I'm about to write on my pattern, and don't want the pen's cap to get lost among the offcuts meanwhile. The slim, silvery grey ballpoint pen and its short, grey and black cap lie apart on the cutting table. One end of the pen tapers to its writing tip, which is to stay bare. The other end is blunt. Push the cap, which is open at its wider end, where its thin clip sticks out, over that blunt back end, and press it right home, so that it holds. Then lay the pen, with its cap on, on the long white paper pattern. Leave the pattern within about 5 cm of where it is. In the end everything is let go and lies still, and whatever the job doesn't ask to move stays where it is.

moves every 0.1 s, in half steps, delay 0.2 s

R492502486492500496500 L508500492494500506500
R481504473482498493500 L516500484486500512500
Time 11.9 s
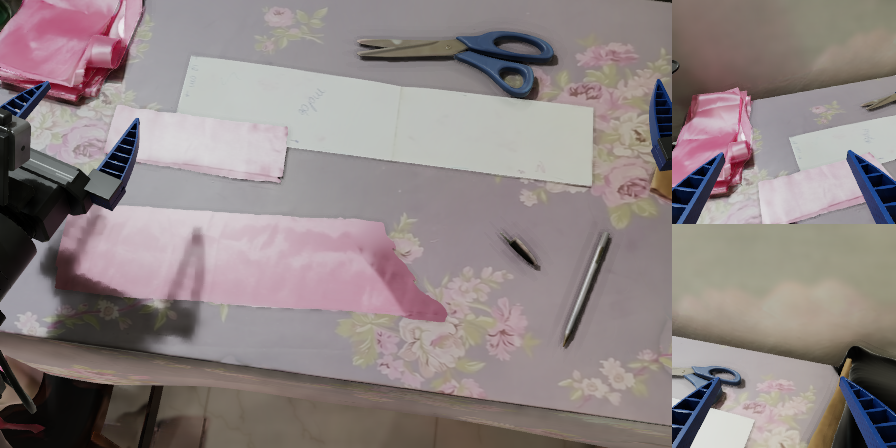C574 R597670339489527596599499512102e582689225 L437675335539527588591499459102e419697224

R471502459474498487500 L527496473481502519500e432468516
R467502449468496483500e572458490 L531496469479504523500e413454524
R461498447468494483500e588442492 L531504463475506529500
R464506443463494481500 L531500465475504527500
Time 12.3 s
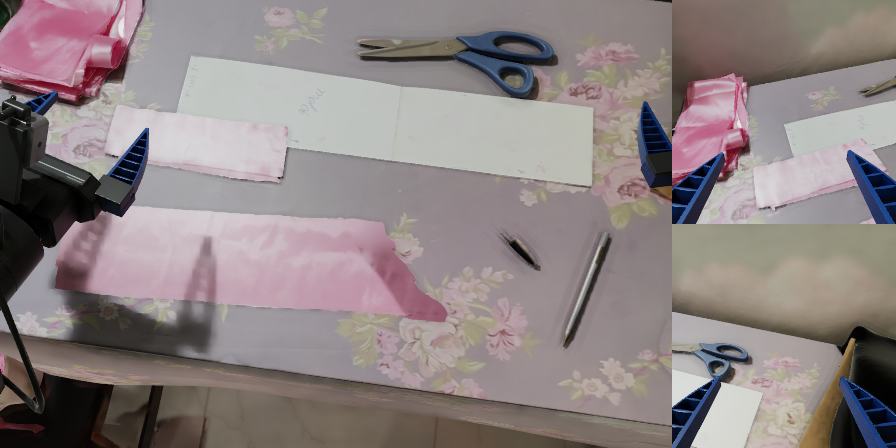C574 R593672333490542590599496512102e587685225 L440675331536540584592502460102e412692228

R462506445464494483500 L533492467477506525500e392390559
R468506443463492479500e616348485 L533498465477508527500e380346557
R468508443463492479500e588342498 L529502465475508529500
R470506445465492481500 L529500465475508527500
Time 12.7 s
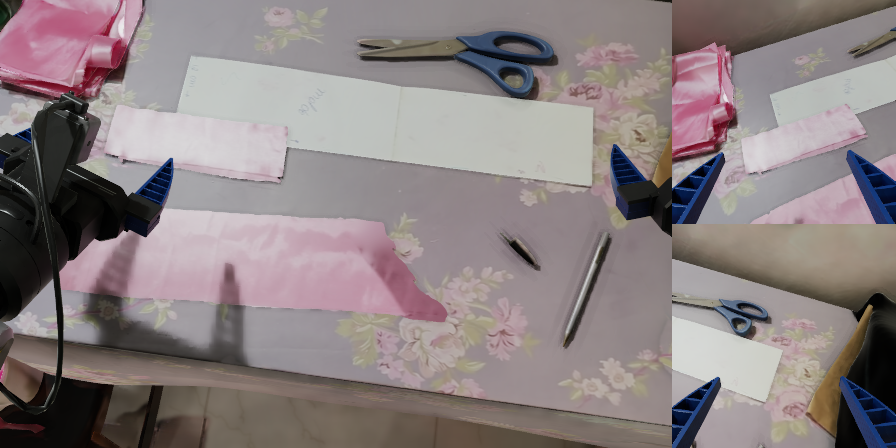C574 R584673321492564576598491518102e607667223 L446676324530561573590509456102e394675238

R468504445466492483500 L527498467475506525500e474336573
R469502447464492485500e515362530 L527498467475506525500e498342570
R473500449466492485500e501370532 L525496469475506525500
R479498457472494487500 L523492473479506521500
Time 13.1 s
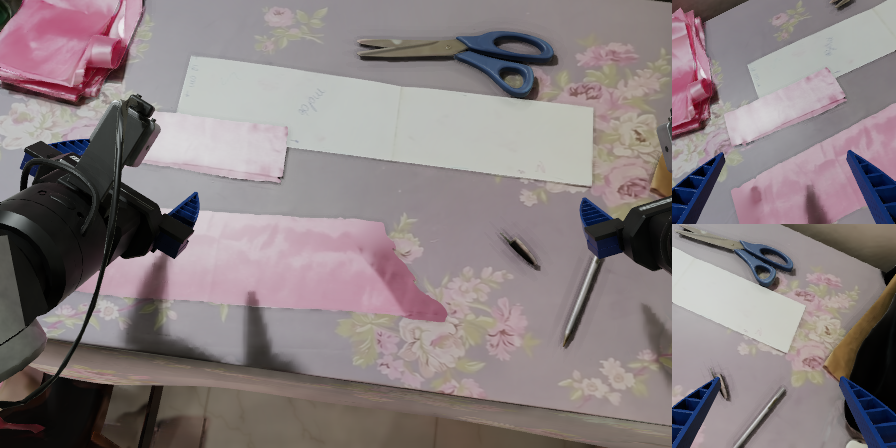C574 R576675309495583556595488527102e618639226 L453677316521579558585514450102e383644252

R485496472482496491500 L516492486486504514500e525428533
R485496476484496492500e487446520 L514494488488504510500
R485500474484496494500 L514496486488504510500
R489498480486498494500 L514496488488502508500e525456521
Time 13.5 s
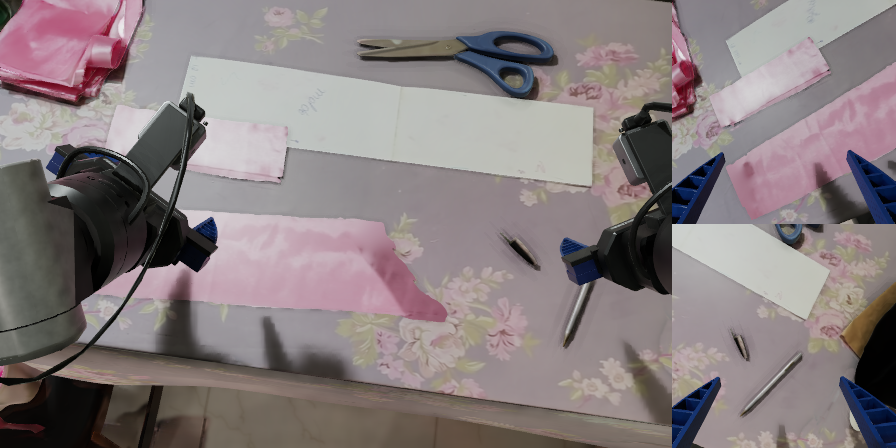C574 R571676300499592539593487534102e617622231 L457677310512589545581517444102e388625262

R490498484488498496500e486464514 L510496492492502508500
R492498488490498496500 L508496494494502506500
R496498492494498496500 L506500494494502504500
R494500492494498498500 L504500494494500504500
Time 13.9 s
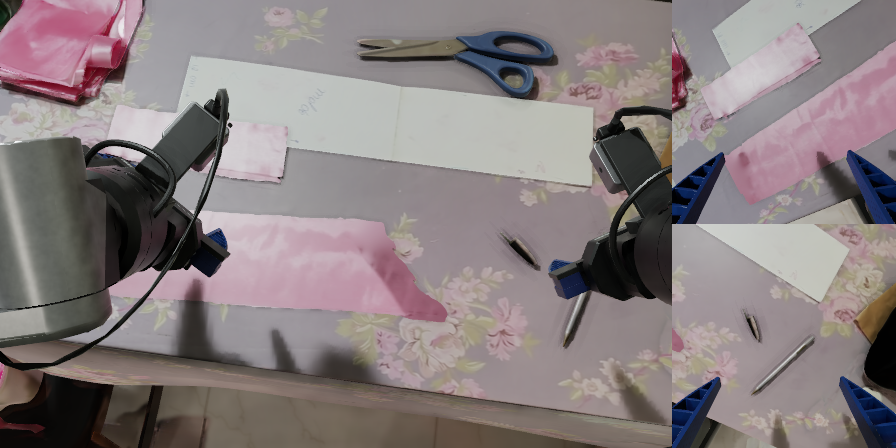C574 R568676296501596529592488537102e615614235 L459676308508592538579517441102e392618266

R494500490494498498500 L506500494494500504500
R494500490494498498500 L506498494496500504500
R492500488492498498500 L506498494496502504500
R496500492 L504498496
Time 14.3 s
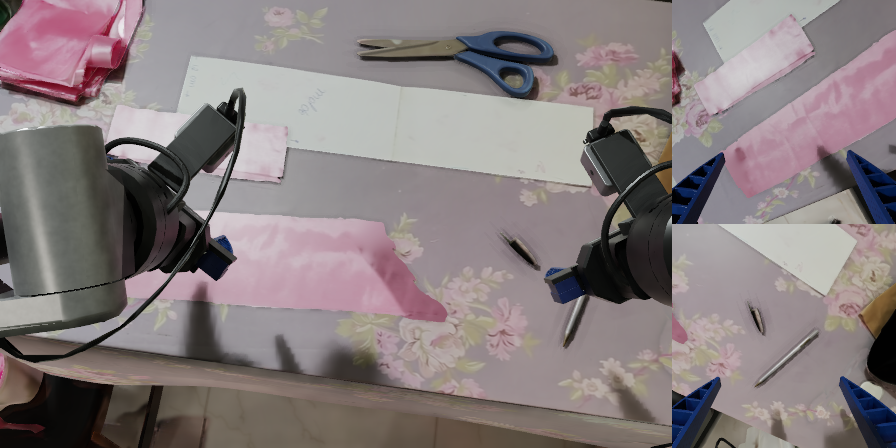C574 R567676294502597525591488539102e613612236 L461677306505594534578517440102e395616268

hold
Re498490498 Le502486496
Re498490498 Le500488496
hold
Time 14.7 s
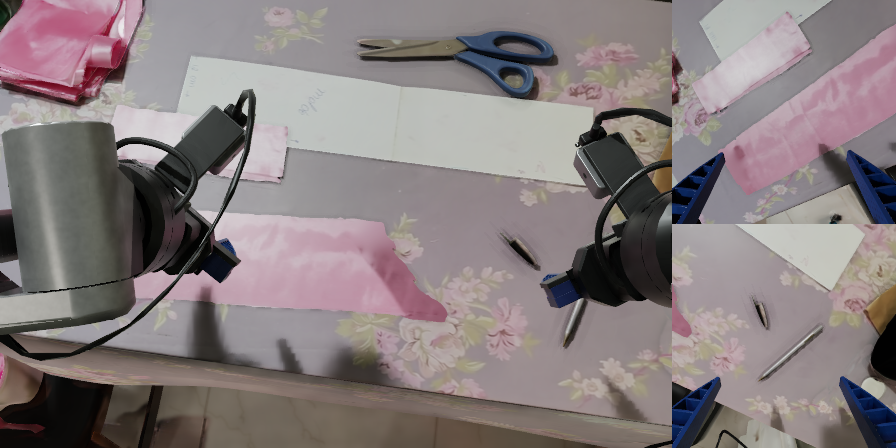C574 R566676293503598522591489540102e612610237 L461676306504595532578517439102e396614269

hold
hold
hold
hold
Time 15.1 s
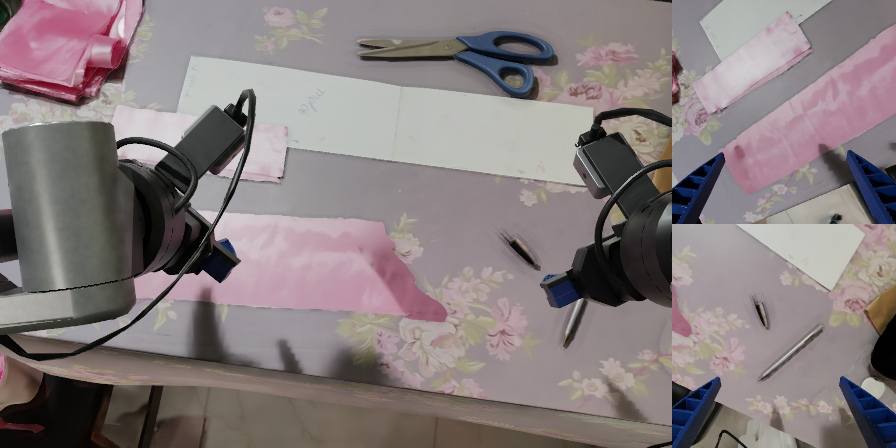C574 R566676293503598522591489540102e612609237 L461676306504595532578517439102e396613268

hold
hold
hold
R504516500494516504460
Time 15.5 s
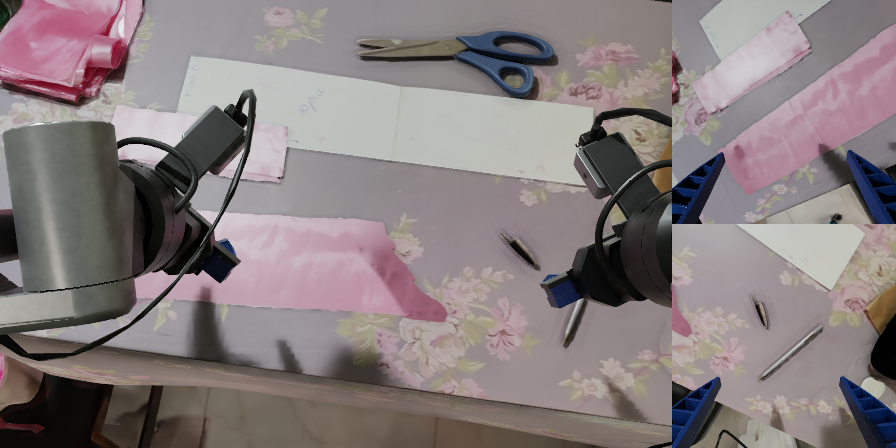C574 R566676293503598522591489540102e612609237 L461676306504595532578517439102e396613268

R510532498488530510460
R516554496480546513460
R522566495474558515465
R522572493472560513477e493512522
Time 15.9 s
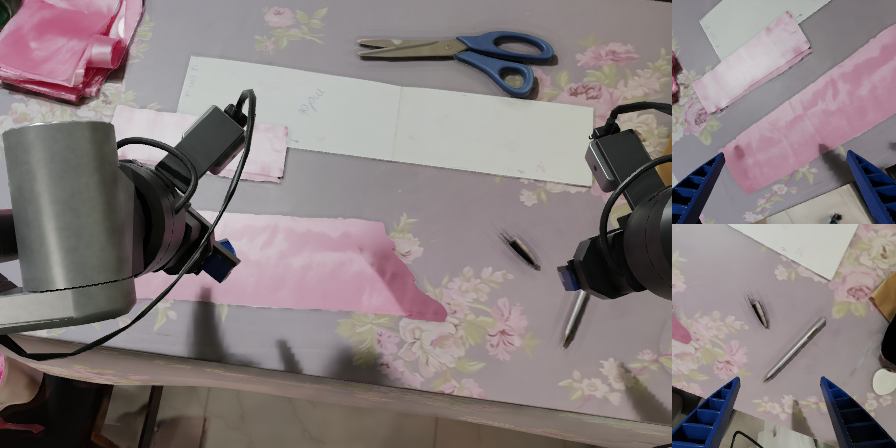C574 R568680293501599516597495525063e612610238 L461676306504595532578517439102e396613268

R522572493472560509491e489508524
R524568495472560505500
R522568497470560503500
R518554495476546501500
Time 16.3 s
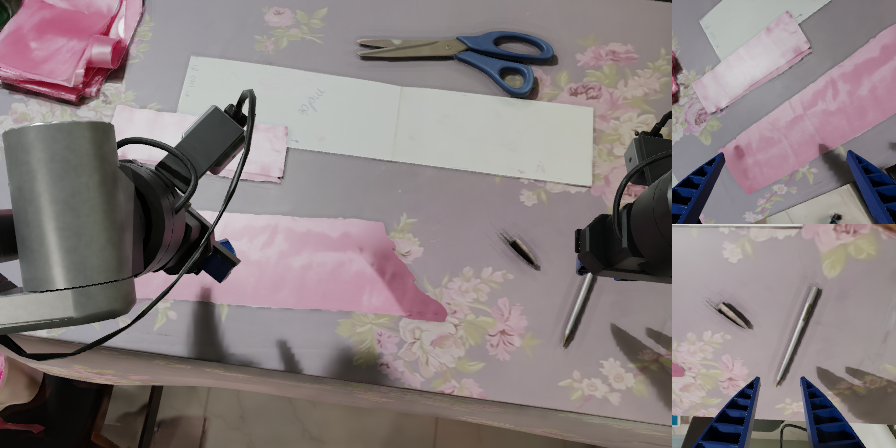C574 R572694292496600498598504482034e611614242 L461676306504595532578517439102e396613268

R512538496484530500500
R504518498492514500500e490494512
R500508498e492488506
hold
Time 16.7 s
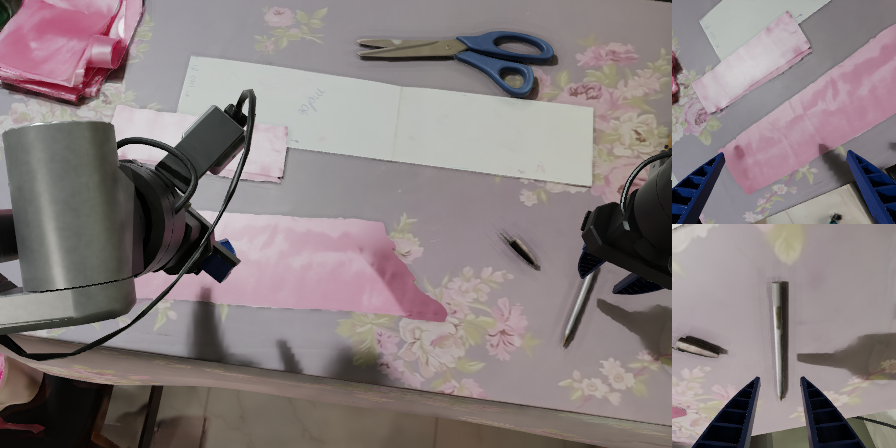C574 R575703291492599486589501454034e609618246 L461676306504595532578517439102e396613268

hold
hold
hold
hold
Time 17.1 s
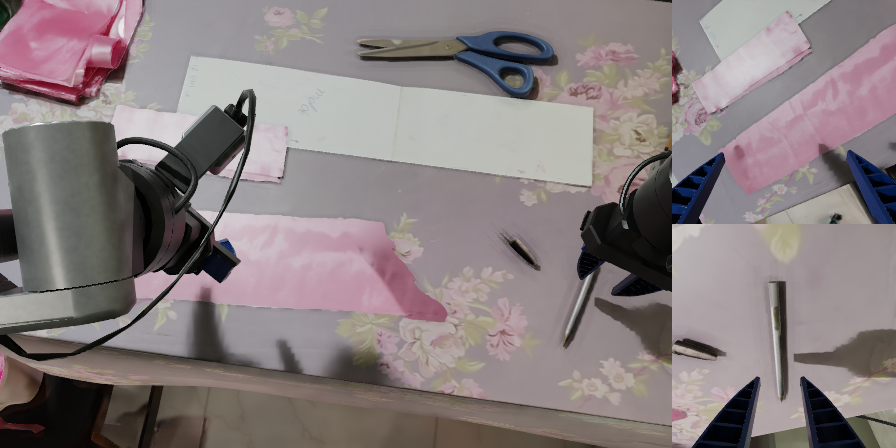C574 R575704291492599485588500453034e608617247 L461676306504595532578517439102e396613268

hold
R502506502
R502512504500498500500
R502512504
R502512504e490486508
R502514504500498500500e488482510
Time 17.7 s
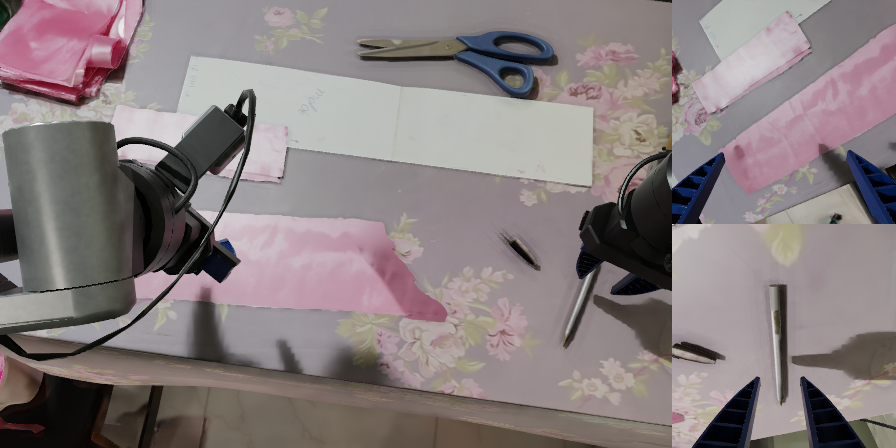C574 R575705292492599485589500454034e608617248 L461676306504595532578517439102e396613268

R504510504
R500510504
R498512506500498502500
R500512504
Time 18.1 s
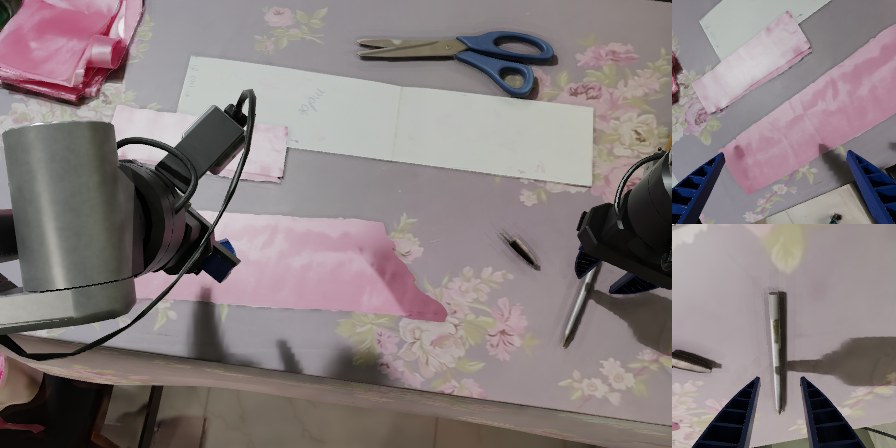C574 R576707293493599485589500455034e606615249 L461676306504595532578517439102e396613268

R502512504e488490510
R500514504498498500500e488490512
R504510504
R500512502
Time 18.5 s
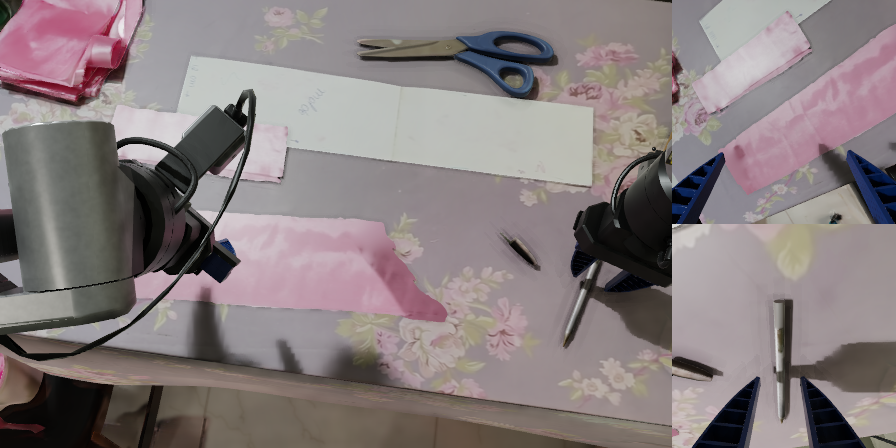C574 R576710294492598484590500456034e605615251 L461676306504595532578517439102e396613268

R500514500
R500512498
R500510500
R502508500
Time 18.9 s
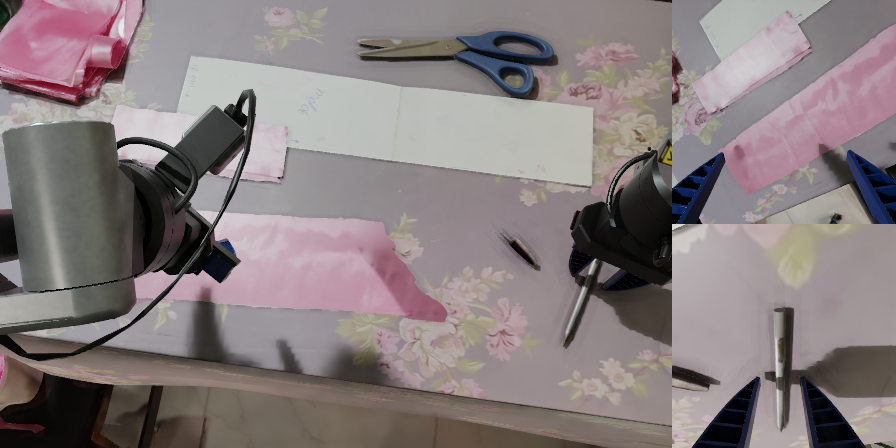C574 R576712294492598484590500457034e604616252 L461676306504595532578517439102e396613268

R502508500
R500508500
R500508498
R500508498
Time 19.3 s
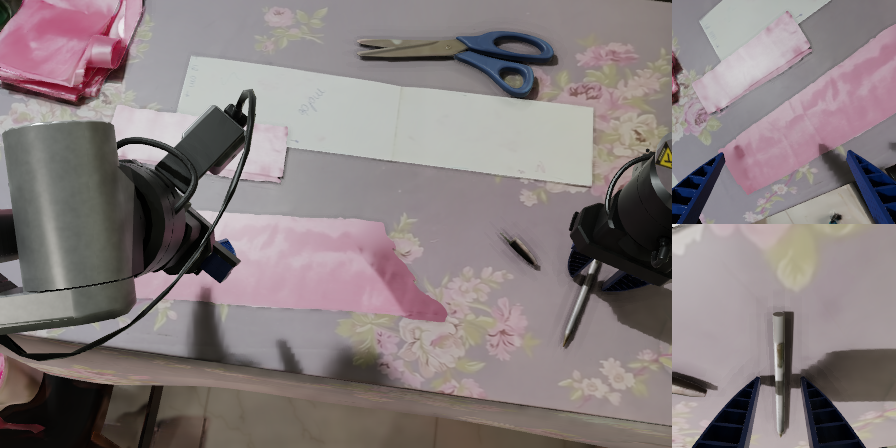C574 R576713294492598484590500457034e604616252 L461676306504595532578517439102e396613268

R500508498
R500500500
hold
R500498500
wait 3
R500498500500500500466
R500498500500500500466
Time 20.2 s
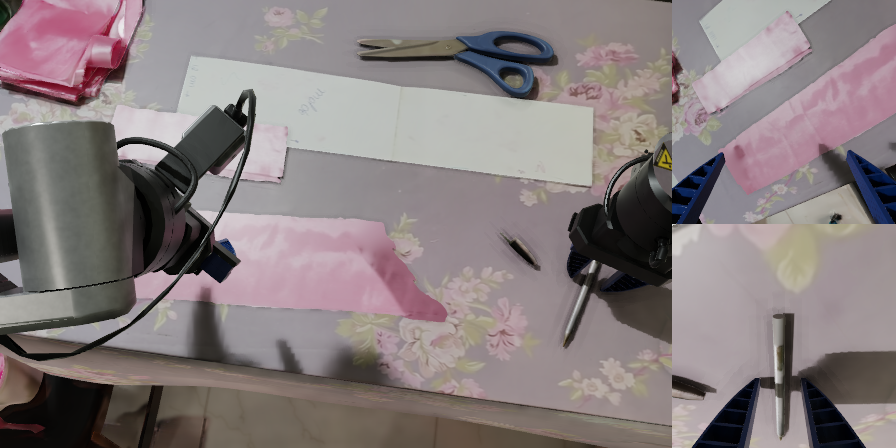C574 R576714294493598484590500457034e604616252 L461676306504595532578517439102e396613268

R500500500500500500480
R500500500500500500493
R500500500500500500493
R500500500500500500493
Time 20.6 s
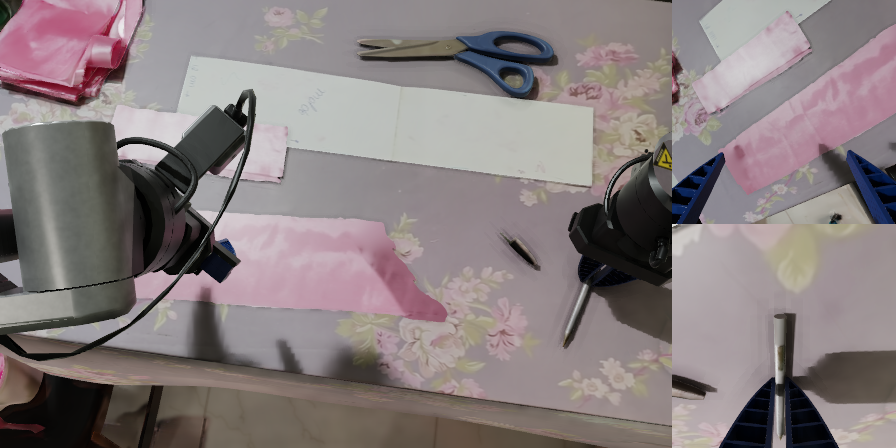C574 R576714294493598484590500457007e604616252 L461676306504595532578517439102e396613268

R500492500
R500486500
R500468500
R498454500
R498468502
R498488502
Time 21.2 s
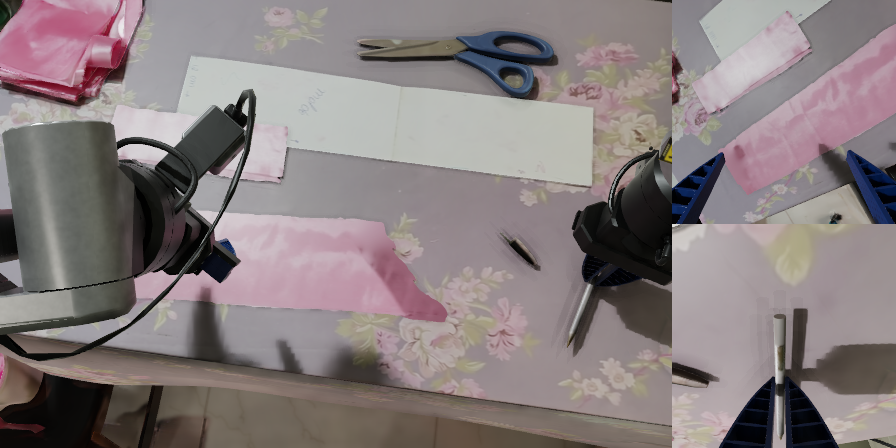C574 R576709294493598483590499457007e604615252 L461676306504595532578517439102e396613268

hold
hold
hold
R504484510504484506493 L524508499498514502460
R506470518508468512493 L550516501496528502460
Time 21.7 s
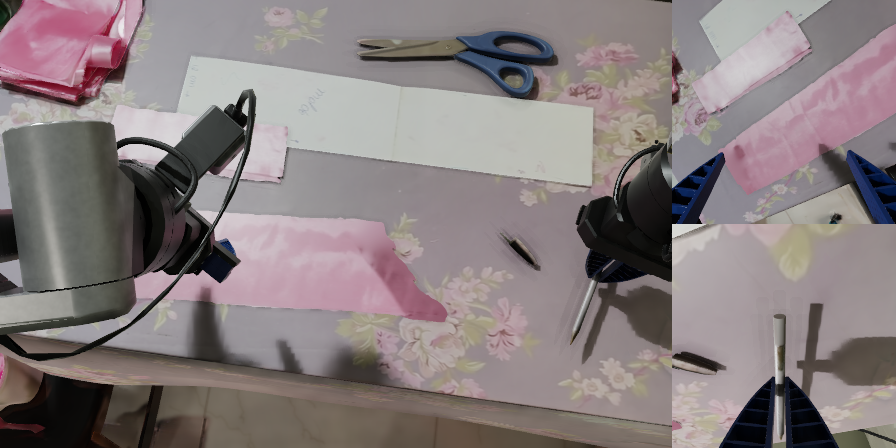C574 R576707294493598484590500457007e604613251 L461676306504595532578517439102e397613269

R509456532516454516493 L580524500494542504460
R511448536518444517493 L596528501494550504465e565502552
R511452538520440517493 L606530499494554504477e571500548
R511462540522440517493 L602528499496554504491
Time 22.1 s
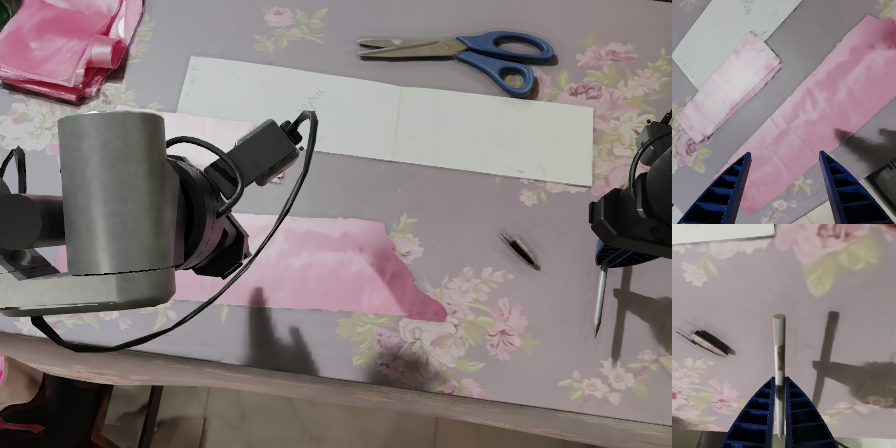C574 R577700298488599488598510485008e605612249 L473680306509596528561517422050e404615275

R511470538524442515493 L602530499498556502500
R513476538524442513493e504494494 L602532499500556500500
R513480536526440511493e502496496 L602532499500554498500e571508528
R515482538528442509493 L602534497500554498500e575506524
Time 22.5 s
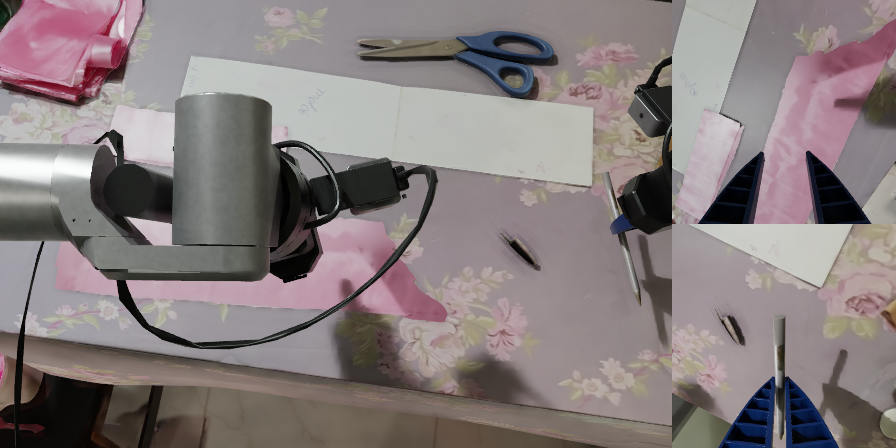C574 R579693305479598497592521533008e607612247 L494685306517596521524516404035e418617284

R513482538528442509493 L600530501502554498500
R513486538528442509493 L602532499502554498500
R511488538530444507493 L602532499504552496500
R511488536532444507493 L602534497504552494500
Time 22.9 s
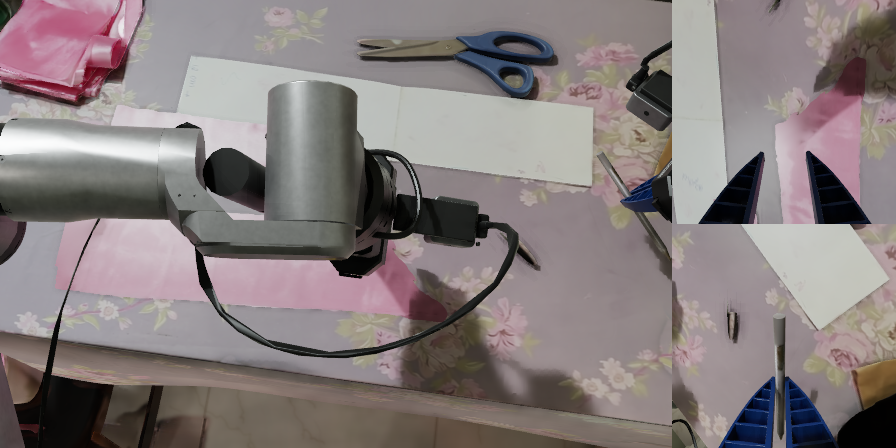C574 R581689313471596505566515574008e607612247 L515692306526596513484518403035e433620289

R511488536532444505493 L602534497506552494500
R515488538534446503493 L602534497506552492500
R511488538536444503493 L602534495508552490500
R511488536536446501493 L602532497508550490500
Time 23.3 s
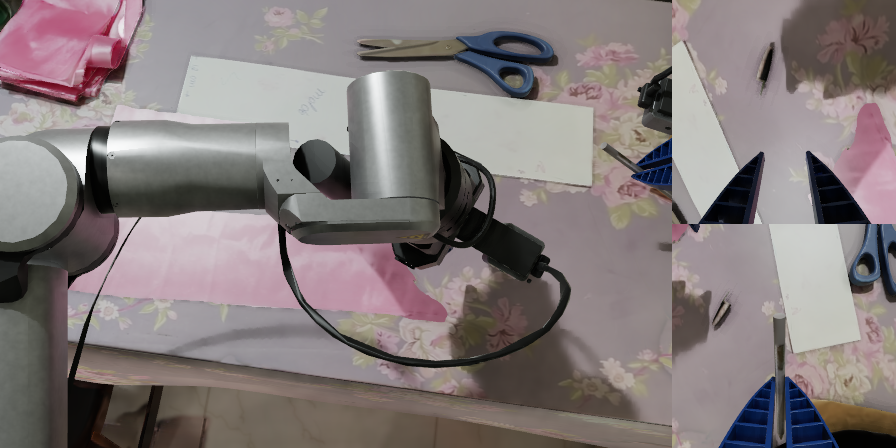C574 R584686320464592514527497596008e608614246 L536698306534594506448524418035e449627290

R509492528526462501493 L578524496506538492500
R505496520518474501493 L554516496504522494500
R502500510508488500493 L524508497500510498500
L510504494
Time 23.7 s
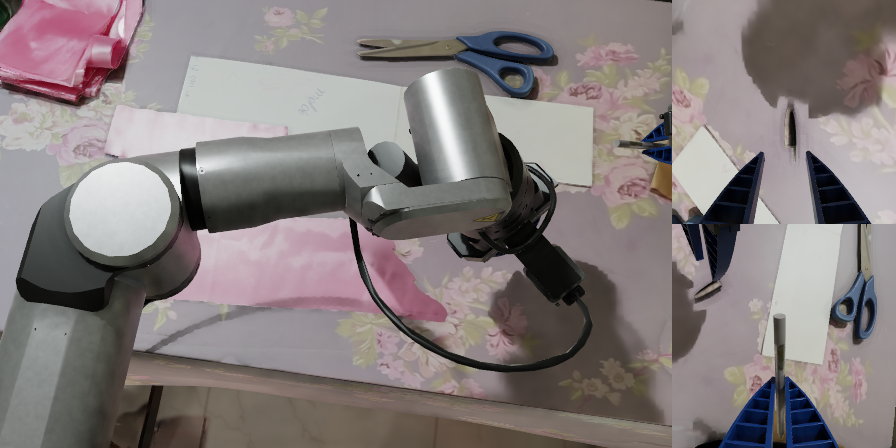C574 R586683326457588520493475596008e608617247 L554703306540592500427532440035e463634288

hold
hold
hold
hold
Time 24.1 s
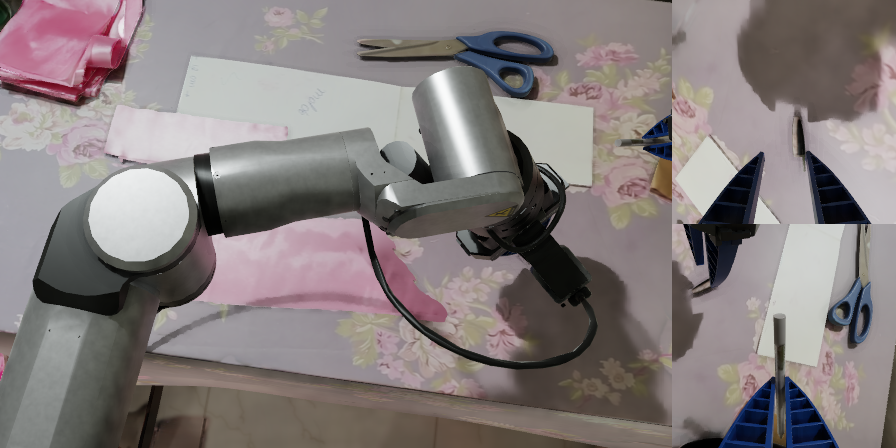C574 R586683327456588521490473596008e608617247 L556704306540591498425532442035e465635287

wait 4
L500506500500500500489
L500510500500498500489
L500512502500498500494
L498512502
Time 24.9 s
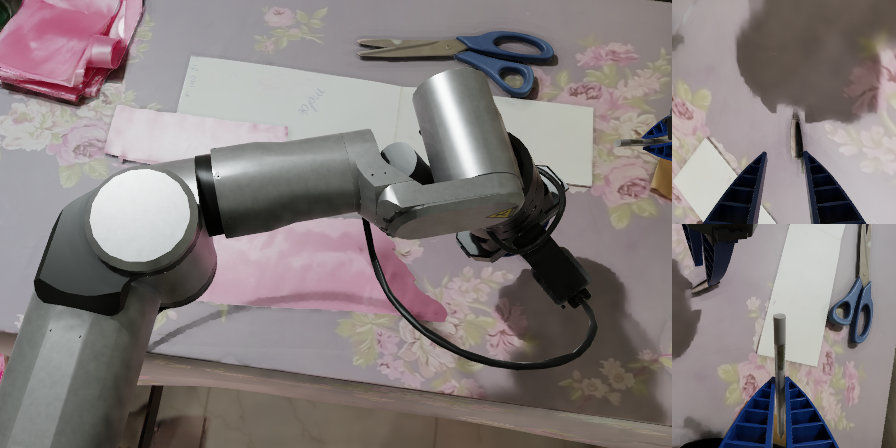C574 R586683327456588521490473596008e608617247 L556704306540591498425532442027e465635287

L498514502
L500512502
L500512500500498502500
L500514502
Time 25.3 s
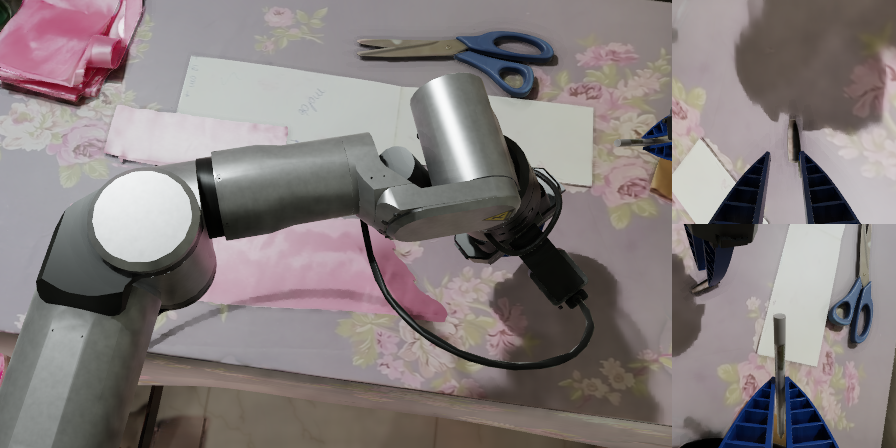C574 R586683327456588521490473596008e608617247 L556707306540591498426532441024e465637287

L498512502
L498512502
L500514502500498502500
L500514502
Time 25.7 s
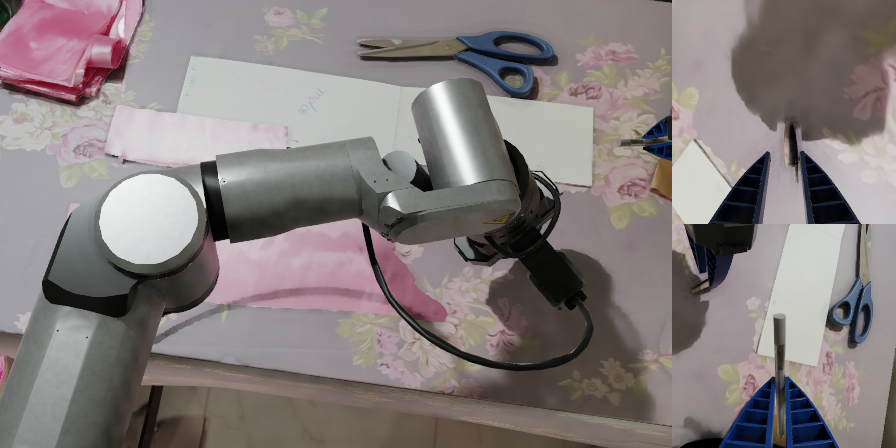C574 R586683327456588521490473596008e608617247 L556709306540592498426531440024e466638287

L500512502
L498514502
L500512500
L500510500
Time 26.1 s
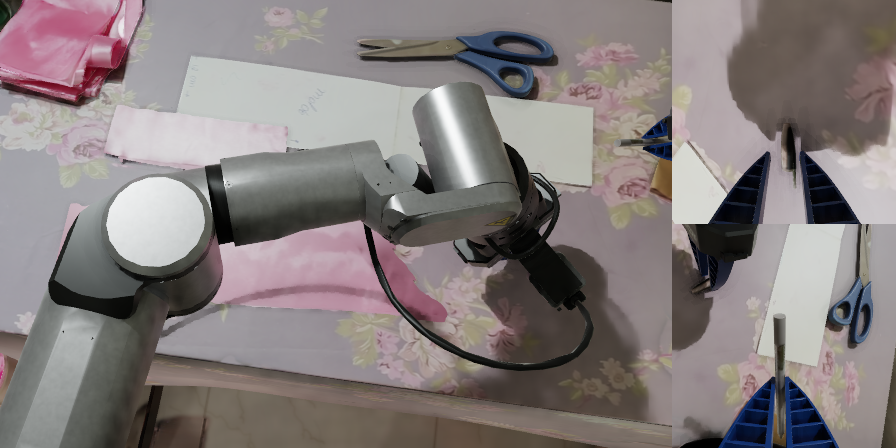C574 R586683327456588521490473596008e608617247 L556711306539592498426530440024e467639286

L500508502
L498508502
L500500500
hold
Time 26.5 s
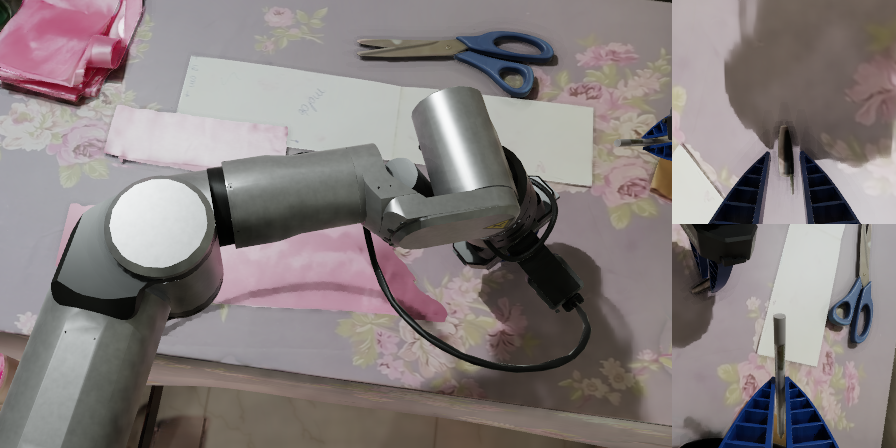C574 R586683327456588521490473596008e608617247 L556712306539592498426530440024e467639286

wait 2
L500502500500500500494
L500502500500500500494
L500502500500500500493
L500502502
L500502502500500500482
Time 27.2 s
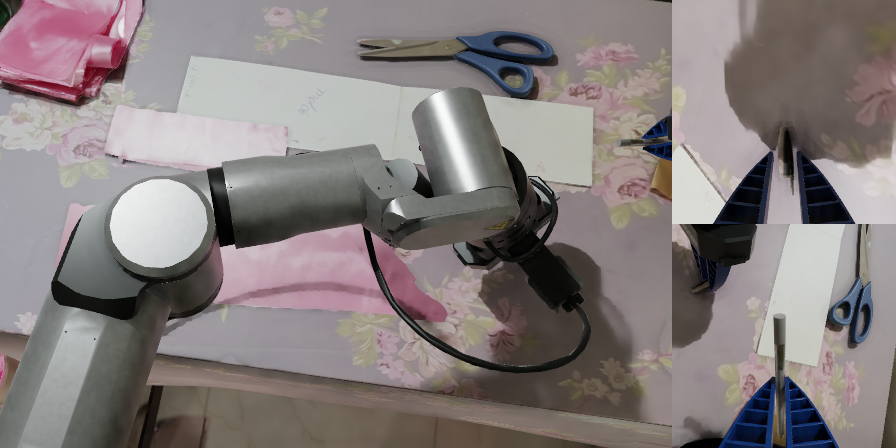C574 R586683327456588521490473596008e608617247 L556713306539592498426530440018e467639286

L500502500500500500484
L500502500500500500487
L500502500500500500488
L500500500500500500488
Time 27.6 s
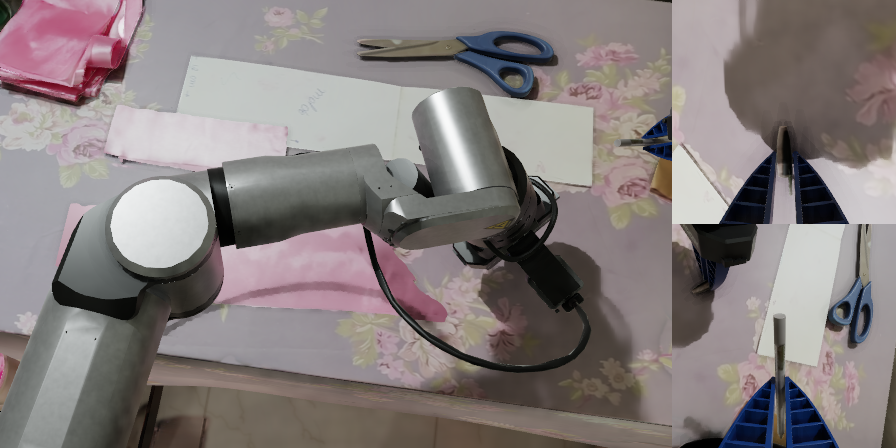C574 R586683327456588521490473596008e608617247 L556713306539592498426530440013e467639286

L500494500
L500486500
L500466500
L502448502
L502462502
L502484502
L500496500
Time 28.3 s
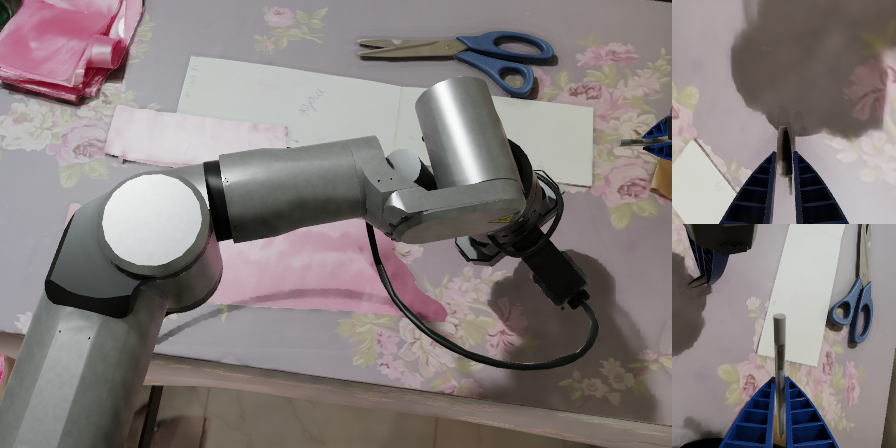C574 R586683327456588521490473596008e608617247 L556707306539592498426530440013e467637287

L500496500
L500496500
L500496502
L500496502
L500496502
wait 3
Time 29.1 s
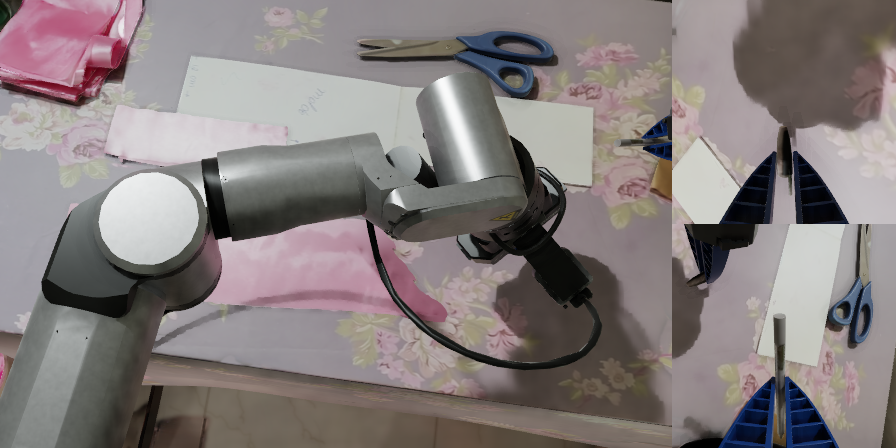C574 R586683327456588521490473596008e608618248 L556706306539592498426530440013e465636287

hold
R474506505508484502493 L488482500500510492490
R448514511516470502493 L476464501502522486490
R418520516524454503493 L462454507503530478490
R400522519530444505493 L456450503503536472490
R392518519532442505493 L448462505505536468490
R392514519534442505493 L450472503505534468490
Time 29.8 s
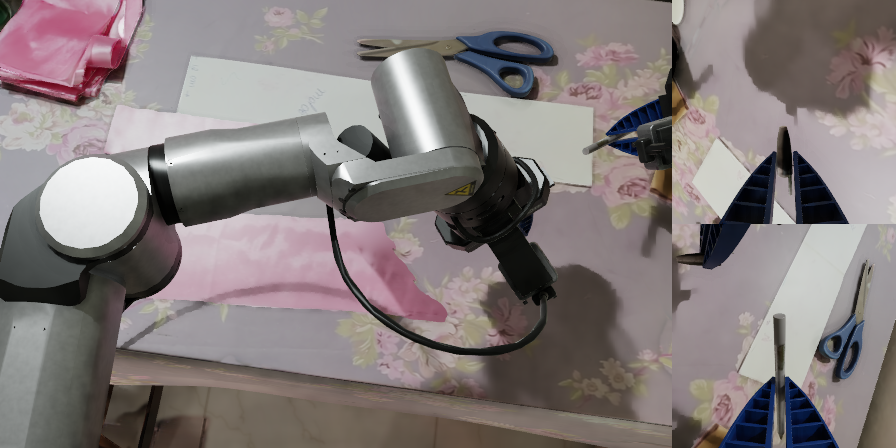C574 R574686330450584521467459585008e607620249 L551698306549587492420541456013e455636289

R393508521538444505493 L448484503507532468490
R393508523540446507493 L450486505509532466490
R393506521540446507493 L448490503511530466490
R393506521542448507493 L448490503511528466490
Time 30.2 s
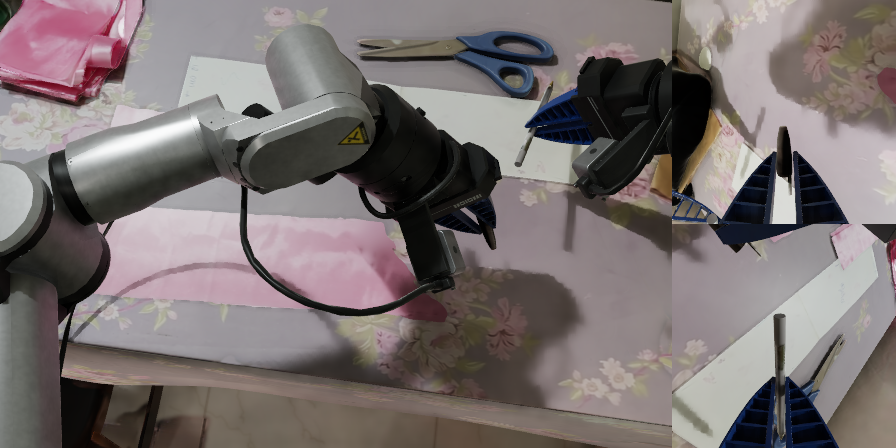C574 R553688335440577520438439550007e603626254 L541692307564574482424562481013e438643289

R408504507538458505493e480546517 L460494503507520474490e463548479
R424504492532466503493e492542502 L472498505503510482490e480538485
R455500481516480506493 L490498500502504490490
R483500476504494504493 L496502500
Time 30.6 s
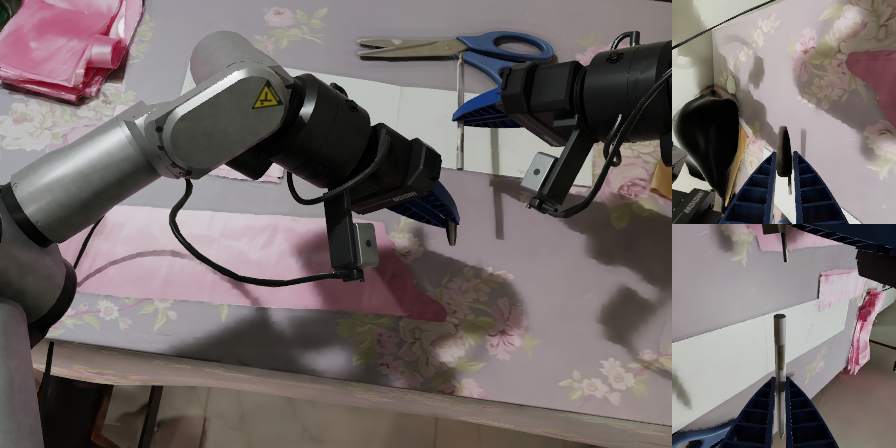C574 R533689337431570518430429507008e599634258 L532689307575561474437577500013e428651286

R502502486
R502500494
hold
hold
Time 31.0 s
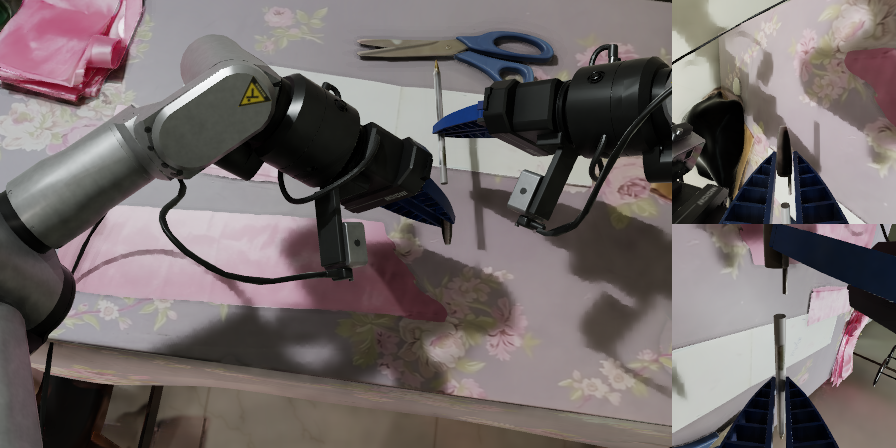C574 R529689334429568518431428500008e600637257 L531689308576559474439579501013e426653285

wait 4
R502500494
R504500488
R504500488
R504500490
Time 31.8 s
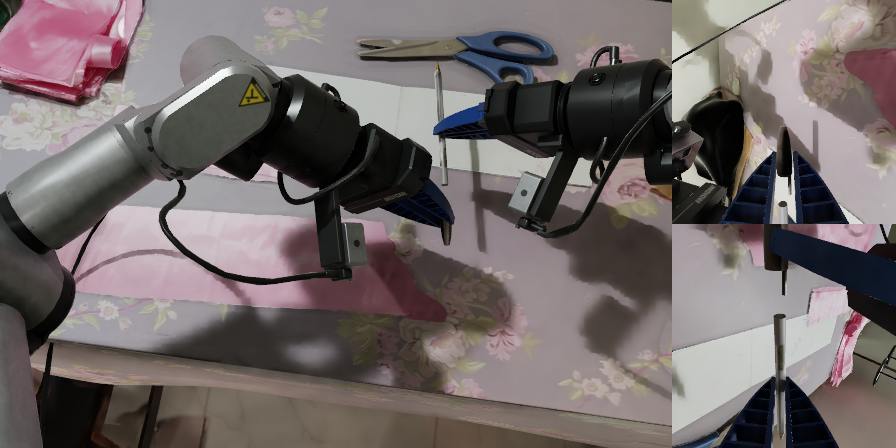C574 R530689333429568518431428500008e601636256 L531689307576559474439579501013e426653285

R502498492
R502498496
hold
hold
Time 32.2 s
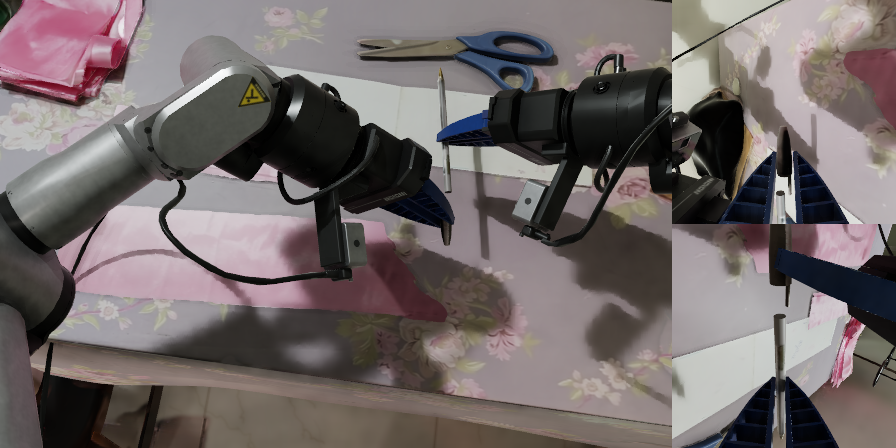C574 R530689331429568518431428500008e603636255 L531689307576559474439579501013e426653285

hold
R496504496
R492508494
R494506490
R500504486
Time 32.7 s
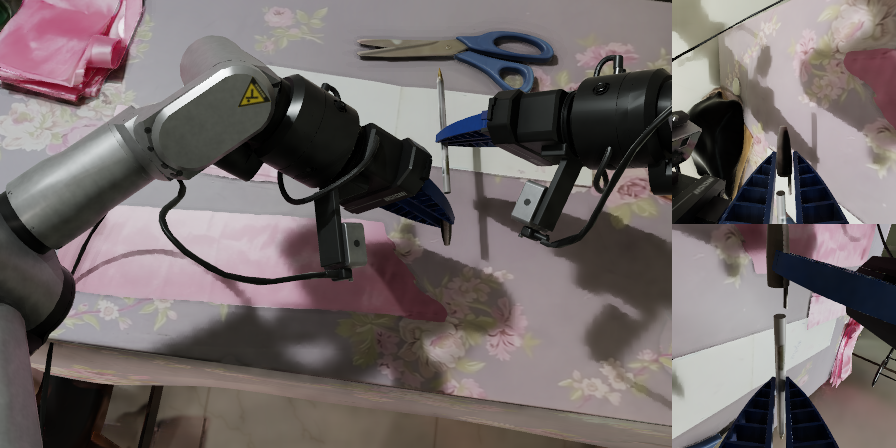C574 R530689331429568518431427500008e603636254 L531689308576559474439579501013e426653285

R502504490
R500502488
R500502486
R500502486
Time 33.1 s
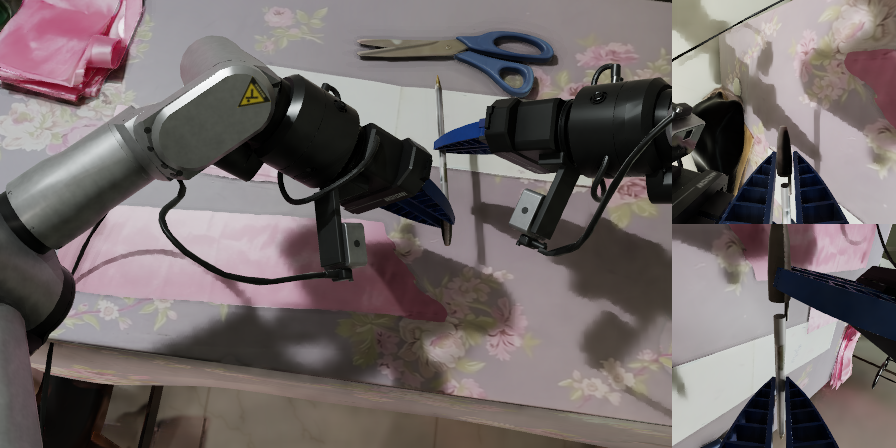C574 R530690329429568518431428500008e604636253 L531689307576559474439579501013e426653285

R500502486
R500500486
R500500486
R500500486
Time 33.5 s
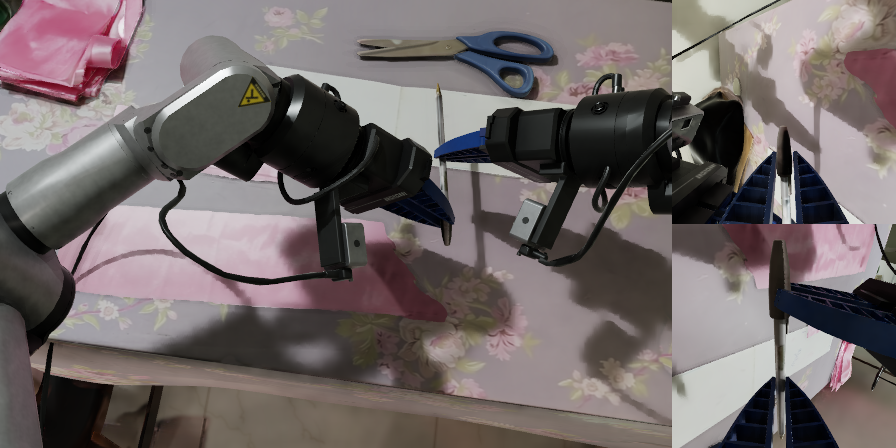C574 R529690327429568518431427500008e606636251 L531689307576559474439579501013e426653285

R500502486
R500502488
R500500486
R500500484
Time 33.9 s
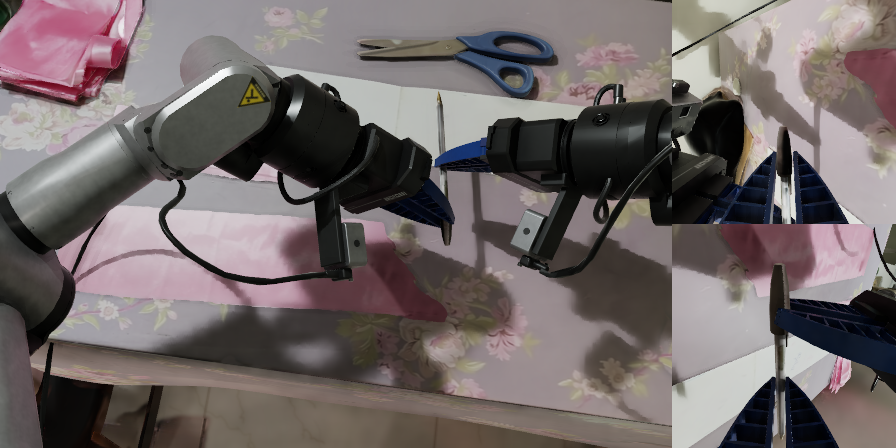C574 R530690324429568518431427500008e607635249 L531689308576559474439579501013e426653285

R498502486
R498502486
R497502482
R497502480
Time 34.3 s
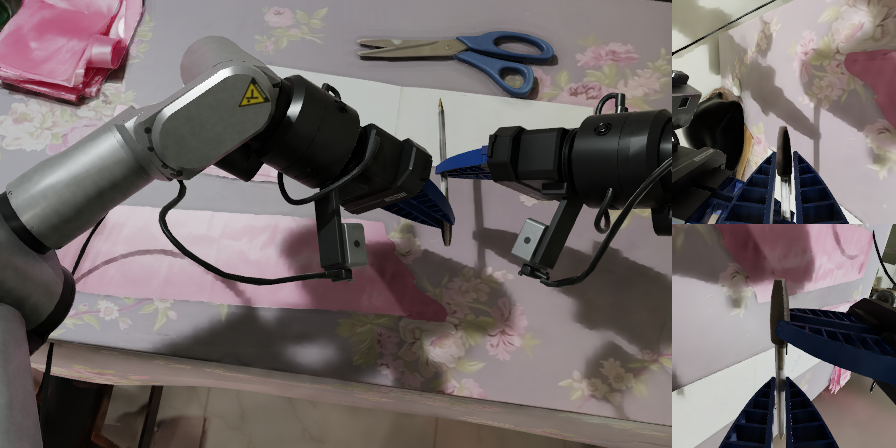C574 R530690322429568519431427500008e609634247 L531689307576559473439579501013e426653285

R495502478 L498500506
R495502478 L498502506
R495504476 L498502510
R500500500500500500493 L496502512
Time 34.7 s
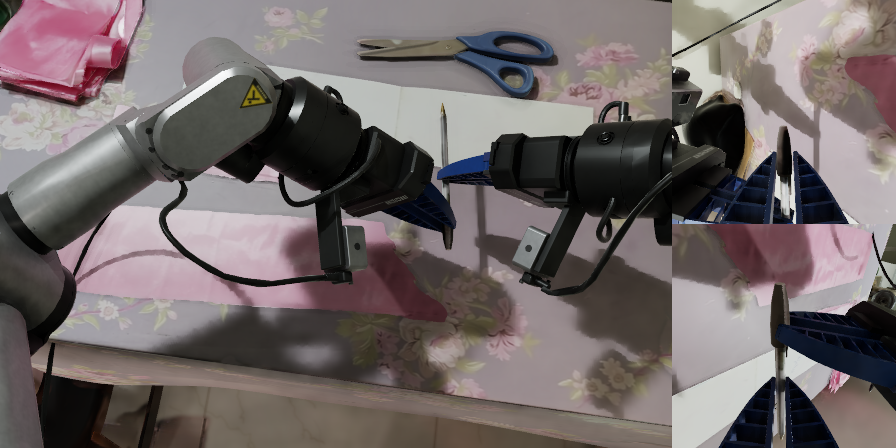C574 R530689320429568520431428500008e610634246 L531689306576559472439579501013e427653285

R500500500 L496502514
L496502514
R498500494 L496502512
R498500500 L496502512
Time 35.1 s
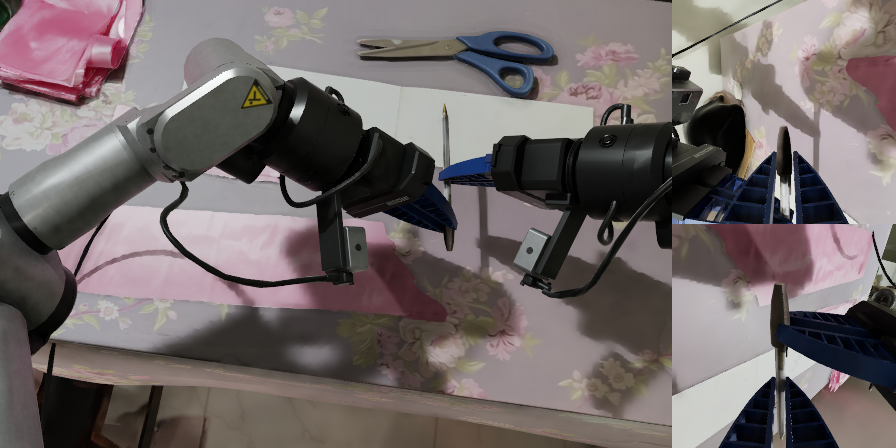C574 R530689320429567520431428500008e611633245 L531689306576559472439579501013e427654285

R498502506 L496502512
R498502512 L496502510
R500500514 L496502508
R500500510 L496502504
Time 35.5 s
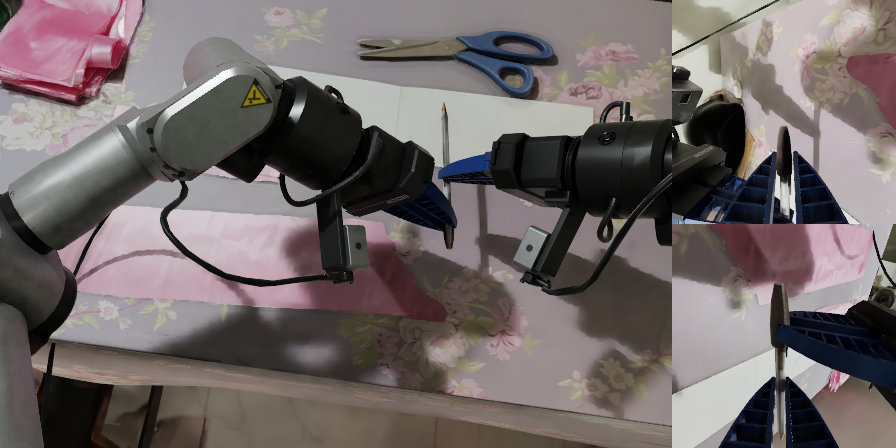C574 R530689321429568520431428500008e610634246 L531689307576559473439579501013e427654285

R500500504
hold
hold
hold
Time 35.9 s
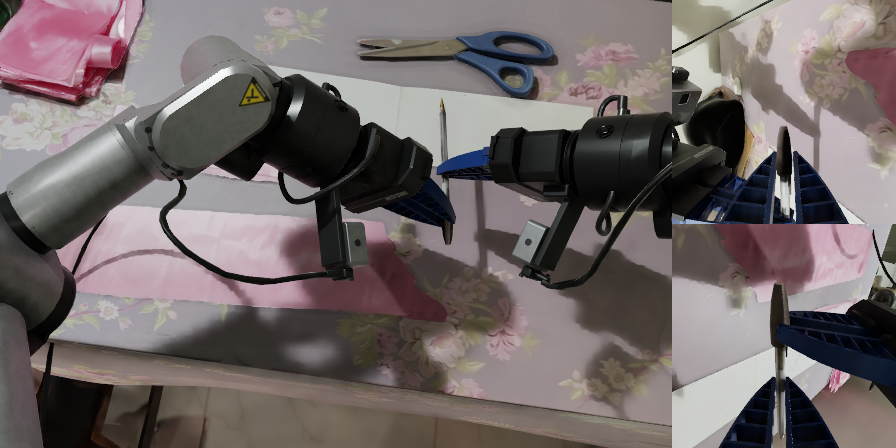C574 R530689322429568519431427500008e609634247 L531689308576559474439579501013e426653285

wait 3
R500500506
R498502508
R500500508
R502500506
R502500504 L502498496
R502500504 L502498496
R502500504 L502498496
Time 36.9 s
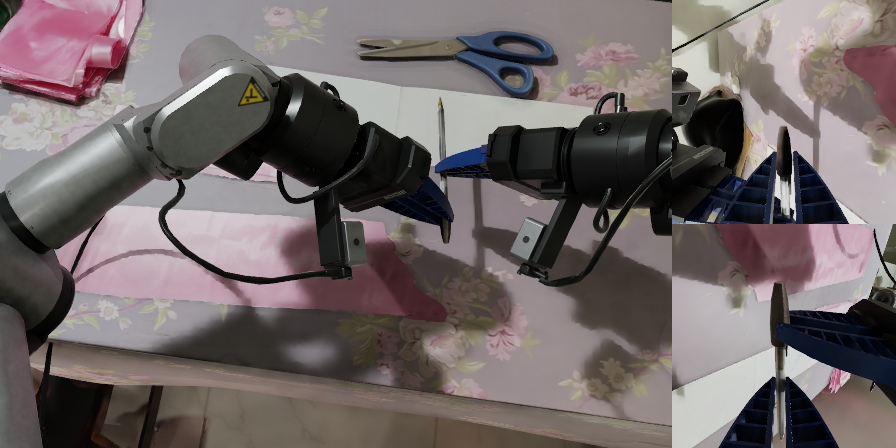C574 R530690323429568519431428500008e609634248 L531689308576559474439579501013e426653285

R502500504 L502498496
R502500504 L502500496
L502500496
L502498496500502500530
L502498496500502500530
L504498498500500500522
R496500496 L504496500
R496500496 L504496500
hold
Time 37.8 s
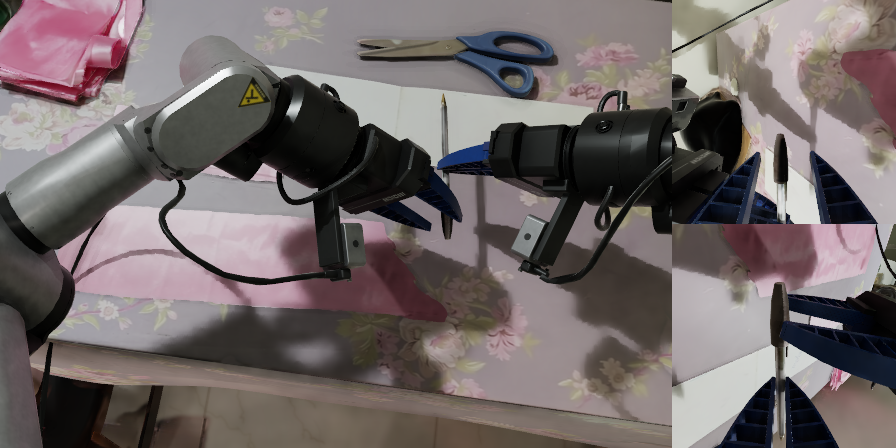C574 R530690323429568520431428500008e609634248 L531690307576560474438579501041e426653285

hold
L486488506
L472478511
R502504508510492490493 L454478513
R504508516517482482493 L444486512
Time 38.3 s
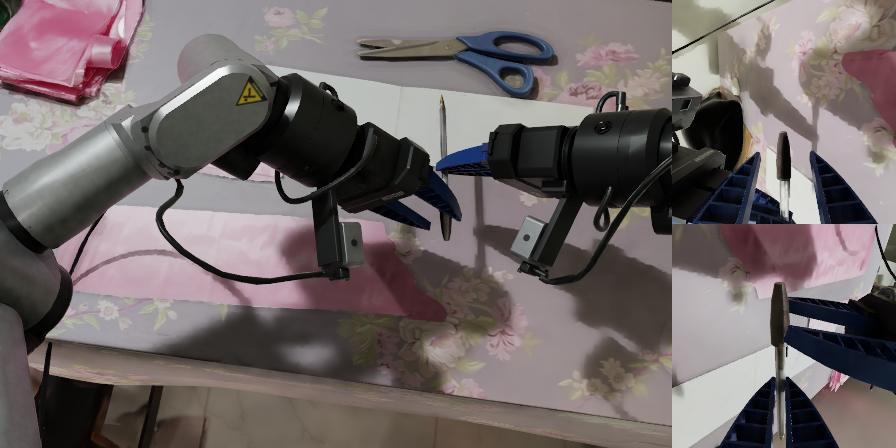C574 R530690323429568520431428500008e608634248 L529688308576560474438579501041e425653285

R501512524525470471493 L420490514
R503518530529464465493 L404486517
R501516532529462463493 L399486521
R503516532527460463493 L399486521
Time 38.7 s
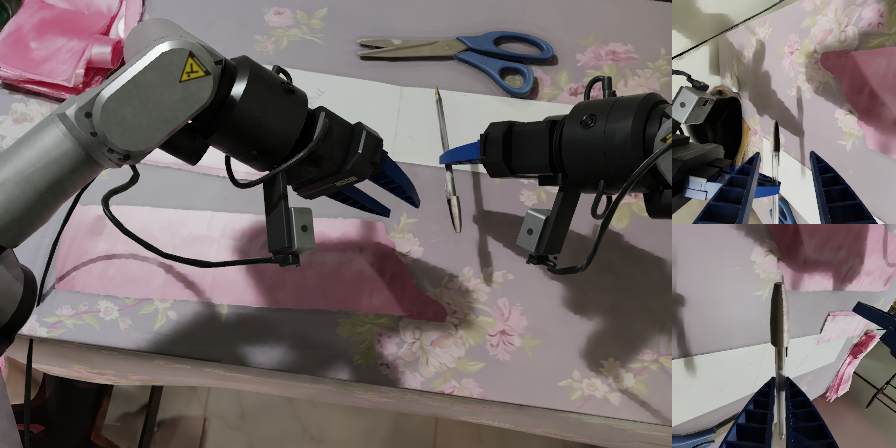C574 R531692327438576520422441479008e605633252 L516685311576560474438579502041e418650283

R503516532525458463493 L422490516
R503518534523458463493 L446492512
R503520532521456463493 L474496503
R503522532519454463493e447504537 L490500502
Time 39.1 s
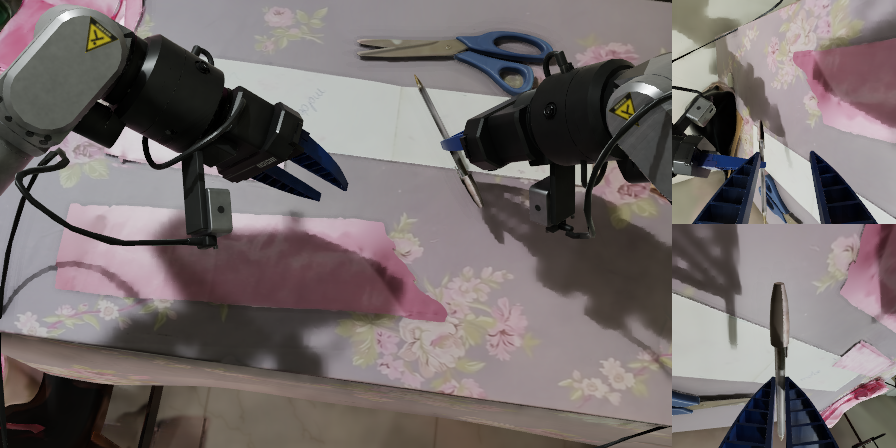C574 R533696334454587520421471445008e598632260 L499682314576560474438579501041e409648279

R505528532515454464493e441506538 Le494480502
R501532532513454464493 Le494476502
R503544534511452464493 L496502502
R503554532509452464493
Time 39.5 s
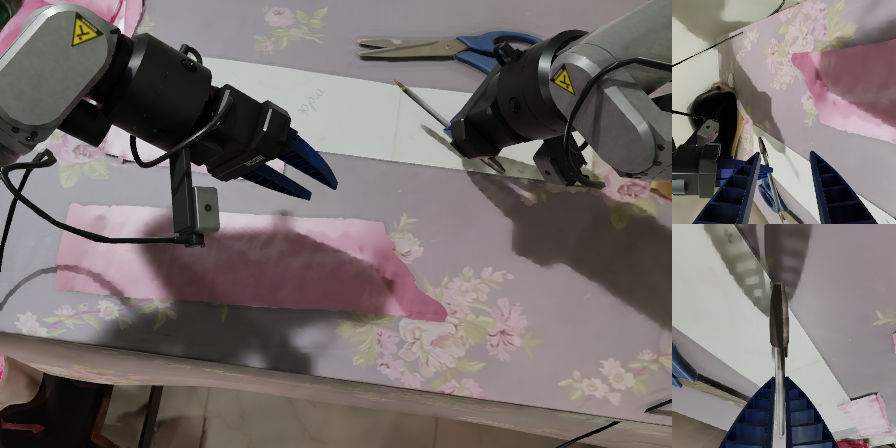C574 R534701340472594519441499419008e587632267 L497682314576559474439579501041e407646279

R503548520503470474493
R500536510502484486493
R502524506500494494493
R502516500 Le496478502
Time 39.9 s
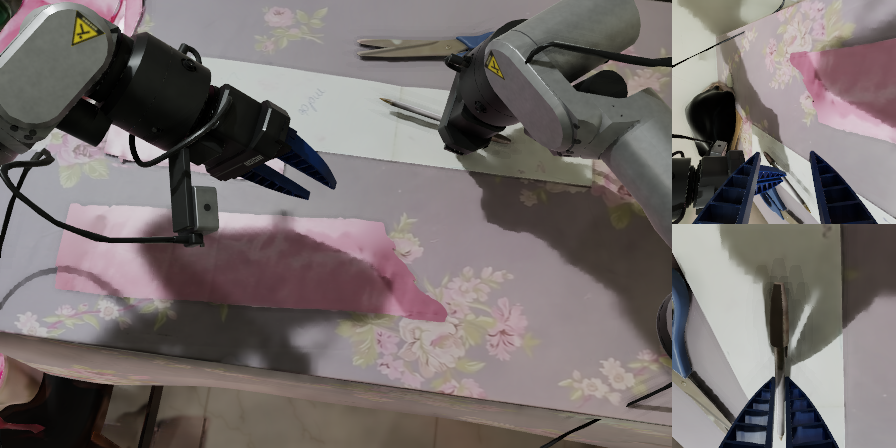C574 R535710346487597519467514407008e575633273 L497682314576560474438579501041e407645279

R502508498 Le496480502
R502504498
hold
hold
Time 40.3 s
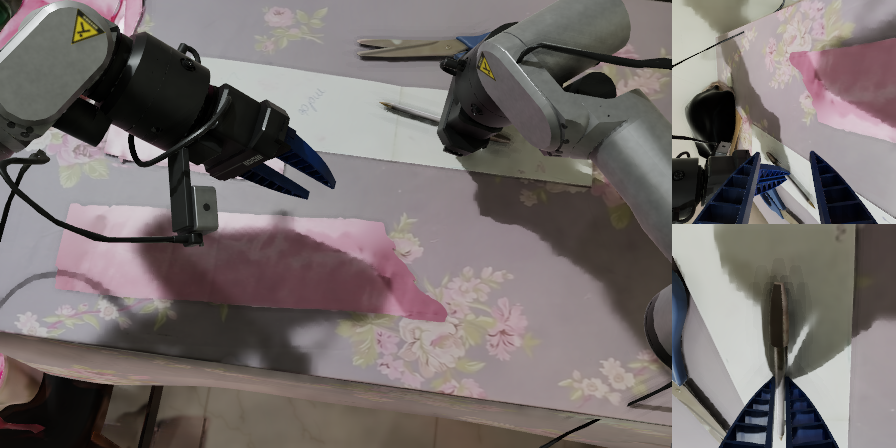C574 R535712346488597519469514406008e573634273 L497682314576560474438579501041e406643279

hold
hold
hold
hold
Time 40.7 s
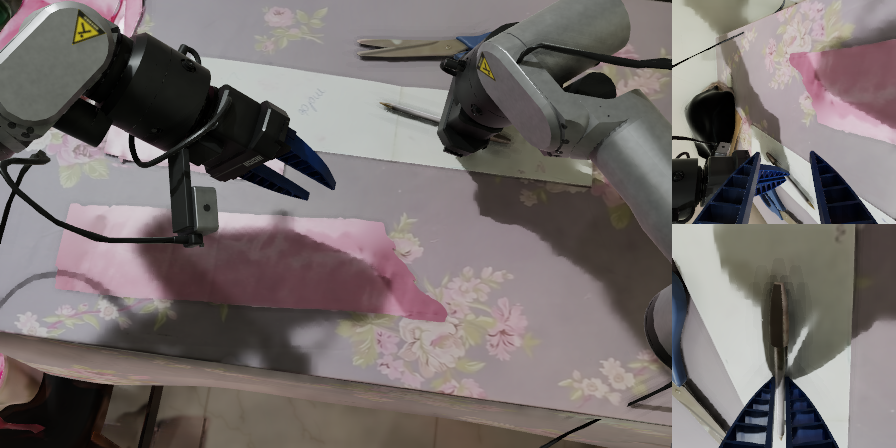C574 R535712346488598519469514406008e573635273 L497682314576560474438579501041e406643279

hold
hold
R498498500500500500525
R498494500500500500525
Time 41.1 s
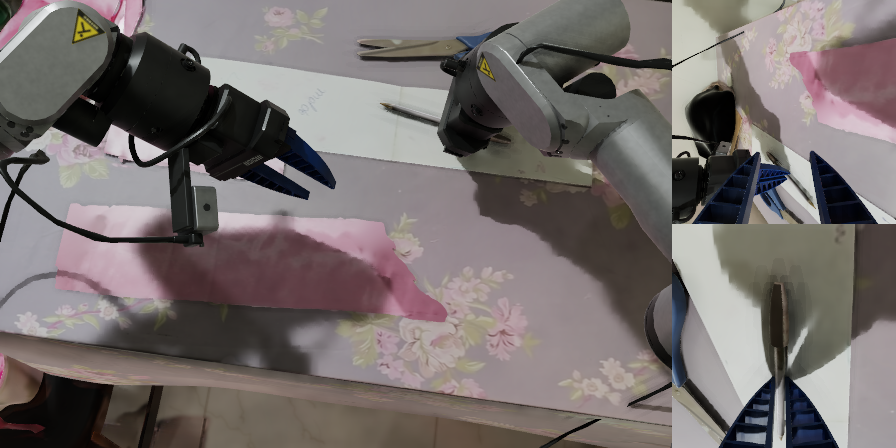C574 R535713346488598519469514406008e573635273 L497682314576560474438579501041e406642279

R500490500500500500519
R500486500
R500466502
R498450502
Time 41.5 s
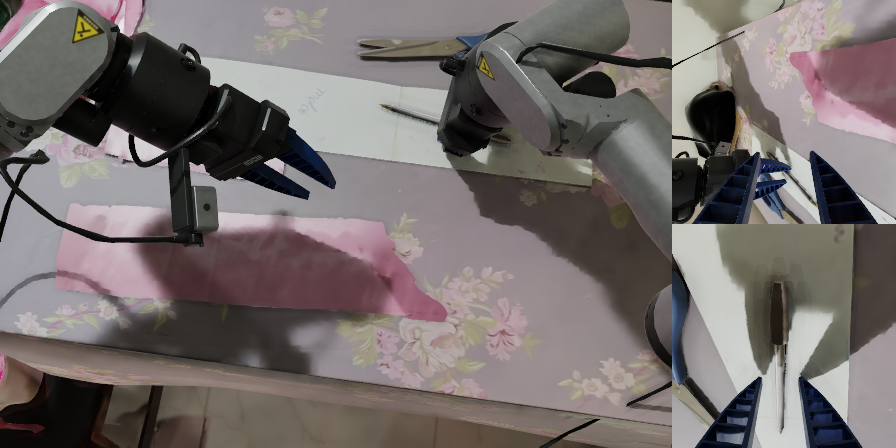C574 R535712346488598518469514406031e573634273 L497682314576560474438579501041e406642279

R498430504
R500420502
R498446504
R498478504
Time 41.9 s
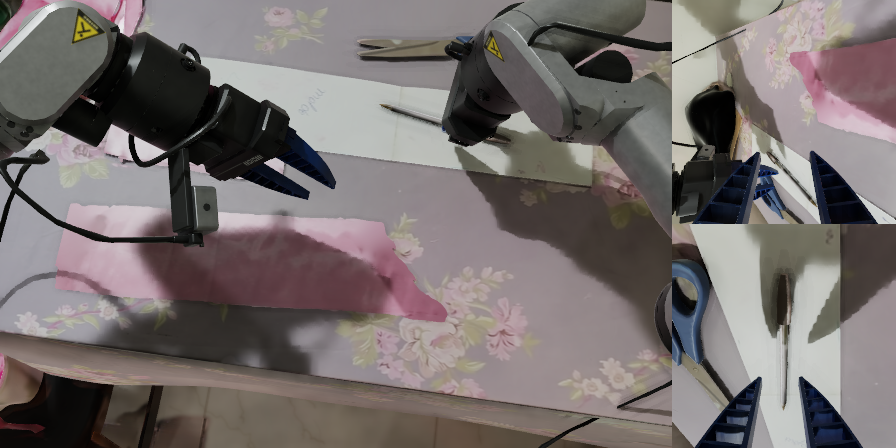C574 R535702345488598518469514406032e574630273 L497682314576560474438579501041e406642279

hold
hold
hold
hold
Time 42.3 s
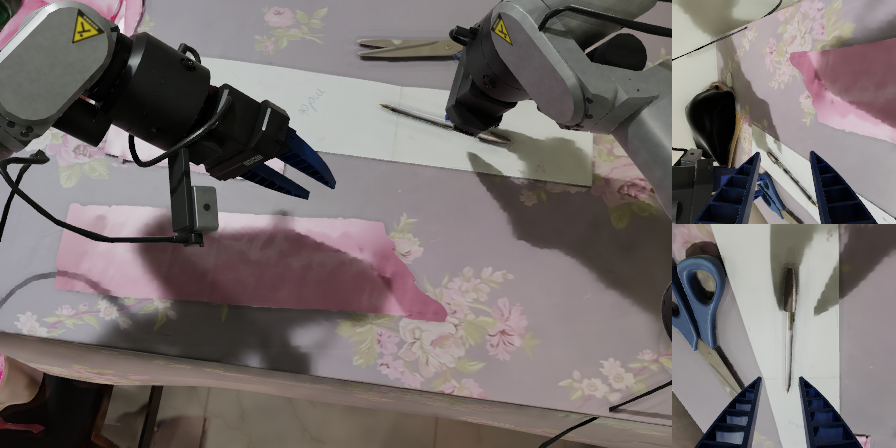C574 R535697346488598519469514406032e574627273 L497682314576560474438579501041e406642279

hold
hold
hold
hold
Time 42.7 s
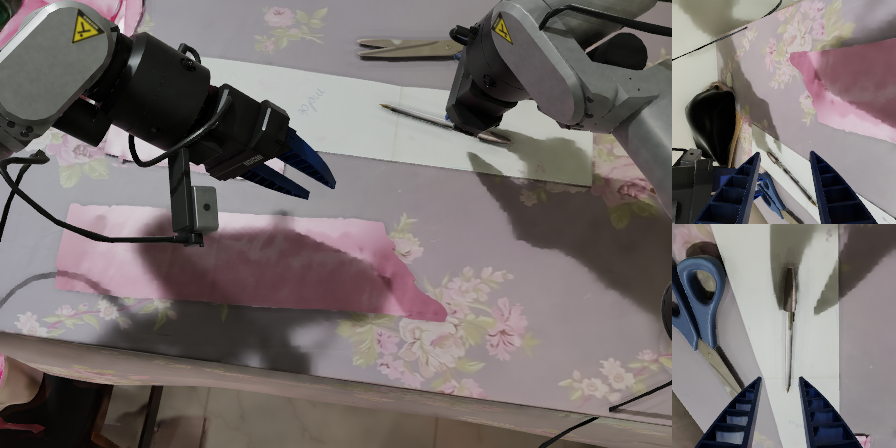C574 R535697346488598519469514406032e574627273 L497682314576560474438579501041e406642279

hold
hold
hold
hold
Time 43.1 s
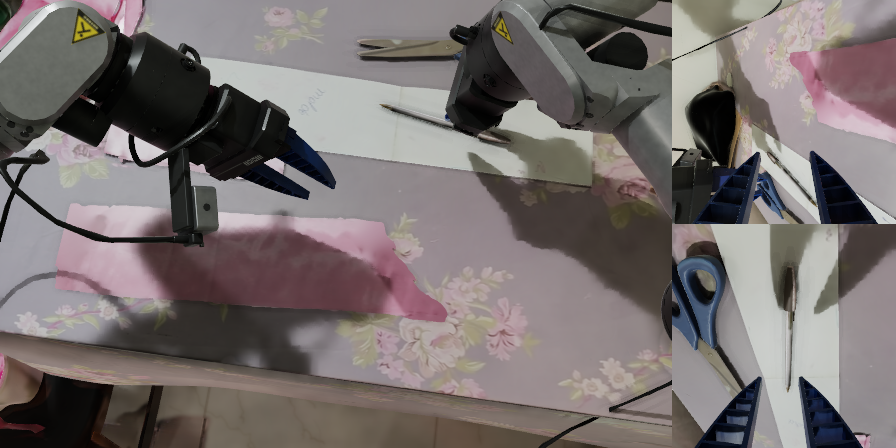C574 R535697346488598519469514406032e574627273 L497682314576560474438579501041e406642279

done
